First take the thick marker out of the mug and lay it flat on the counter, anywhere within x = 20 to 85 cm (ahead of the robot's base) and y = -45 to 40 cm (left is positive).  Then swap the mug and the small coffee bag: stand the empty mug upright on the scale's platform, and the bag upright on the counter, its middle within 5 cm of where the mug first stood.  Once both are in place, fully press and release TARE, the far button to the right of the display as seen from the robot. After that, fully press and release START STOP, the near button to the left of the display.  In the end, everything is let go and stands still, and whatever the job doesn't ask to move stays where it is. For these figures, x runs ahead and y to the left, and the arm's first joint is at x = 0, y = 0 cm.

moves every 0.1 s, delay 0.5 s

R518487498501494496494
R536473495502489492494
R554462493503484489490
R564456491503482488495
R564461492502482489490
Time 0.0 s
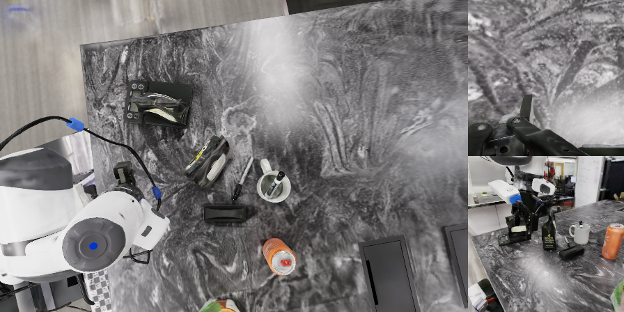C583 R445677254482596520484477596088e340600218

R560467494502483490494
R556472496501485491495
R555476497501485491494
R556479498501485491494
R556481498501486491500
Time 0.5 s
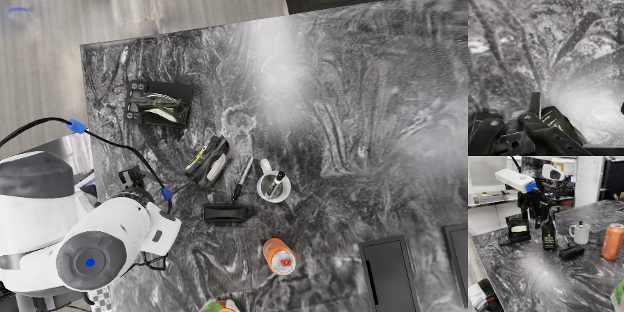C583 R459666252491597522467476591076e346598218

R557486500501486491495
R558491503502486491495
R558494506502486491500
R558500509503486492494
R557504510503486491494
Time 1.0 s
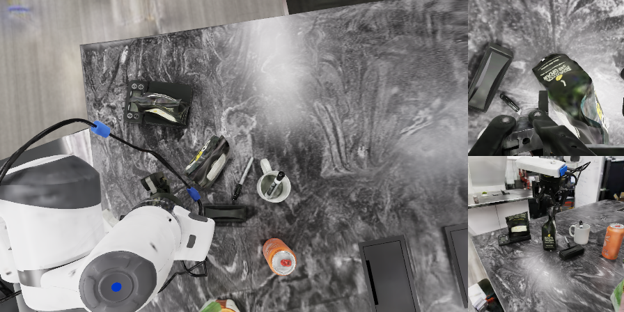C583 R476658250499597523449479584065e358594219

R557507510503486491495
R556511511503486491494
R555514511504486491494
R554516511504486491494
R553518511503486490495
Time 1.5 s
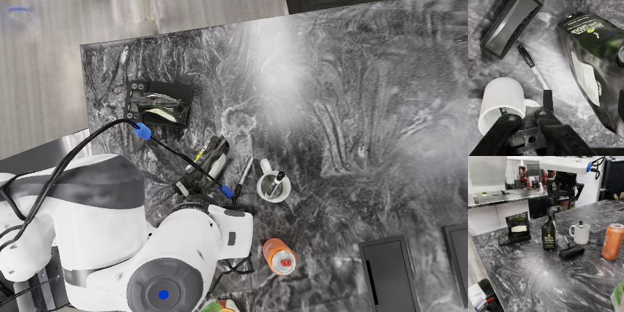C583 R495657251505597525435484574053e371591223

R552519511503486490495
R549519511503487490500
R539513509502490492500
R535510507502491493494
R531507507502492494494
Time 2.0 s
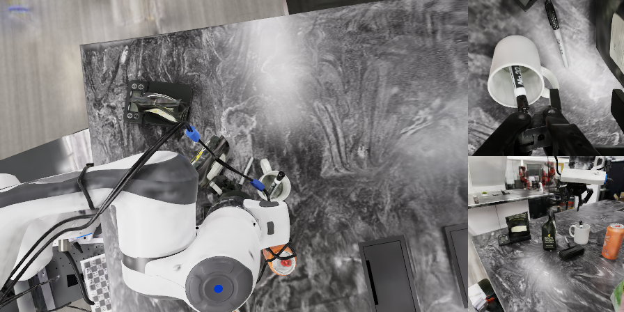C583 R512664254510595530422489562046e384591228

R529505507502492494495
R526505505502493494500
R523504505502494494500
R521503504501495495500
R519502503501496495500
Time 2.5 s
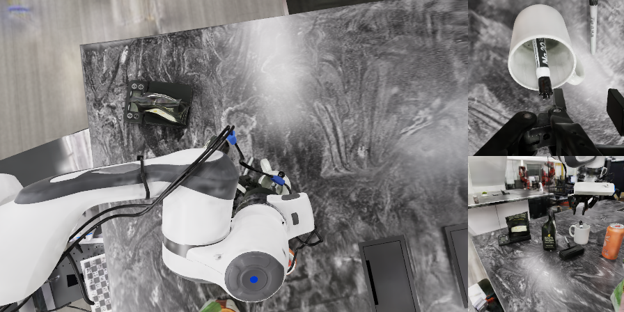C583 R523671257514593533415494552036e395593234

R518501503501497496500
R517501502502497496500
R517501502502497496500
R515500501502497496500
R513499500501498497500
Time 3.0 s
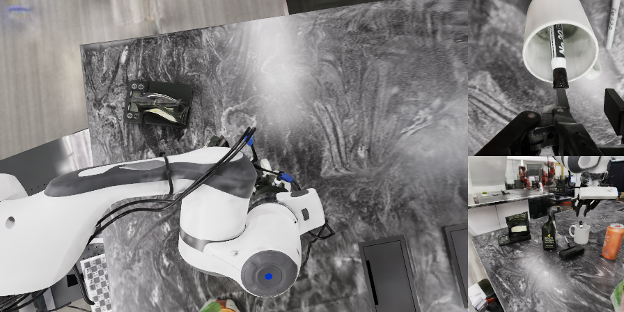C583 R529674258515593535411497546036e400594236

R511497500501498497500
R509496500501499497500
R508496500501499497500
R508496500501499497500
R507497500
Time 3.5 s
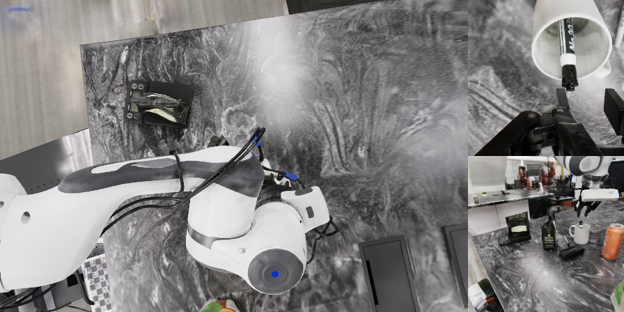C583 R531676259516592536410498544036e402595238

R505498499
R503499499
hold
hold
hold
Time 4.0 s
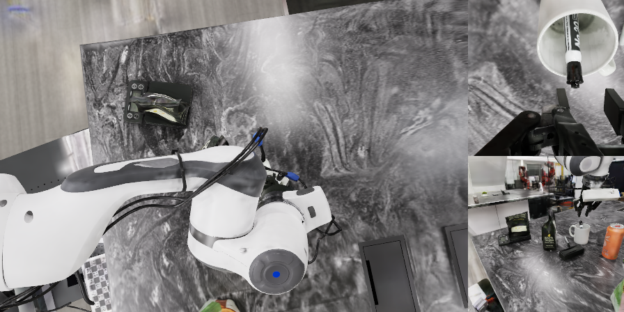C583 R533675259517592536410500543036e403595238

hold
R499511504
R500520506500499500500
R499526508
R498528508500498501500
R496525506
R496520505
R495515504
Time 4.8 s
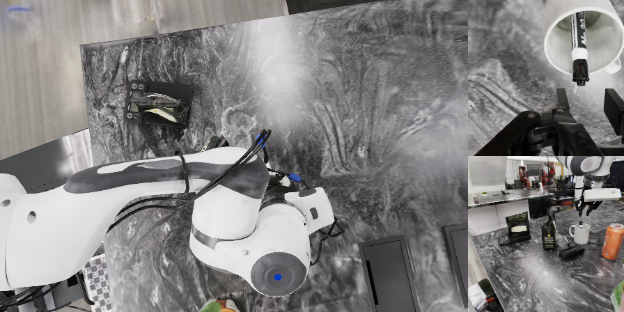C583 R535676259518591537410500543036e404596238

R495511504
R494510503
R494510503
R494510503
R495508503
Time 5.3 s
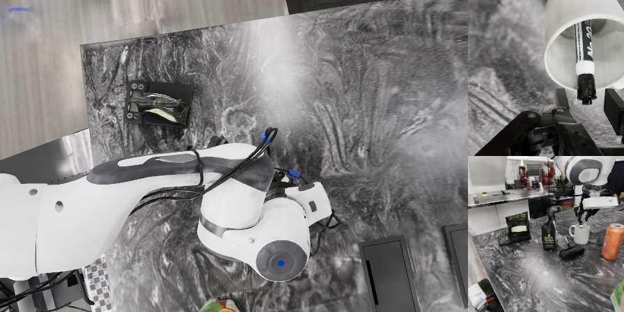C583 R535685261516592536409500542036e407597240

R495507503
R495505502501499500465
R495504502501499500465
R494503501501499500468
R494502501500500500479
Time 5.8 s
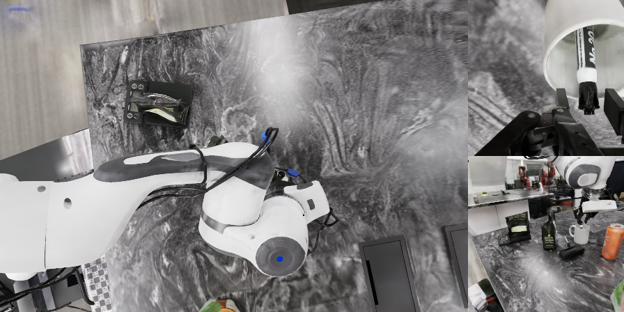C583 R536688262516592536409500542036e408597241

R494502501500500500484
R494502501500500500484
R494502501500500500484
R494502501
R494502501
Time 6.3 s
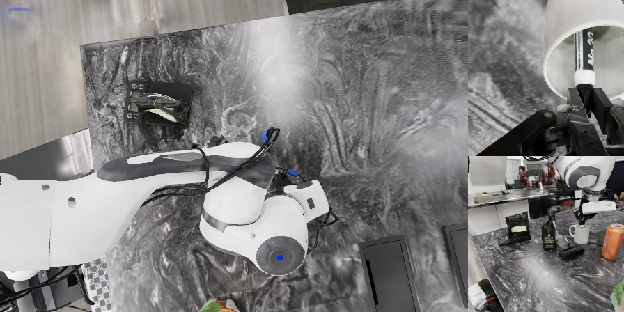C583 R536688262516591537409500541016e409598241

R494502501
R495502500
R496501500
R498501499
R499501499
R499501498
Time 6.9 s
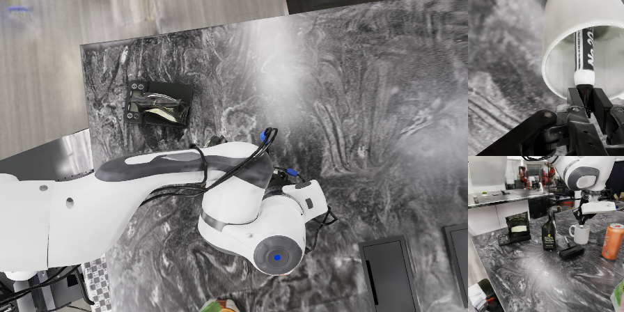C583 R535688263517591537409500541016e408597241

R499501498
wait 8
R502493500
R503484501
R506463507
R510442513
R514423520
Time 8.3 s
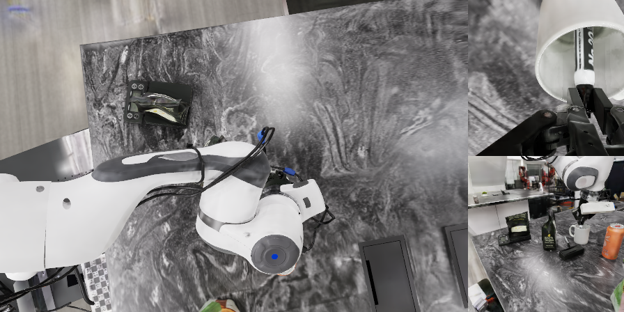C583 R534688263517591537409500541016e407597241

R515412525
R513431521
R508442531496500501490
R505451541489498503490
R501466552485496503490
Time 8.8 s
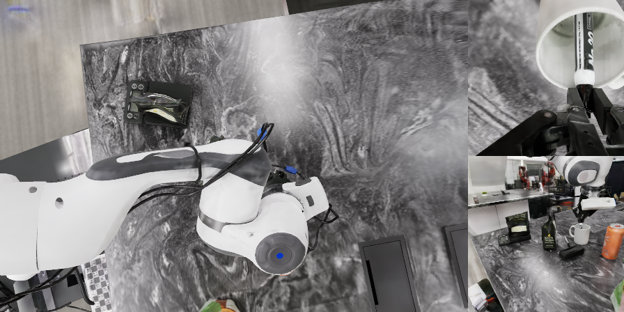C583 R535680264515592536408500540016e406597240

R500478559483496503490
R500491558484496503490
R499504552484497503490
R499511548484497503490
R497515544484497503490
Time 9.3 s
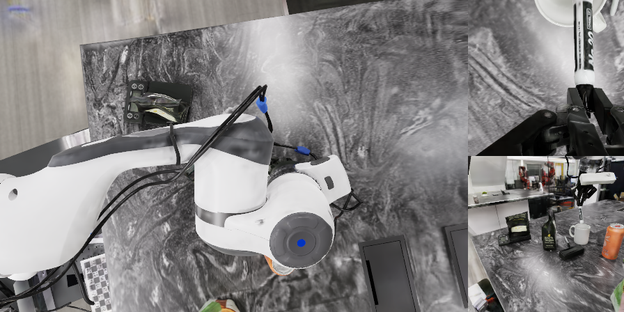C583 R534660272512595529407501537016e406597242

R496519543485497502490
R495521542485497502490
R494522540485497502490
R494524539485497502490
R494526538484497502490
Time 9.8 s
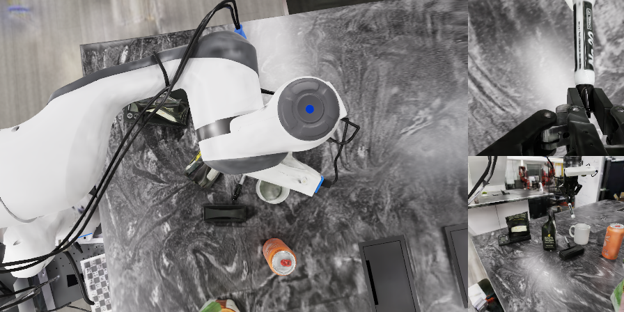C583 R529664288505600508404503529016e410600250

R494527538485497502490
R494528538485496502490
R494529538485496502490
R494529537485496502490
R494530537484497501490
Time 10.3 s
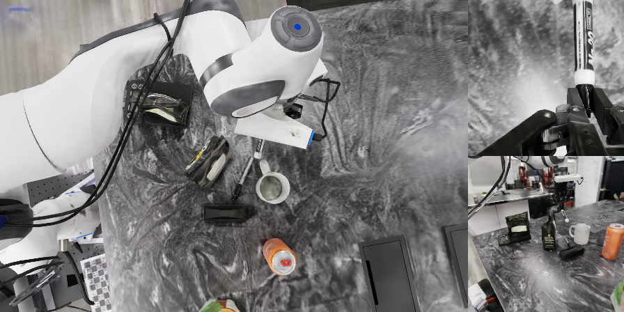C583 R524676299500599487402503522016e414605259

R495532537484497501490
R496532536485497501490
R499521531490498500490
R501519527491498500490
R502515522492498499490
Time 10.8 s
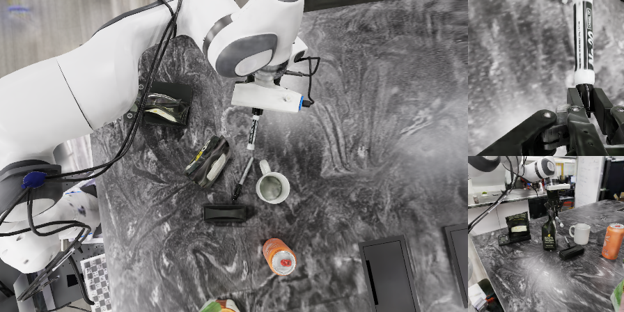C583 R519690307496594467401501514016e419613270

R502514521493499499490
R501513521494499499490
R500511521495499499490
R500509521496499499490
R500505520497499499490
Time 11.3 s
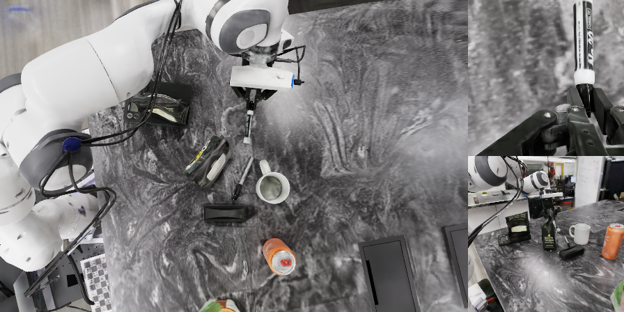C583 R517702312495587451400499509016e423624279

R500504520
R500503519
R500502518
R499502517
R499502517
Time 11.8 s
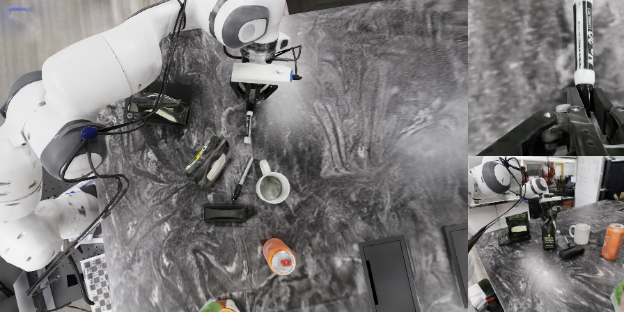C583 R517709313494583445400498507016e425630283

R499500517
R500499517
R500498517
R500498517
R500498517
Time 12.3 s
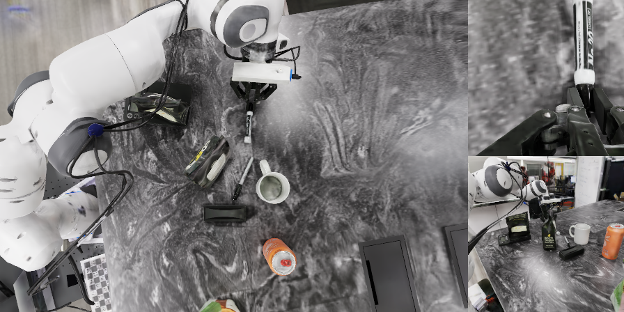C583 R517711314494582443400498507016e426633285

R500498517
R499499516
R499499512
R498500507
R499500502
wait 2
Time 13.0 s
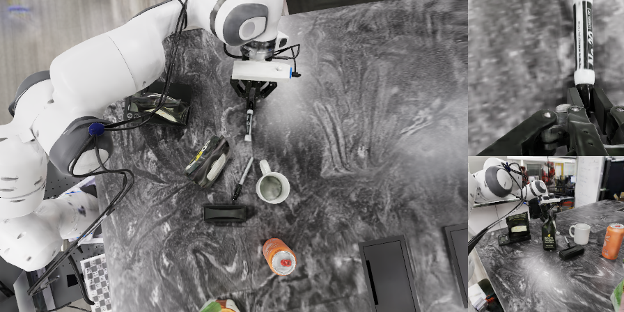C583 R517711316496583444400499506016e426633285

hold
hold
hold
hold
hold
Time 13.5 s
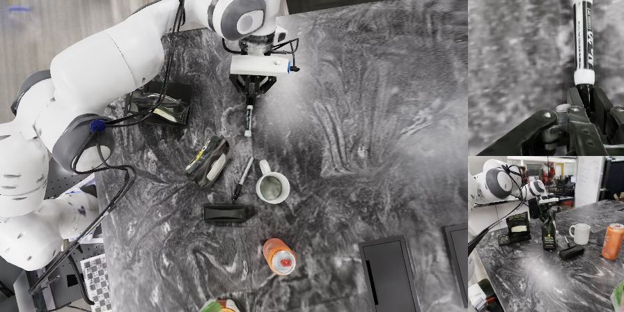C583 R517711318496583444400500507016e426635286

hold
hold
R499500500500500500520
R499500500500500500520
R499500500500500500520
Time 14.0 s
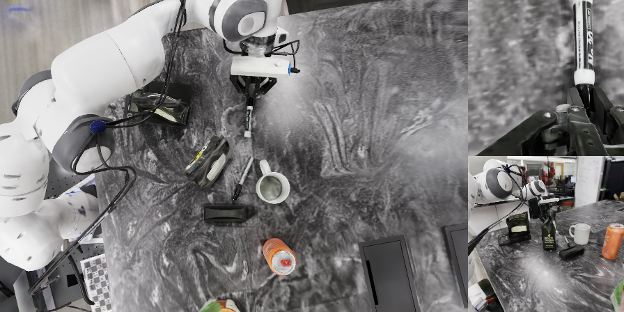C583 R517711318495583444400500508016e426635286

R499500500500500500510
hold
hold
hold
hold
hold
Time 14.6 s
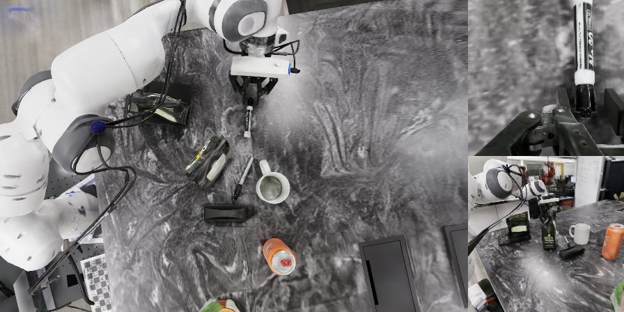C583 R517711318495583444400500508036e426635286

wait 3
R499491500
R499482500
R504470487504500500500
R510460474508500499500
R514461462511500500500
R515467455514499500500
R514476455514498500500
R512483455514497500500
R510486457514497500500
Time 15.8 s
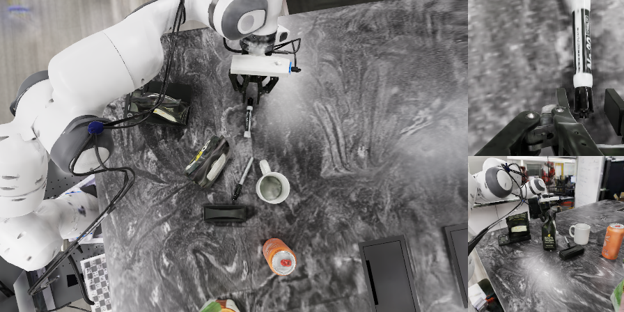C583 R518705317496584446400501509036e425631283

R509488460513497500500
R510488459513497500500
R512487459514496499500
R513488460514496499500
R513487460514496499500
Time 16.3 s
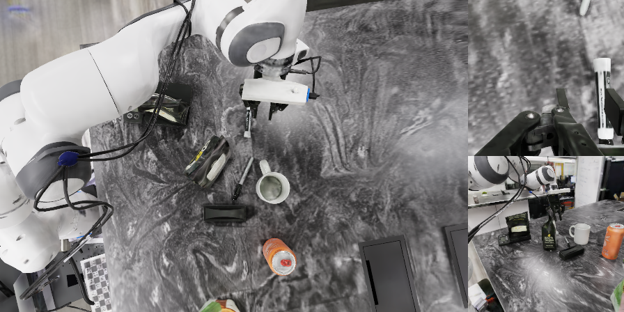C583 R525694300496591458401501511036e423618272

R514487459513497498500
R514487461513497498500
R515487460513497498500
R516488461513496498500
R516489463512496497500
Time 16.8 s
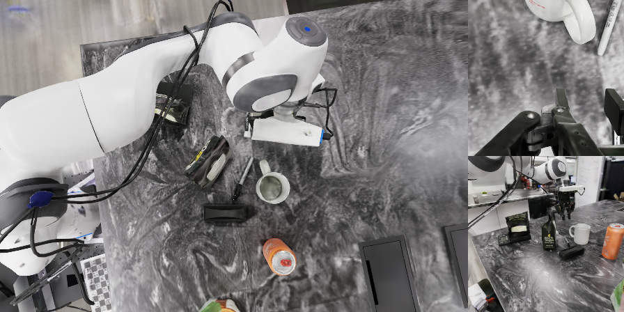C583 R530688284496596472401499512036e421610262

R513492473509496497500
R511495478508496497500
R510497482507496497500
R510498484506496497500
R510498484505497497500
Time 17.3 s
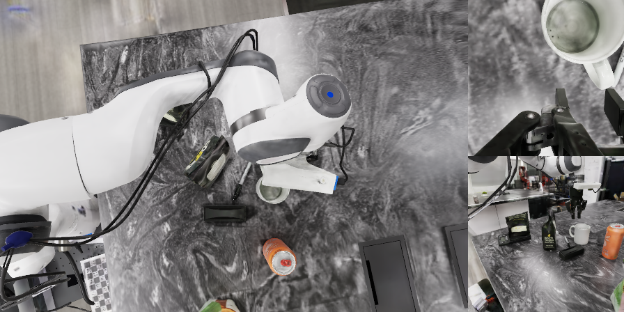C583 R535682269496599487401498513036e420606253

R509498485505497497500
R509498488504497497500
R508498489504496498500
R508498490503496498500
R509497490503496497500
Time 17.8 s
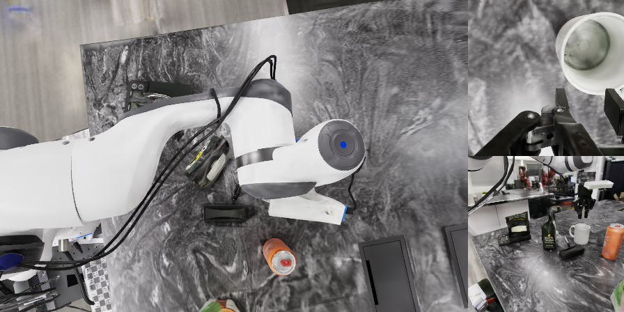C583 R538681261497600494401498513036e420605249

R509497490503497497500
R508497493503497497500
R508498495502497497500
R507498497501496497500
R507498498501496497500
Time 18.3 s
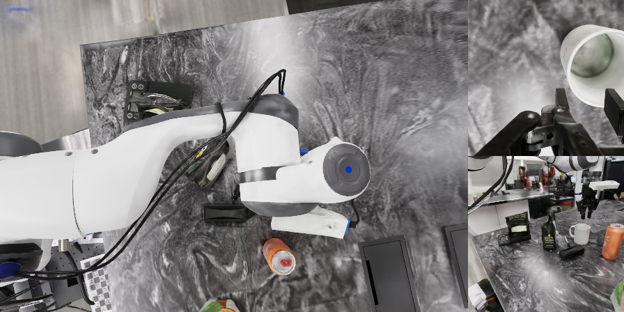C583 R539680257497600498401498513036e421605247

R507499498501496497500
R507499498501497497500
R505499498501498498500
R503500499
hold
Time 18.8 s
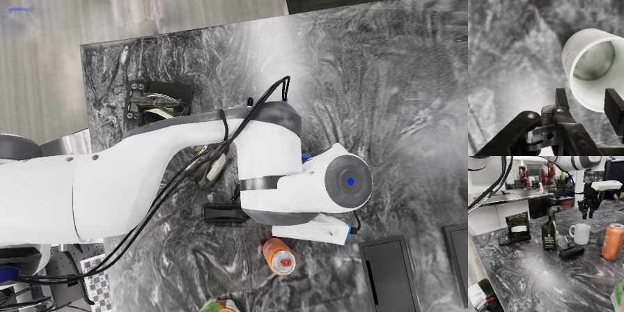C583 R539680256497600499401497513036e421605246

hold
hold
hold
hold
hold
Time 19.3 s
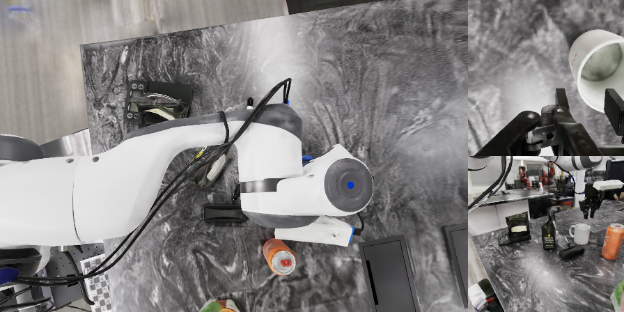C583 R541679255500600500401500510036e421605246

hold
hold
R498514499
R497525498
R497528498
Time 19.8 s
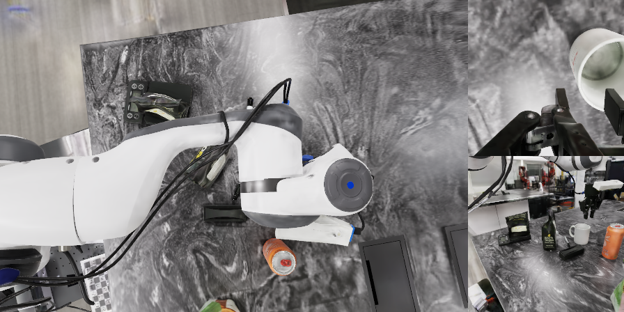C583 R541680255500600500400500510036e421605246

R496528498
R497524499
R498520499
R499517499
R500514499
R500512499
R501508499
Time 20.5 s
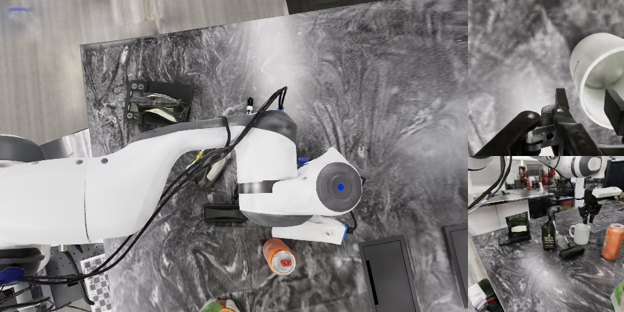C583 R540689255500600500401500510036e421605246

R501508499
R502508500
R502509500
R502508500
R502507500
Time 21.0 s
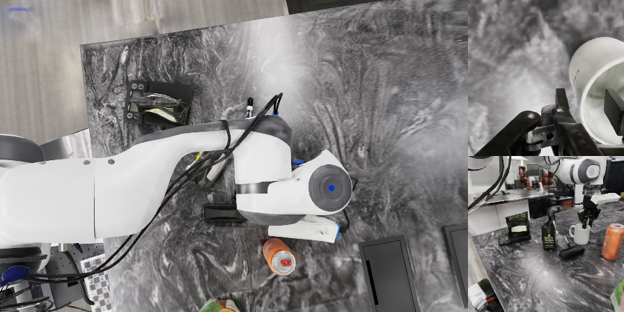C583 R539694254500600500401500511036e421605246

R503505500500499500464
R503503500500499500464
R504502499500499500468
R504502499500499500478
R503502499500499500488
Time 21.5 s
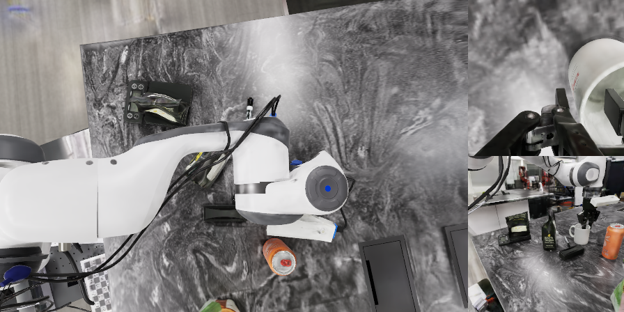C583 R539696254500600500401500511036e421605246

R502502500499499500493
R502502500499500500493
R502502500499500500493
R502502500
R502502500
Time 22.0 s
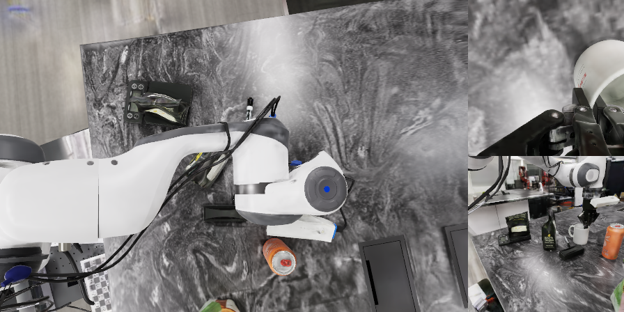C583 R539696254500600501401500510007e421605246

R502502500
R502502500
R502502500
R502502500
R502502500
R502502500
R501502499
R501502499
R500502499
R499502499
R499502499
R499502499
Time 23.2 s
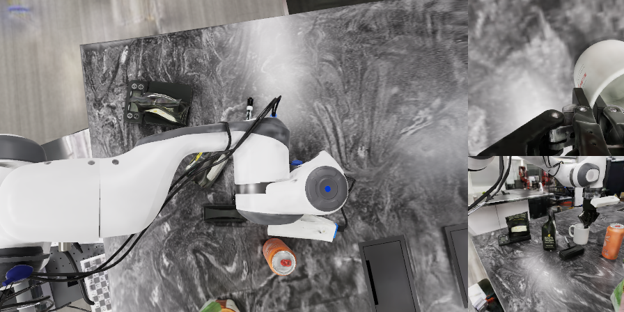C583 R540696254500600501400500510007e422606246

R499502499
R499502499
R499502499
R499495499
R499487499
R499477504500508501493
R499467508500516501493
R498459517500524501493
R497454524500528501493
R497454529500529501493
R497458531500530501493
R497463531500530501493
R498467532500531501493
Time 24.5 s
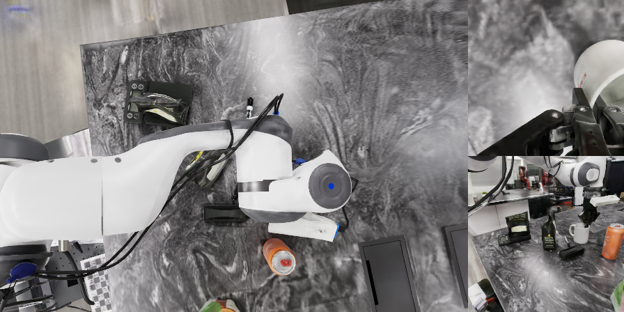C583 R541694256500600500402500520007e422606247

R498471533500531501493
R498473534500531501493
R498475536501531501493
R498477537501531501493
R498480537501531501493
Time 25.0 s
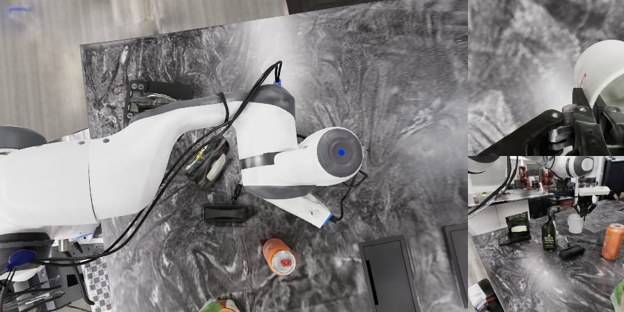C583 R542685269501600500414501552007e423608251

R499483537501531501493
R499486536502531501493
R499489536502531501493
R499492534501531501493
R498494533501531501493
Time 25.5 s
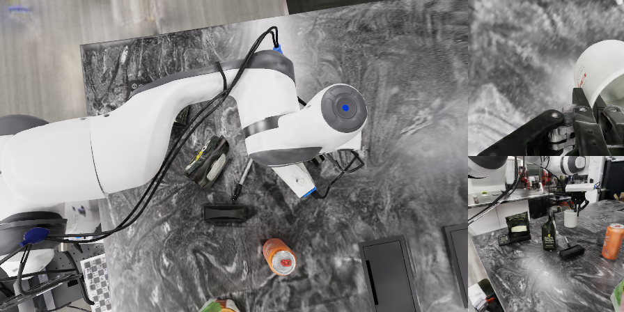C583 R543683283501600499438501578007e425611256

R498498531501531501493
R498500528501530501493
R498495519501523501493
R498495513501521500493
R498494508502519500493
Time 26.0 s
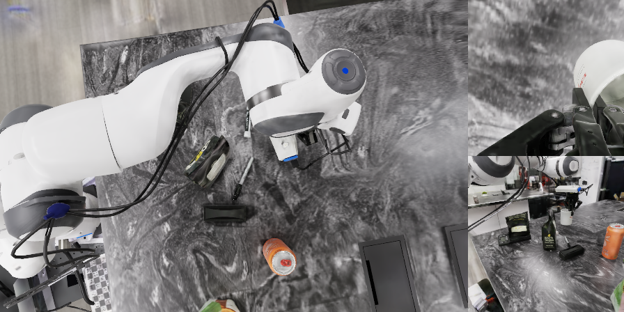C583 R544687297501600499469501595007e429617262

R498493506502518500493
R499492506502516499493
R499491505502512499493
R499491504502508499493
R499494503502506499493
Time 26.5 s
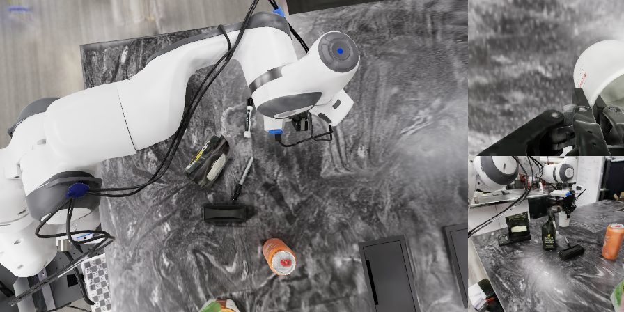C583 R544694305499600498496502600007e431622267

R499495502502505499493
R499498502502504499493
R498500502502504499493
R497500501502504500493
R496500501502504500493
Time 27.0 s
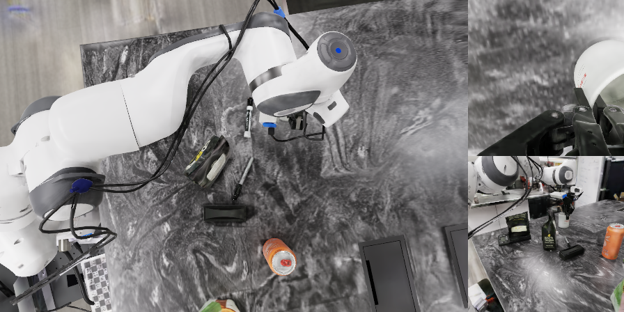C583 R544696306499600498506502600007e432623268

R496500500502504500493
R496500500502504500493
R496500500502504500493
R496500500502504500493
R496500500502503500493
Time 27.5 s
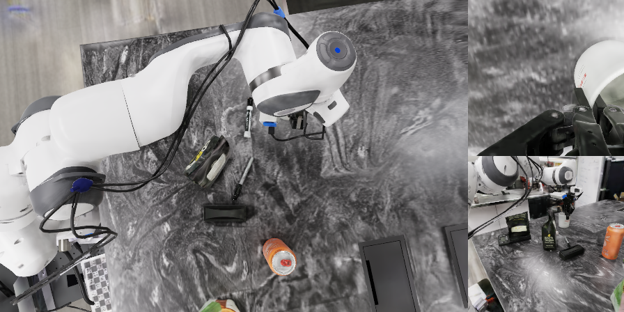C583 R545696306500600498506502600007e432623268

R495500500502503500493
R495500500502503500493
R495500500502503501493
R495500500502502501493
R495500500
R495500500
R495500500
R495500500
R495500500
R495500500501502500533
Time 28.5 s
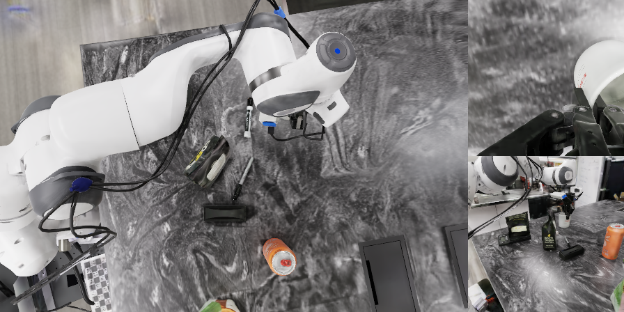C583 R545696306500600499508501600007e431623268

R495500500501502500533
R495499500501502501531
R495494500501501500521
R497489500501501500512
R498488500
R497491499
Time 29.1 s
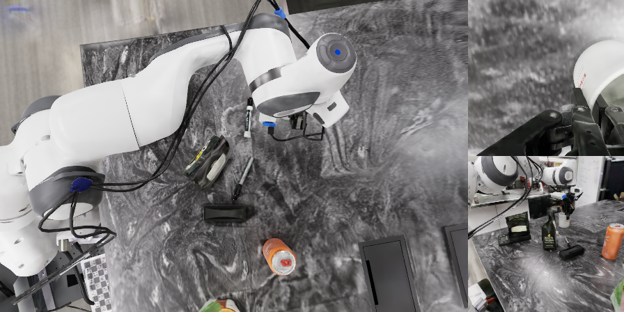C583 R545698306500600499509501600019e431623268

R497495499
R497499498
R497501499
R498502499
R498501499
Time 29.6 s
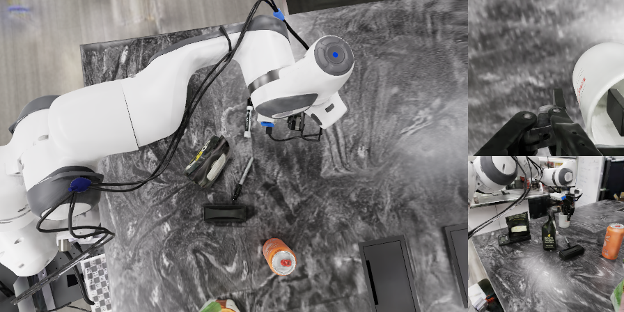C583 R545697307501600500510500599041e431622268

hold
R500481500
R501462500
R485448501
R470441502
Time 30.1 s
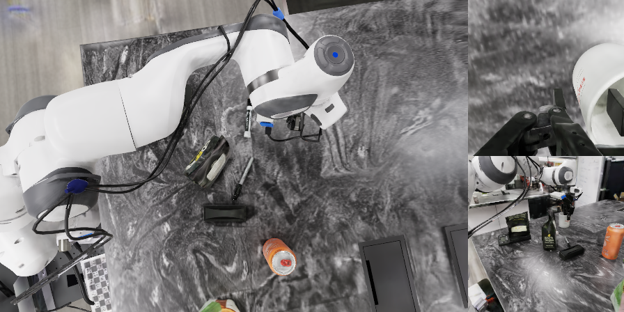C583 R544696306500600500510500599041e430621267

R459451502499500499505
R453463500498500499505
R450474498
R461486495
R462489494
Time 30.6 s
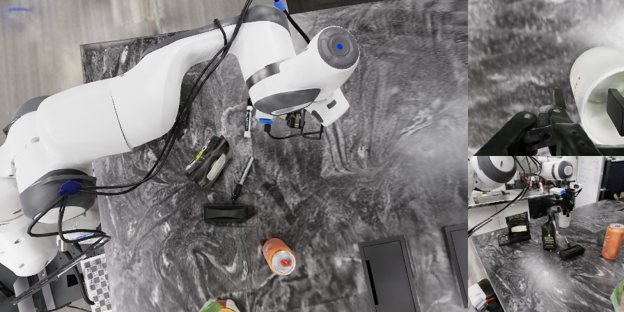C583 R540686307499600501510499599041e427618266

R463489494
R460487495499501498500
R470489497500501497500
R468487498500501496505
R466487498500500495505
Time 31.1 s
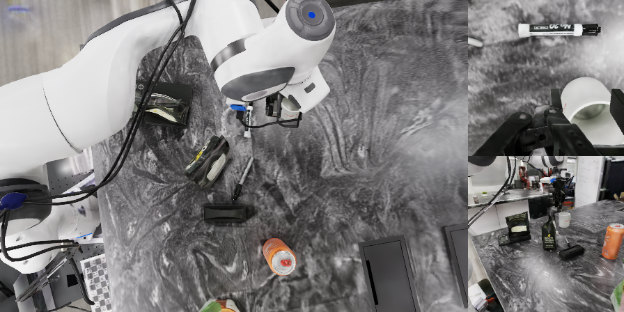C583 R524673309498600501510499599046e415607262

R462486499499500495500
R470489500500500495500
R468489501500500495500
R467490500500500495500
R462489500500500495500
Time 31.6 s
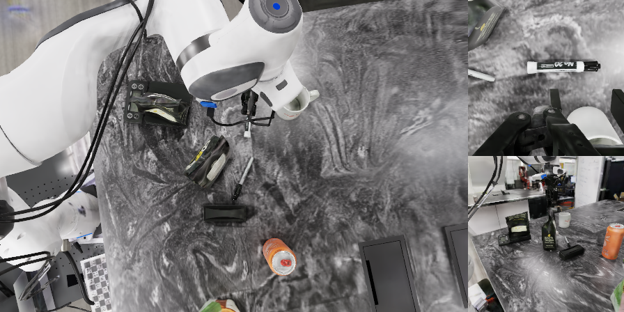C583 R510669309496600500512500599051e405599256

R472491500500500495500
R469492499501500495505
R467494498501500495505
R463496498500501494500
R472496499500500494500
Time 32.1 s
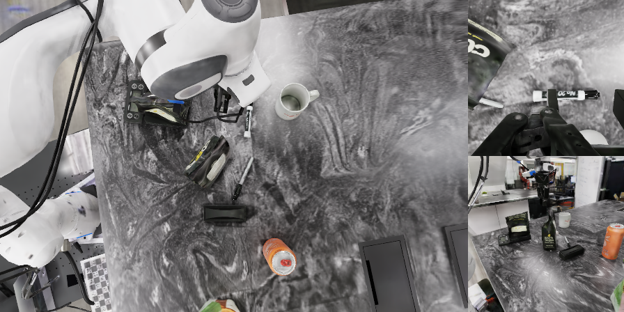C583 R495665309495600500512501599051e396594248

R470496499500500494500
R468496498501500494500
R466496498501501494500
R473496499501501494500
R477495499501501494505
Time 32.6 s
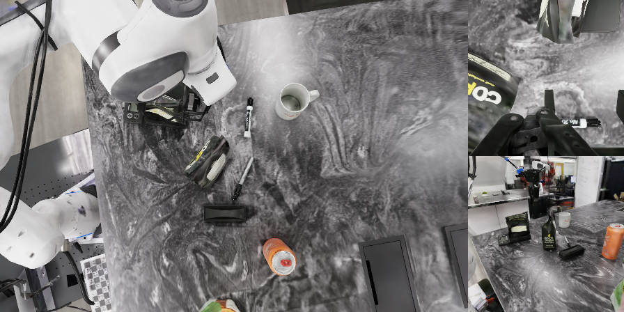C583 R480664309495600499512501599056e388592239

R482495499501500494505
R486496500501500494500
R489496501501500494500
R493496501501501494500
R496496502500501494500
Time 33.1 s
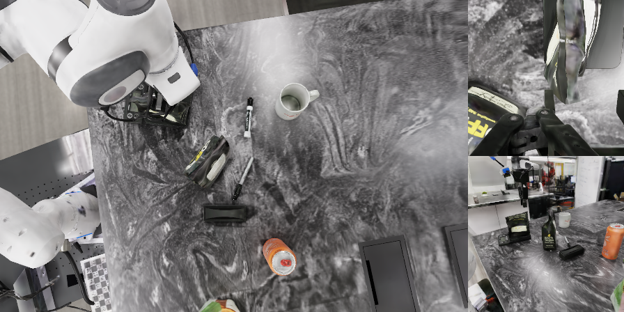C583 R466663309495600499513501599057e380591230

R499496502500500494500
R500496503500500494500
R500496503501500494500
R500496503501501494500
R503496503501501494500
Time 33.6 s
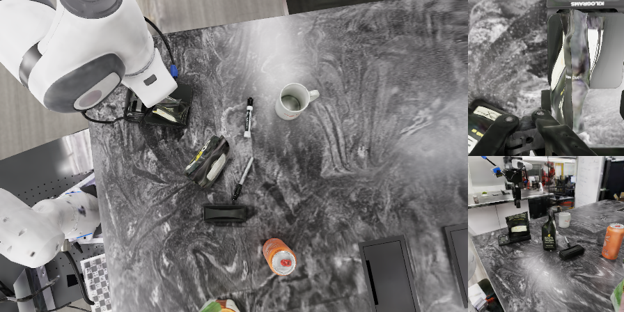C583 R458663308495600500513501599061e376591225

R506495503501500494500
R509495503501500494500
R510496504500500494500
R511496504500500494500
R511496505500500494500
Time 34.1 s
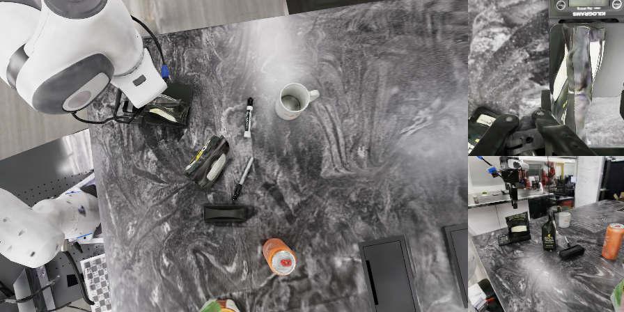C583 R454663308495600500513501599061e374591222

R509496504501500496500
R506497503
R504498501
R503499500
R502499499
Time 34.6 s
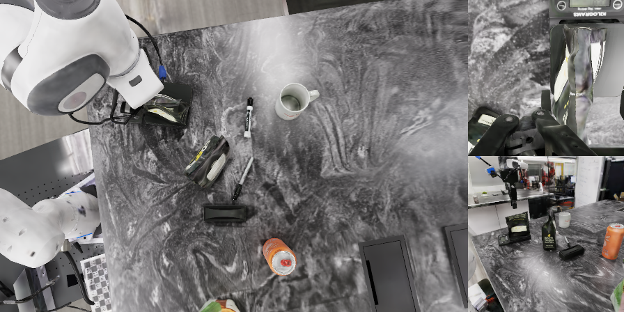C583 R455662308498600500513501599061e373591222

hold
hold
hold
R501514499
R501525500500501500500
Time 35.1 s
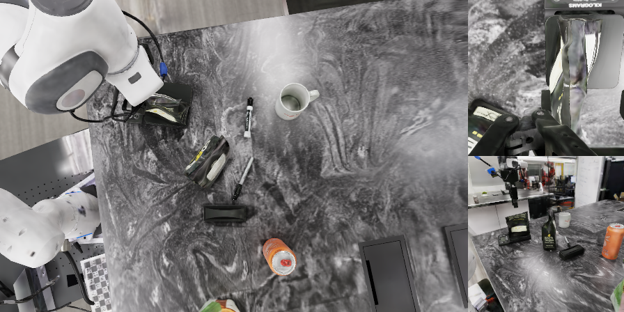C583 R456662309500600501513499599061e373591222

R500530500
R499533499
R499531499
R499527500
R499523500499501500500
R500520500
R500517500
R500513500
R500512500
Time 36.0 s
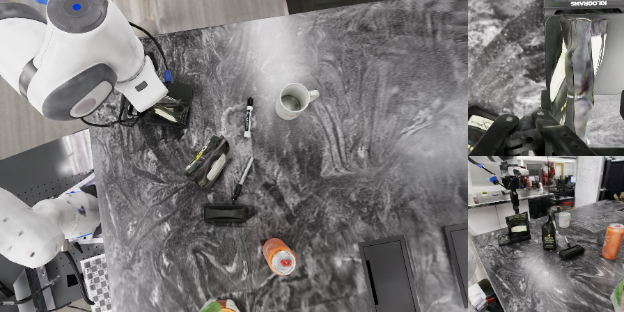C583 R456672308500600501514499599061e373591222

R500513500
R500513500
R500512500
R501510500
R501508500499501500460
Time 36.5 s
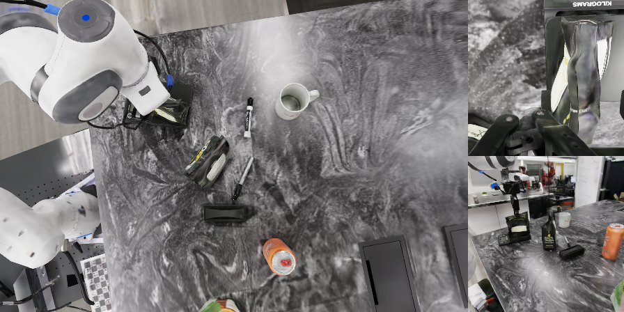C583 R456676308500600500514500599061e374591223

R501507500499501500460
R500506500499500500460
R500505500500500500460
R500505500500500500464
R500505500500500500472
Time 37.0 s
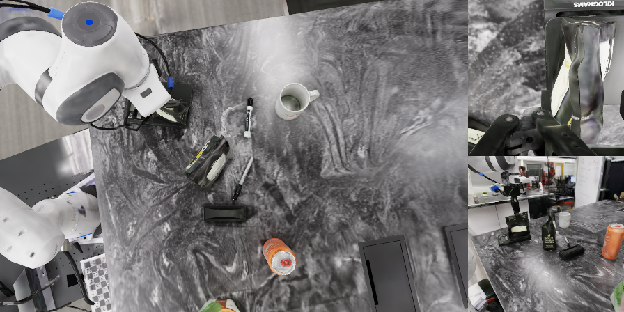C583 R456678308500600500515500599057e374591223

R500505499499500500474
R500505499499500500475
R500505499499500500475
R500505499499500501476
R500505499
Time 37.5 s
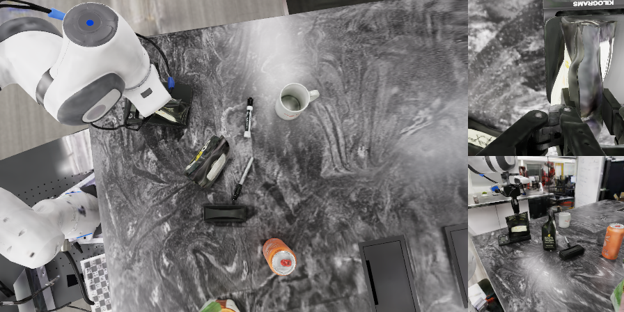C583 R456679309500600501515499599026e374591223

R500504499
R500504499
R499503499
R499502499
hold
hold
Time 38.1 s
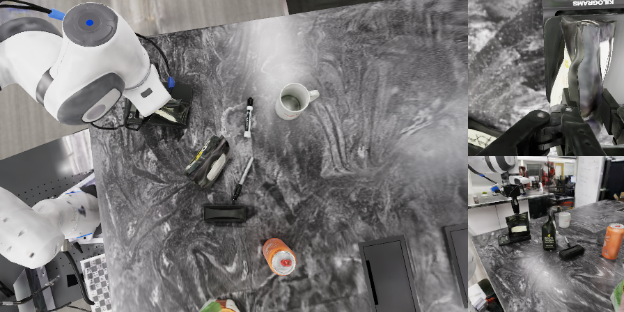C583 R456679309501600500515500599025e374591223

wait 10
R499491499
R499482499
R518469502500495500490
R537456505500489500490
R549452507500486501490
R554453508500485501490
R553459509500485502490
R539467509500488502490
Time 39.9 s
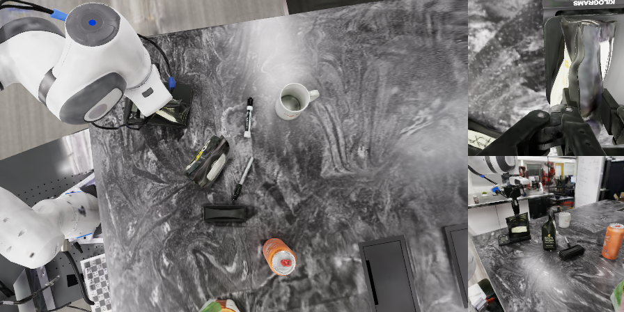C583 R457680309501600500515500599024e375591225

R537469509500488503490
R537468510501487503490
R541465510501486503490
R534467509502488503490
R535467508502488503490
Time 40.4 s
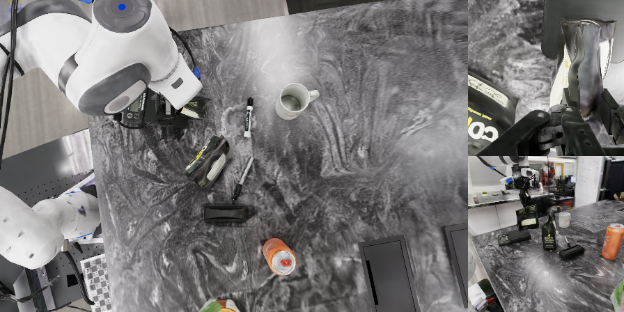C583 R475670309503600499501501600024e381591232

R537467507502487503490
R542466506502486503490
R534468506502488503490
R535469504502488502490
R536469503502487502490
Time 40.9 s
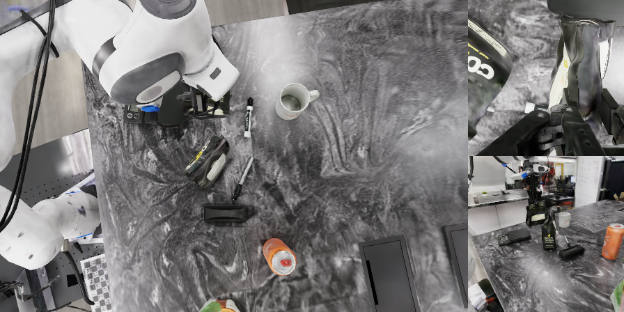C583 R489667309502600498490502599024e390592241

R540468500503486502490
R532469501503488502490
R533471496503487502490
R533472493502486502490
R535471489502485502490
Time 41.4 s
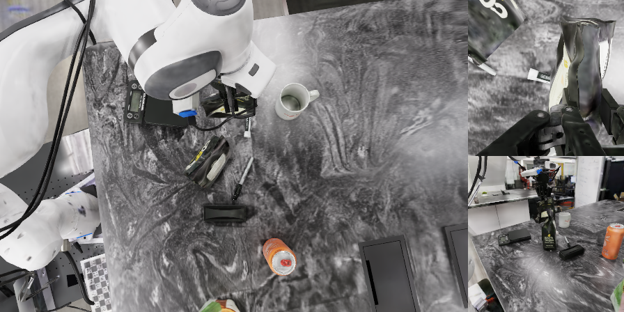C583 R503663307502600497478503598024e398595249

R528472493503487501490
R526475488503487501490
R523477484503486501490
R524478478503485501490
R518477484503487501490
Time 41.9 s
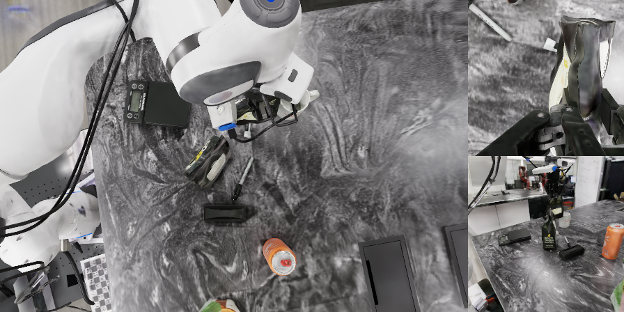C583 R518661301501600497467503594024e407600254

R515480481503487501490
R513482479503486501490
R513485474503485501490
R509483481504487500490
R508487479504487500490
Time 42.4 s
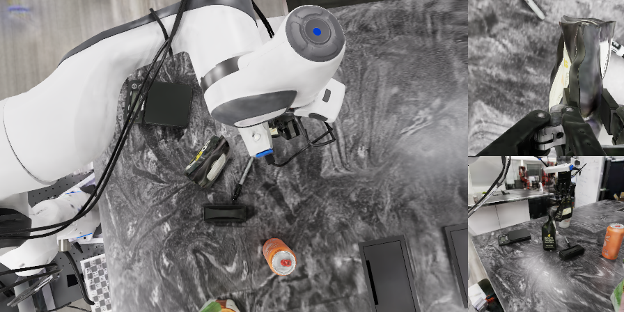C583 R529662290500600497456503590024e415604255

R507490479504486499490
R508494475504484499490
R506493482504487498490
R505498481505487498490
R504502482505486498490
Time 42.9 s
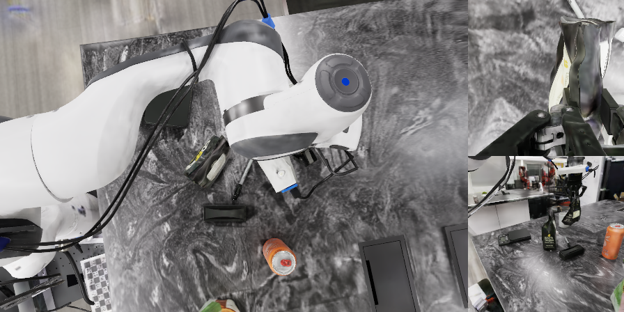C583 R534665277499600497446502584024e419605253

R504506479505485498490
R502501485505487498490
R501505489505487497490
R500506495505487497490
R499507498505487497490
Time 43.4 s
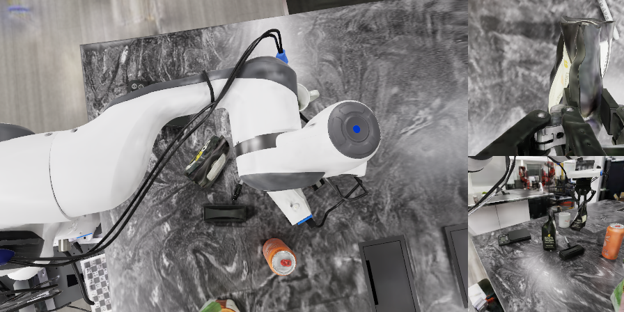C583 R537671265498600496436501577024e420606250

R498504500505489497490
R498499502505490497490
R498490505505492497490
R499487509505494497490
R499487511505495497490
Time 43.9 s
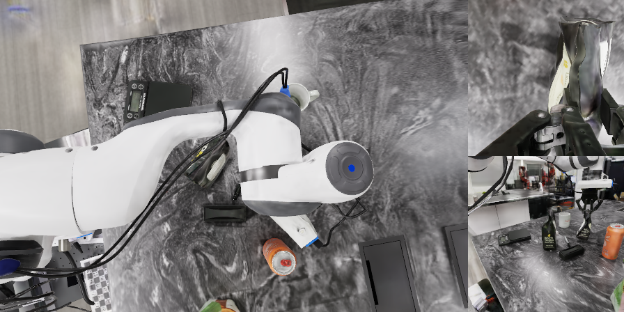C583 R539681255497600496428501569024e421606248

R499490511505495497490
R499493511505496497490
R499493512505496497490
R499495512505496497490
R499498512505496498490
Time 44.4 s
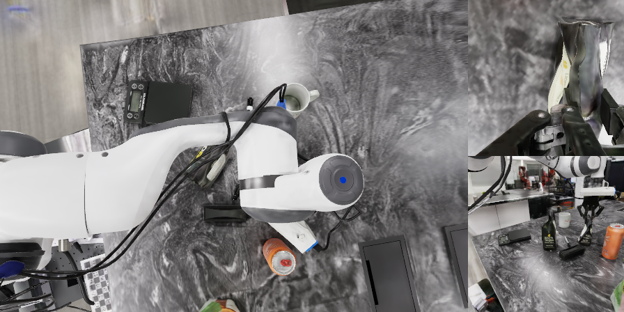C583 R538686253497600496424500565024e421605248

R499499512504496498490
R499499512504496498490
R499499512504496498490
R499499512504496498490
R499499512504496498490
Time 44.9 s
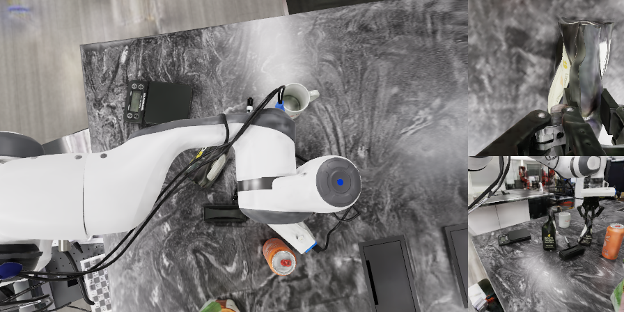C583 R538687253498600496424501565024e421605247

R499499512504496498490
R499499512504496498490
R499499512504496498490
R499499512504496499490
R499499513504496499490
R499499513504496499490
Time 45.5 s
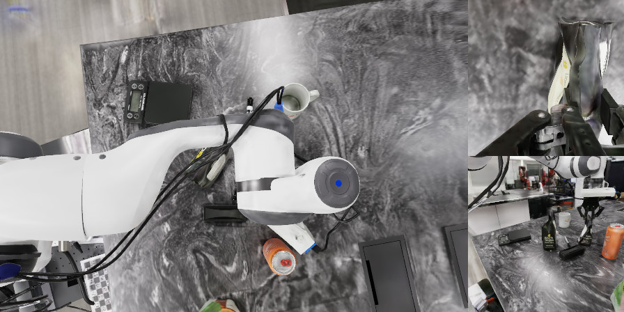C583 R538687253498600497424501565024e420605247

R499499513504497499490
R499499513504497499490
R499499513504497499490
R499499513504497499529
R499499513504497499529
R499499513504497499529
R501494513504496498518
R502486512503496497509
R502484508502497498500
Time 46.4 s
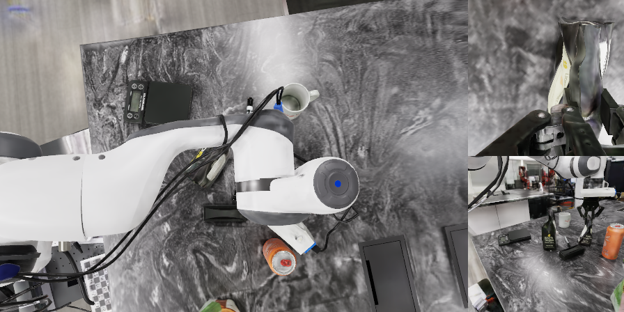C583 R538687253499600497424501565024e420605247

R500485505
R499489502
R499494500
R498498499
R498501499
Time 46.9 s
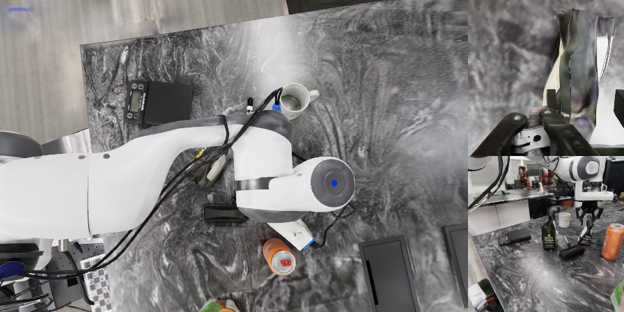C583 R538689255499600499422500563052e420605247

R498502499
R498482499
R499462499
R504447509
R507440519500501499500
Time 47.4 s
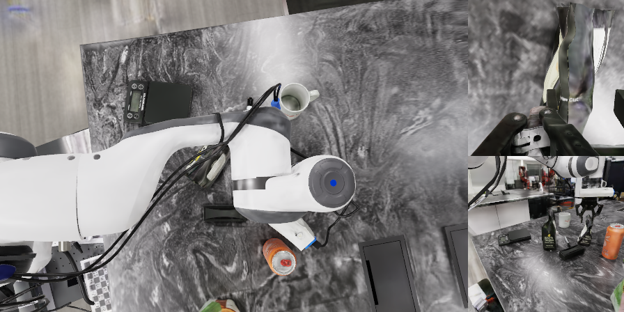C583 R539686256501600500422500562052e419604247

R511453531
R513469539499503500500
R516485542499504500500
R520500544498505500494
R522509545498505500494
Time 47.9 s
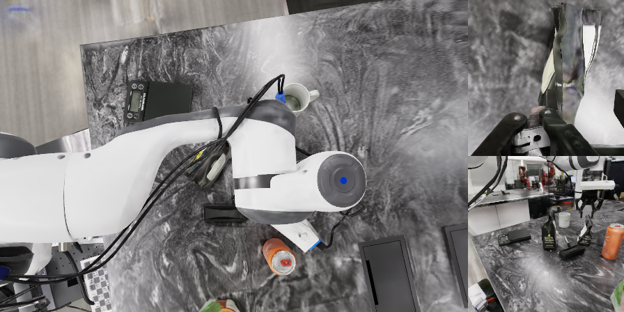C583 R538674258499600501421499561052e419604247

R522512543498505500500
R522515543498505500500
R522516543498506500500
R521517541499506500500
R521519541499505500500
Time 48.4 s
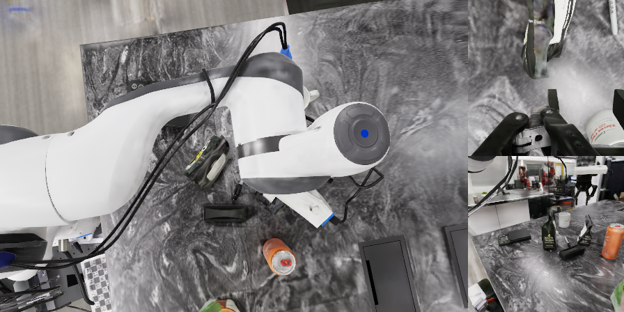C583 R540665274500600502420499560046e423608251

R520520540499505500500
R520520538499505499500
R517516528499505499500
R516514523499505499495
R514512520499505499495
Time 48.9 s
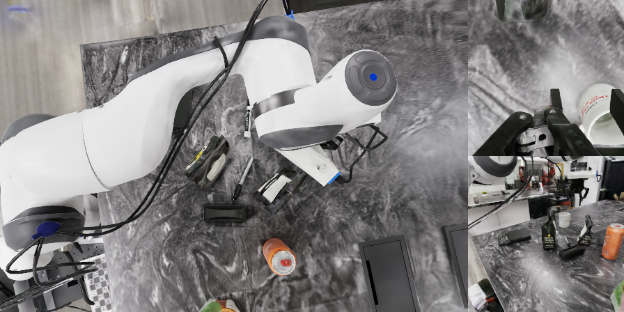C583 R545670290499600501421499561046e431617258

R514510518500505499500
R514510516500505499500
R514510512501505499500
R514509508501505499500
R513508506501506499500
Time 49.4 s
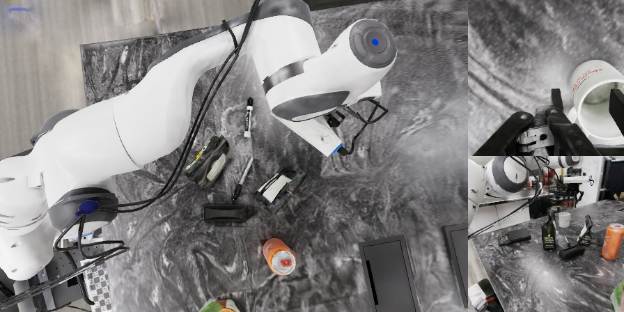C583 R548675302499600500421499561041e439629262

R511507506501506500500
R508506505502506498500
R507505502501505498500
R507504499500505498500
R507504496500505499500
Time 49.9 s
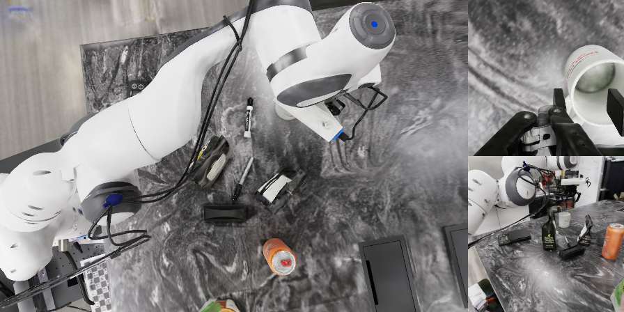C583 R550678308500600500421500561041e444639264

R507504496500505499500
R507504495500505499500
R507504495500505499500
R507503495500504499500
R505502496499503499500
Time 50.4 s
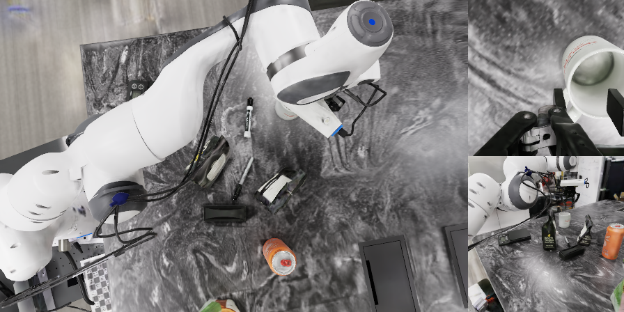C583 R551679310501600501421500562041e445642264

R503501498
hold
hold
hold
hold
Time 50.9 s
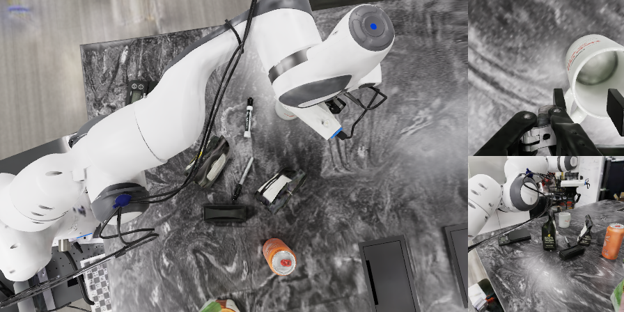C583 R552680309501600501424500565041e446643264

hold
hold
R499506502
R499512503499499502500
R499523504
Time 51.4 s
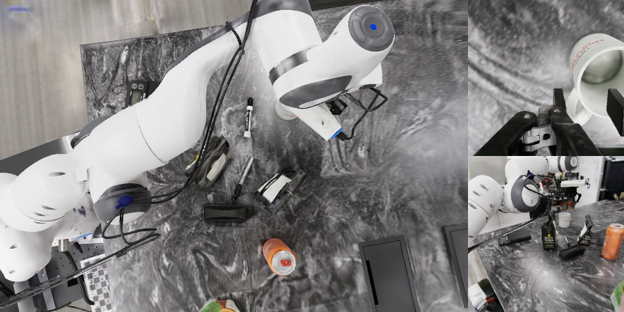C583 R552680309502600501424501565041e446644264

R500530504
R501528504
R500526502
R496518498
R494512496
R494509494
R494507494
R494504494
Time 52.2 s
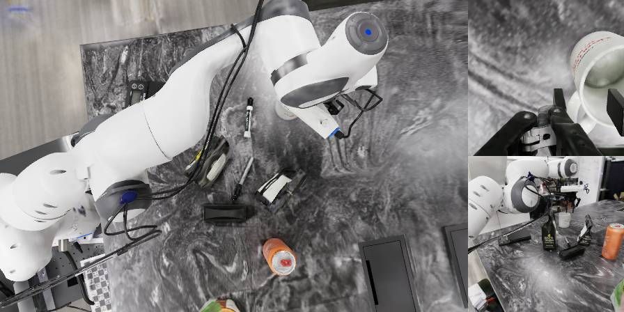C583 R554690311501600500424500565041e446644265

R495505494
R495505495
R496505495
R496504495
R496503494
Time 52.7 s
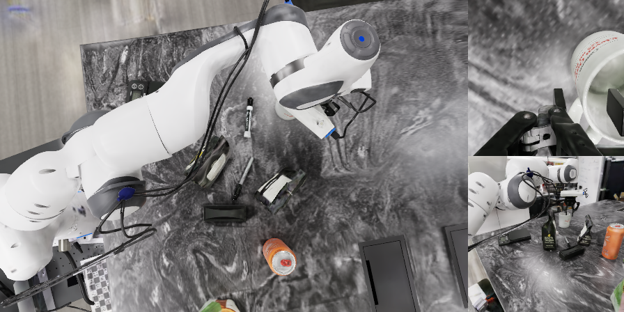C583 R554695311500600500425500566041e444641266

R497501494500499499460
R497499494500499499460
R496498494500499500463
R496497494500499500474
R496497495500498500484
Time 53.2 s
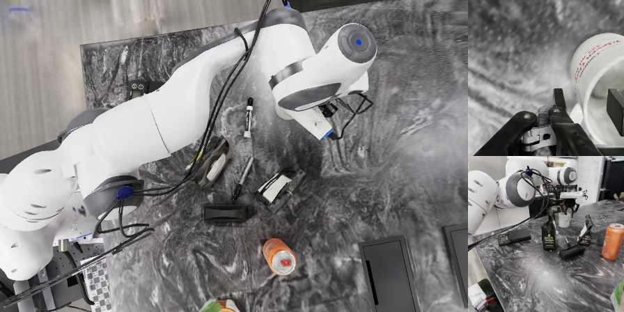C583 R553697311500600500425500566041e443639266

R496498495500498500492
R496501495500498500494
R495502495500499501494
R495502495500499502494
R496502497
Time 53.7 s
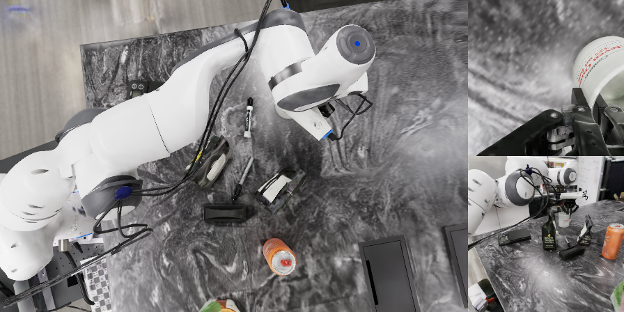C583 R554697311501600500425500566007e442638266

R498502499
R499502500
hold
hold
R501499502
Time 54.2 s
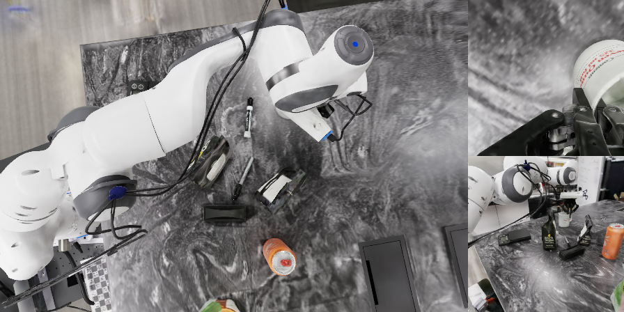C583 R553696310501600500424501565007e441635266

R501499502
R501499502
R501499502
hold
hold
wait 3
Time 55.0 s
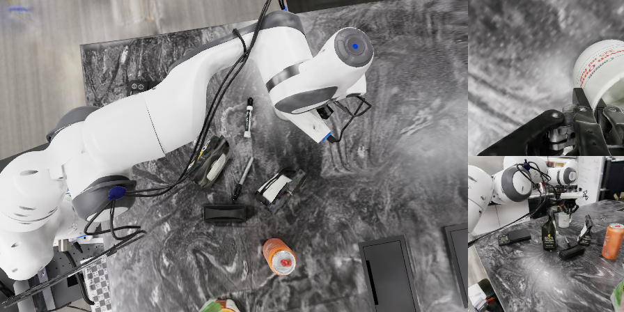C583 R552697310500600500424500565007e441635266

R500503499
R501503499
R501502500
hold
hold
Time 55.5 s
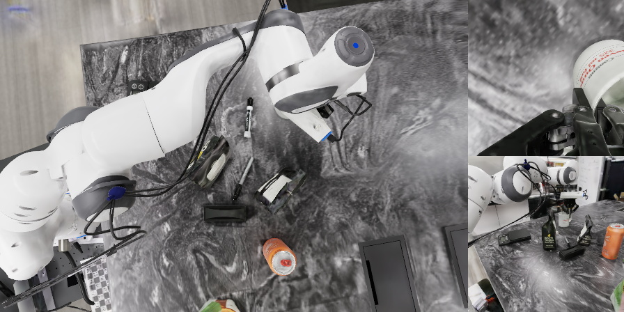C583 R552696310500600500424500565007e441635266

hold
hold
hold
hold
hold
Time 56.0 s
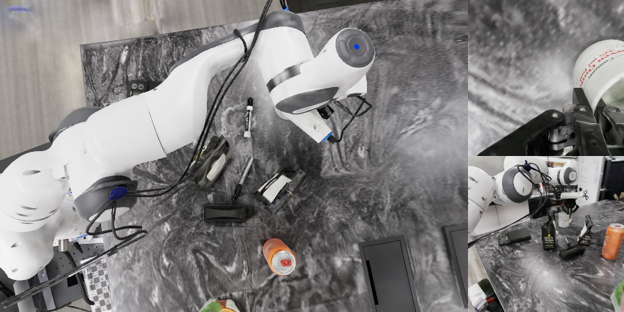C583 R553697310500600500424500565007e441635266

R499491500
R499481500
R483471500500506499494
R483475500500507499494
R464471499500512500494
R452474497499515500494
R443477496499516500494
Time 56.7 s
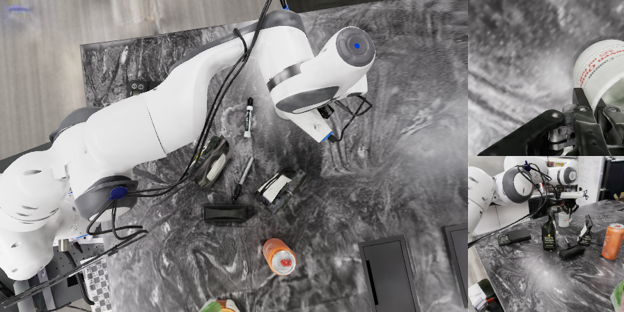C583 R552695310499600500424499565007e441634266

R439480493499516499494
R449488490498513499494
R449492487498513499494
R449494487498514498494
R446494487498515498494
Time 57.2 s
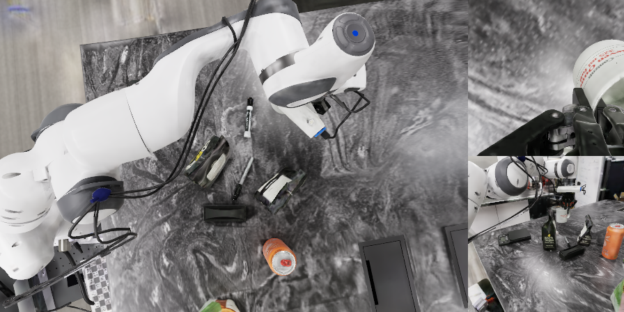C583 R545685312499600502431498572007e435626265

R454496489498512497494
R452494489498512497494
R450494489499513497494
R447493489499514497494
R456495489499511497494
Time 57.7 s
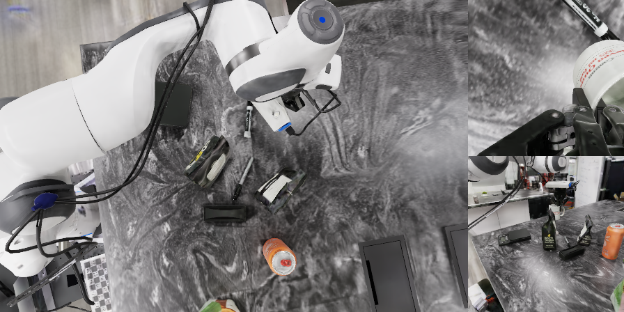C583 R529680312498600501443498582007e421611262

R454494489499512496494
R452494490499513496494
R448494490499514496494
R457496492499511496494
R455497492499511496494
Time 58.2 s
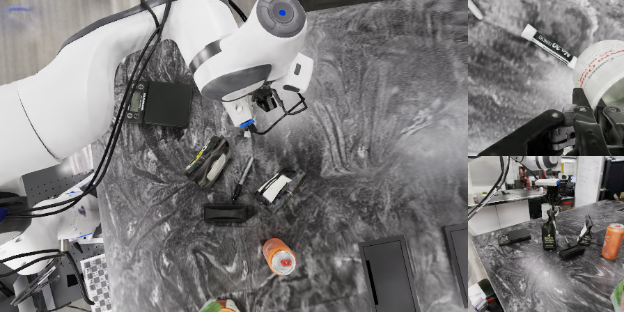C583 R514676312497600501454498589007e409602257

R453499492500512496494
R448500492500514496494
R457501492500511496494
R455504491500511495494
R454507491500512495494
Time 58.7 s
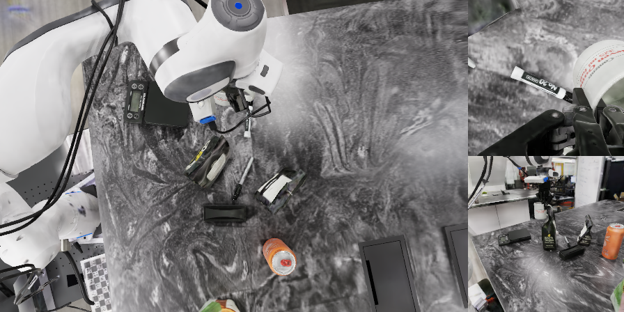C583 R500672311497600500467499594007e399595250

R449510491499513495494
R458510492499510496494
R457512492500511495494
R456514491500512495494
R452517491500513495494
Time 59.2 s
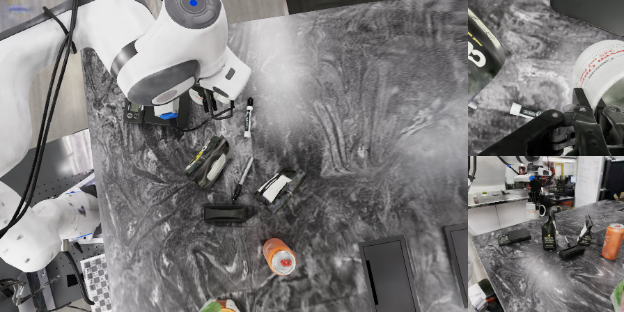C583 R485671310497600500480499598007e390592242

R460515491500510495494
R467521492500510495494
R474525492501510495494
R479529492500510495494
R481528493500508495494
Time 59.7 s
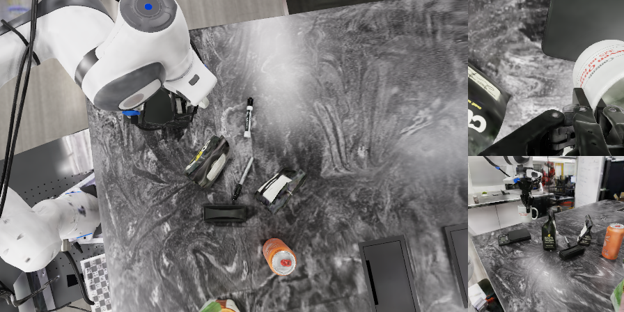C583 R470673309496600499494500600007e381591235

R484524494500507495494
R487518495500506495494
R491515495501504495494
R494513495501503495494
R496513495501502495494
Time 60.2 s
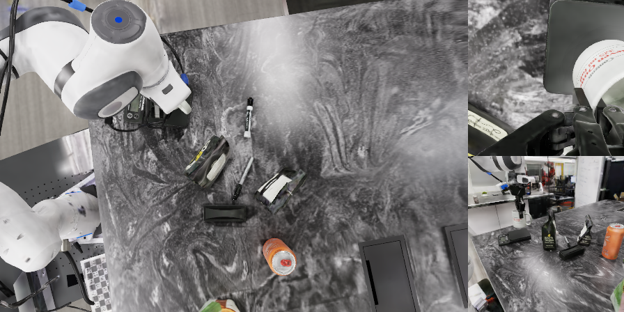C583 R461680308496600499505501600007e376590230

R497513495501501495494
R497513495500501495494
R497514495500501496494
R497511495500501496494
R498509496500501496494
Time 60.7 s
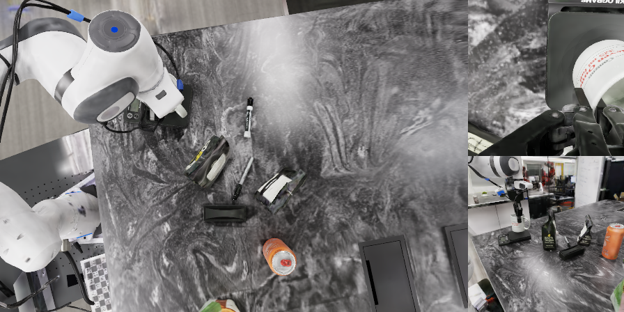C583 R458685308496600499509501600007e375590229

R499507496500501496494
R499506497500501495494
R499506497500501495494
R499506496500501496494
R497505496500501497494
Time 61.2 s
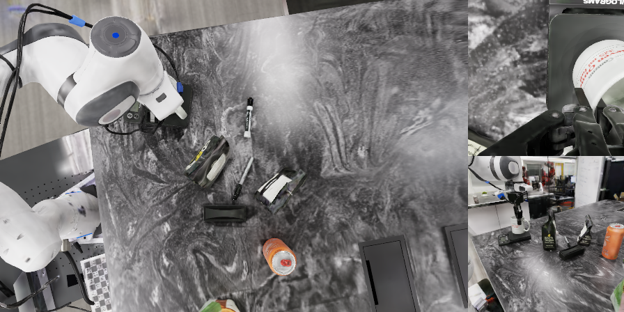C583 R458688308496600499509501600007e375590229

R497502497
R497499498
R498498499
R499498500
hold
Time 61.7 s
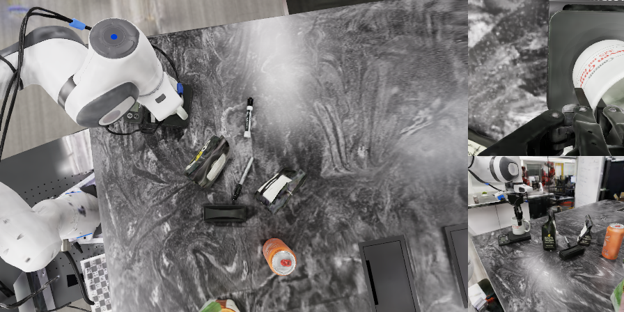C583 R458689308499600499509501600007e375591229

hold
R501501501
R501501501
R501501501
R501501501
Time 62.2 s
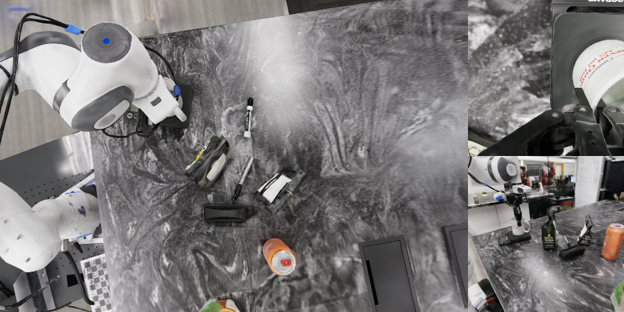C583 R457689307500600500510500600007e373591227

R501501501
R502501501
R502501501500500500533
R502501501500500500533
R501500501500500500531
R501501500500500500521
R500502500500500500512
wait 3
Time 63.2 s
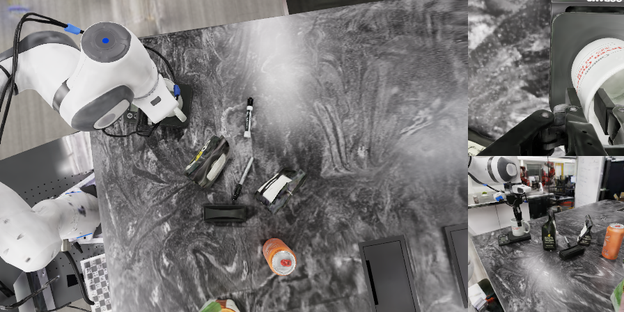C583 R458689307501600500510500600029e373591227

hold
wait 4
R499484499
R499467499
R489453500500500500492
R477444500499500500492
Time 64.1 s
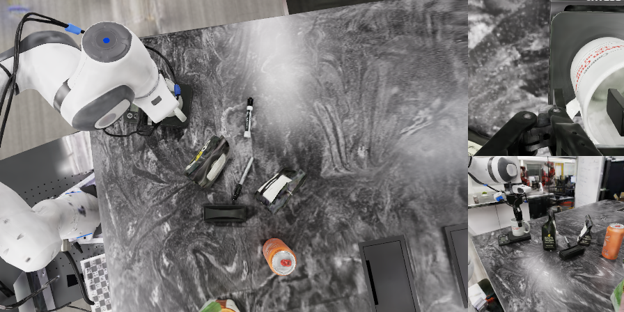C583 R458689307501600500510500600040e373591227

R462459501499500500484
R451478502498500499489
R451495501498500500492
R455515499498500500489
R461527496498501501490
R467532496499501500492
R477525497
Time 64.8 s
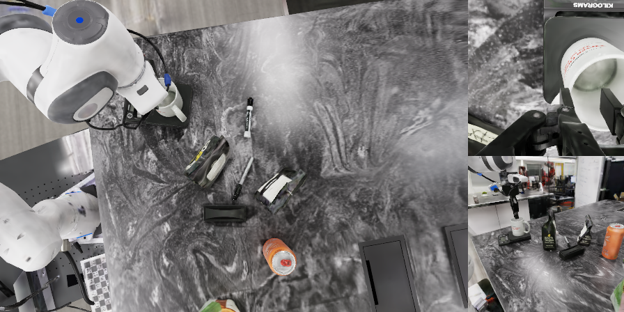C583 R452675310503600501510499600021e369591223

R482522498501501500489
R485518498502501500489
R486516499502501500493
R486514499
R487512500
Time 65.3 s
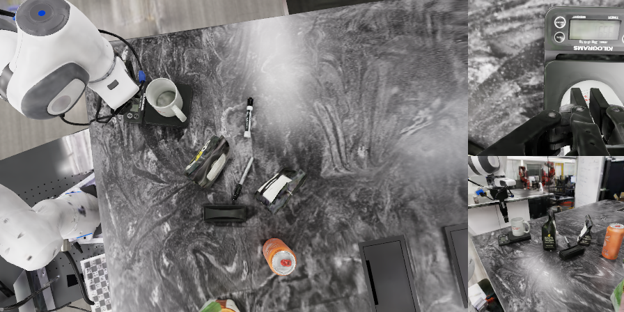C583 R440683311504600498510502600011e365592220

R488510500
R489508500
R489508500
R489508500
R489507501
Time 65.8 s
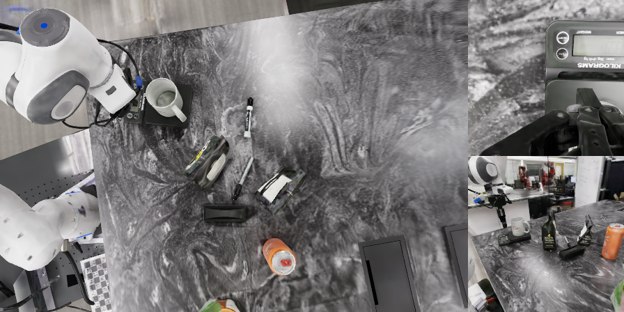C583 R437690311505600498510502599000e365592220

R490504501
R492501501
R493500501
R493499501
R494499500
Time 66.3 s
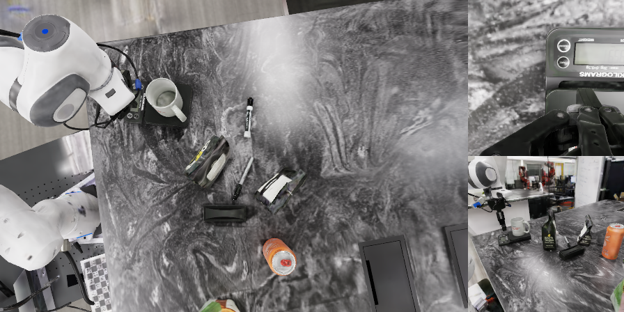C583 R436693311505600498510502599000e364592220

R496499499
R499499498
R501500498
R502500498
R502500499
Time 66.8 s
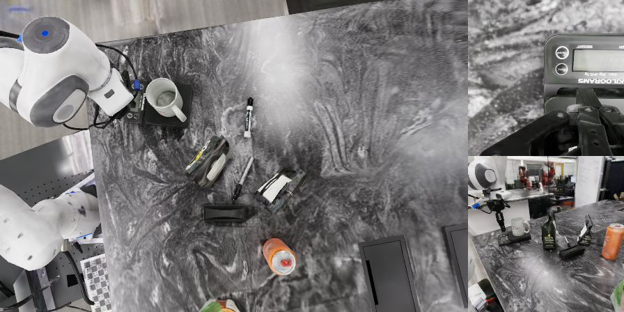C583 R434694312504600499510501599000e364592220

hold
hold
hold
hold
R502513494
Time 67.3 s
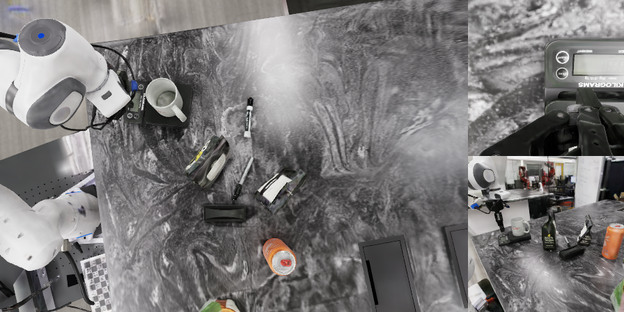C583 R434694311504600499511500599000e363593219

R503522490
R503526487
R502528490
R502525494
R502522497
R502519499
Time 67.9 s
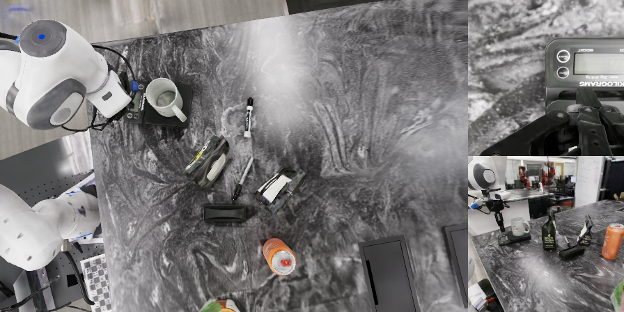C583 R434696310504600500512500599000e363593219

R503516499
R503514500
R503512500
R502511500
R502511500
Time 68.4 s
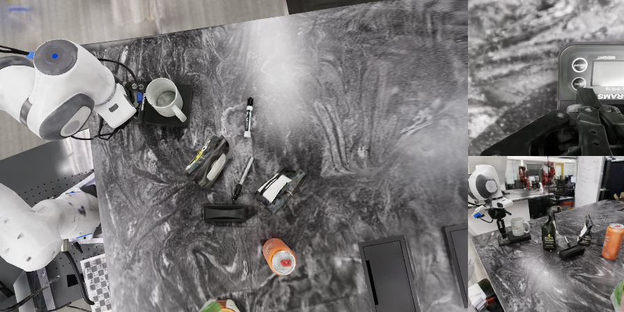C583 R434704308504600500512500599000e363592220

R502511500
R502509500
R502506500
R502504500
R502504500
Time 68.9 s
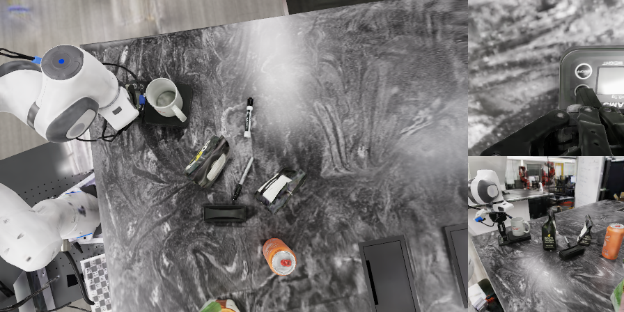C583 R434708308504600500512500599000e365592222

R502504500
R502504500
R502504500
R502504500
R502504500
R502504500
R502504500
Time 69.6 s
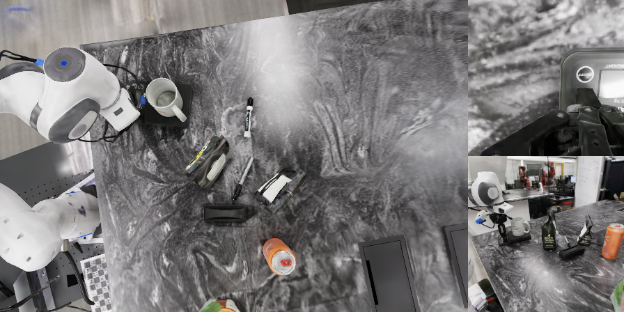C583 R434709308504600500512500599000e365592222

R502504500
R502504500
R502490500
R502476500
R498467515499500503500
R494458529499500506500
R488463542500500508500
R483473550500500510500
R482484549499500511500
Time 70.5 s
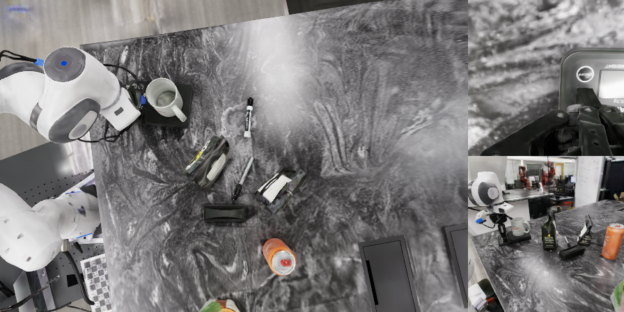C583 R434709308504600500511499599000e365592223

R484496543498500509500
R486503539497500506500
R488501527497501504500
R489505519498502503500
R490507513499503502500
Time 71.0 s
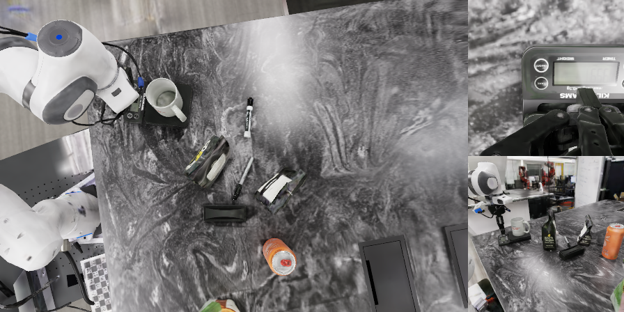C583 R433699320499600503510497599000e368591227

R491508510500503502500
R492504509500503501500
R492503508500503501500
R492502507501503500500
R492501506501503500500
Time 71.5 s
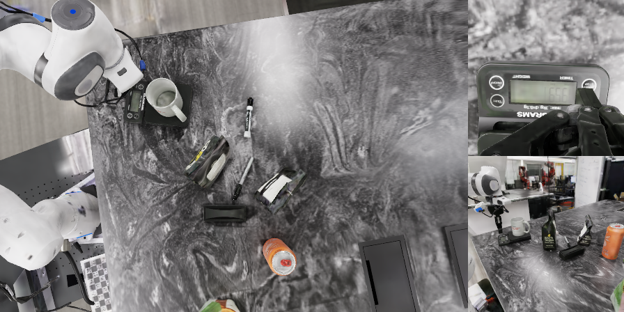C583 R431704328494600500508500600000e375590236

R492501505501503500500
R491502504501503500500
R491502504501503500500
R491504504501503500500
R490504503500503501500
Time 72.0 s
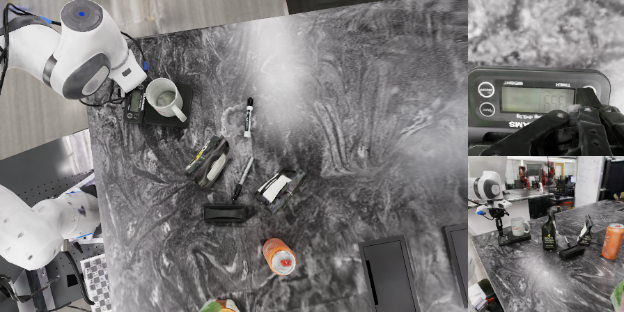C583 R432708330494600500508501600000e377591239

R490504503500503501500
R490504503500503501500
R490504503500503501500
R490504503500503501500
R490504503500503501500
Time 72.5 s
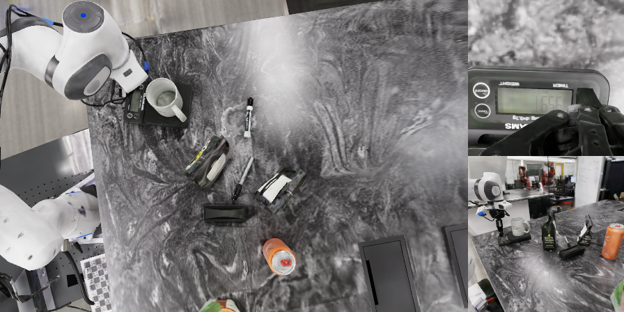C583 R432709330494600500508500600000e378591239

R490504503
R490504503
R490504503
R490504503
R490504503
R490504503
R490504503
R490494503
R490485504
R490481504
R490477504
R491481502
R492486500
R492492499
R492495499
R492498499
R492499499
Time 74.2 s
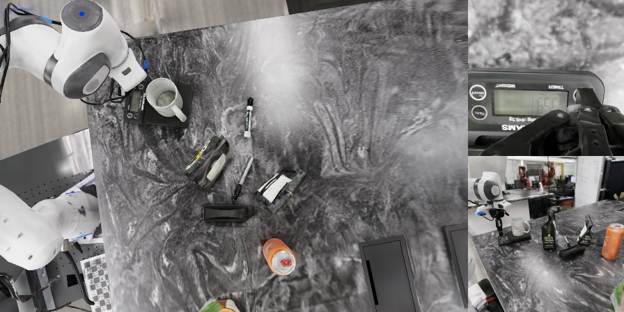C583 R431708331494600501508499600000e378591240

R493500500
R493502500
R493504500
R493504500
R493504500
R493504500
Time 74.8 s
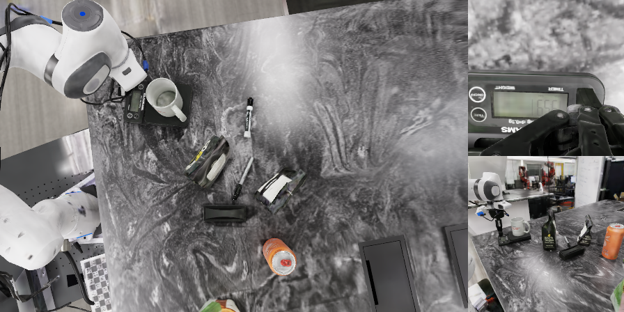C583 R431709331494600500508500600000e378591240

R493504500
R493504500
R493504500
R493504500
R493504500
R493504500
R493504500
R493504500
R493504500
R493504500
R494504500499502496500
R496504500499502492500
R496504499499502492500
R495504498499502494500
R495504496499502496500
R496504496499502497500
R496504496499502498500
R496504496
R496504496
R496504496
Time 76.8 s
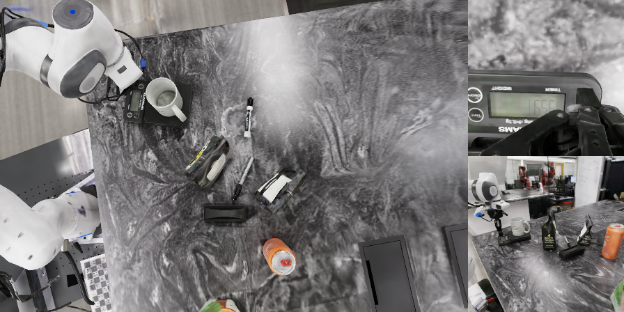C583 R431709332499600501509499600001e377591239

R496504496
R496504496
R496504496
R496504496
R496504496
R496491496
R496479496
R494461496499501498540
R493444496498501498540
R492430495498501498540
R492423495498502498540
R493440494499502499540
R494459493498502499540
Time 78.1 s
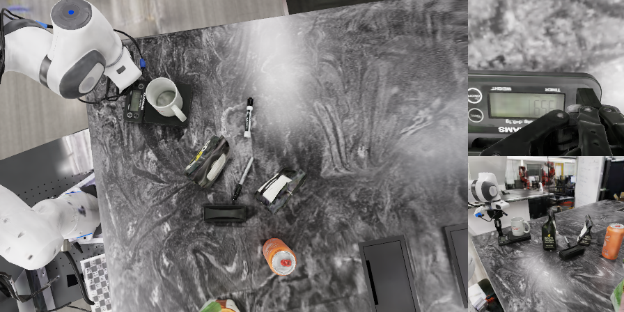C583 R431708332500600501509499600004e376591238

R494477493498502500540
R495486493497502500537
R495488494497502500528
R495488494498502500518
R496488495498502500509
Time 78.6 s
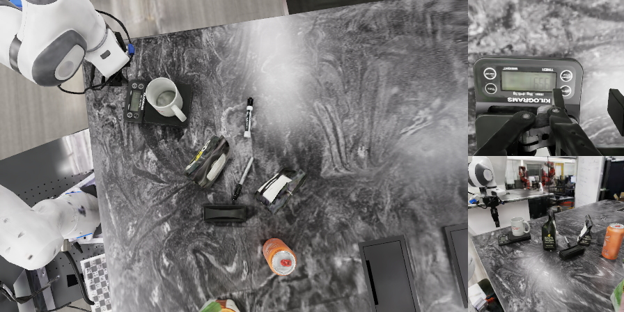C583 R430690333501600502508498600051e371591233

R497490496
R499493497
R500497498
hold
R501502499
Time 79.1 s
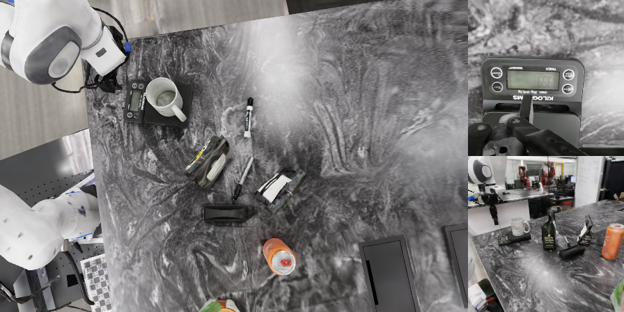C583 R429688332500600500509500600089e370591231

R501502500
R500502500
R500502500
R500502500
R500502500
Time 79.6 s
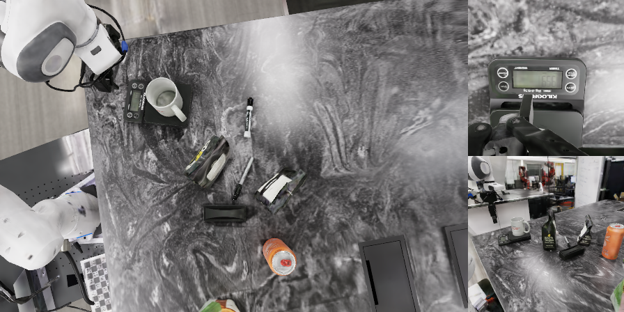C583 R429686331501600500510500599089e370591230

R500502500
R500502500
R500502500
R500502500
hold
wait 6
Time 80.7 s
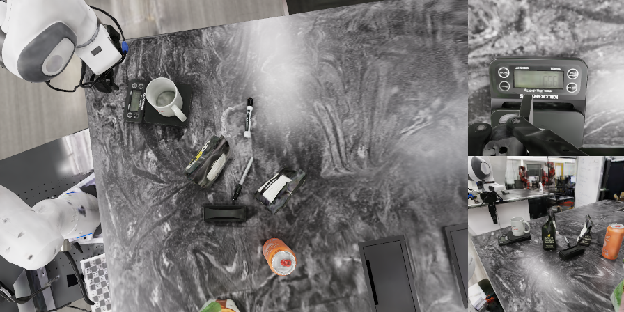C583 R429686331501600499510501599089e370591231

hold
hold
hold
hold
hold
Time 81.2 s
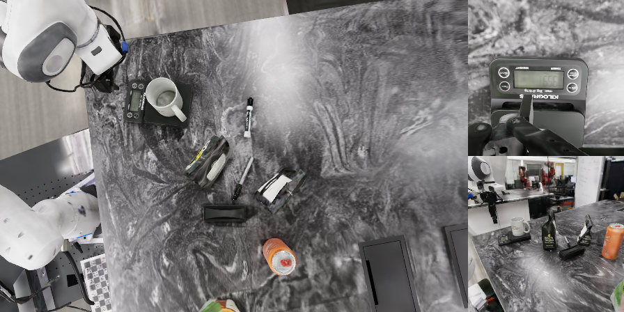C583 R429686331501600499510501599089e370591231

hold
hold
hold
hold
hold
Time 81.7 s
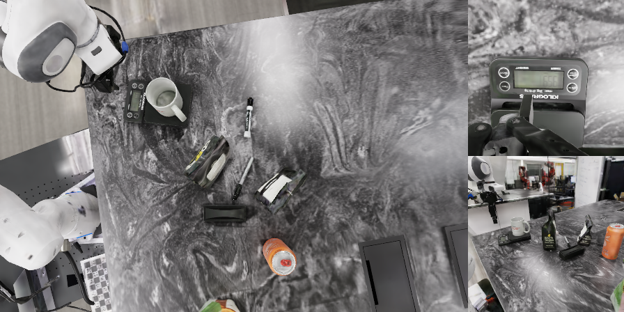C583 R429686331501600499510501599089e370591231

done
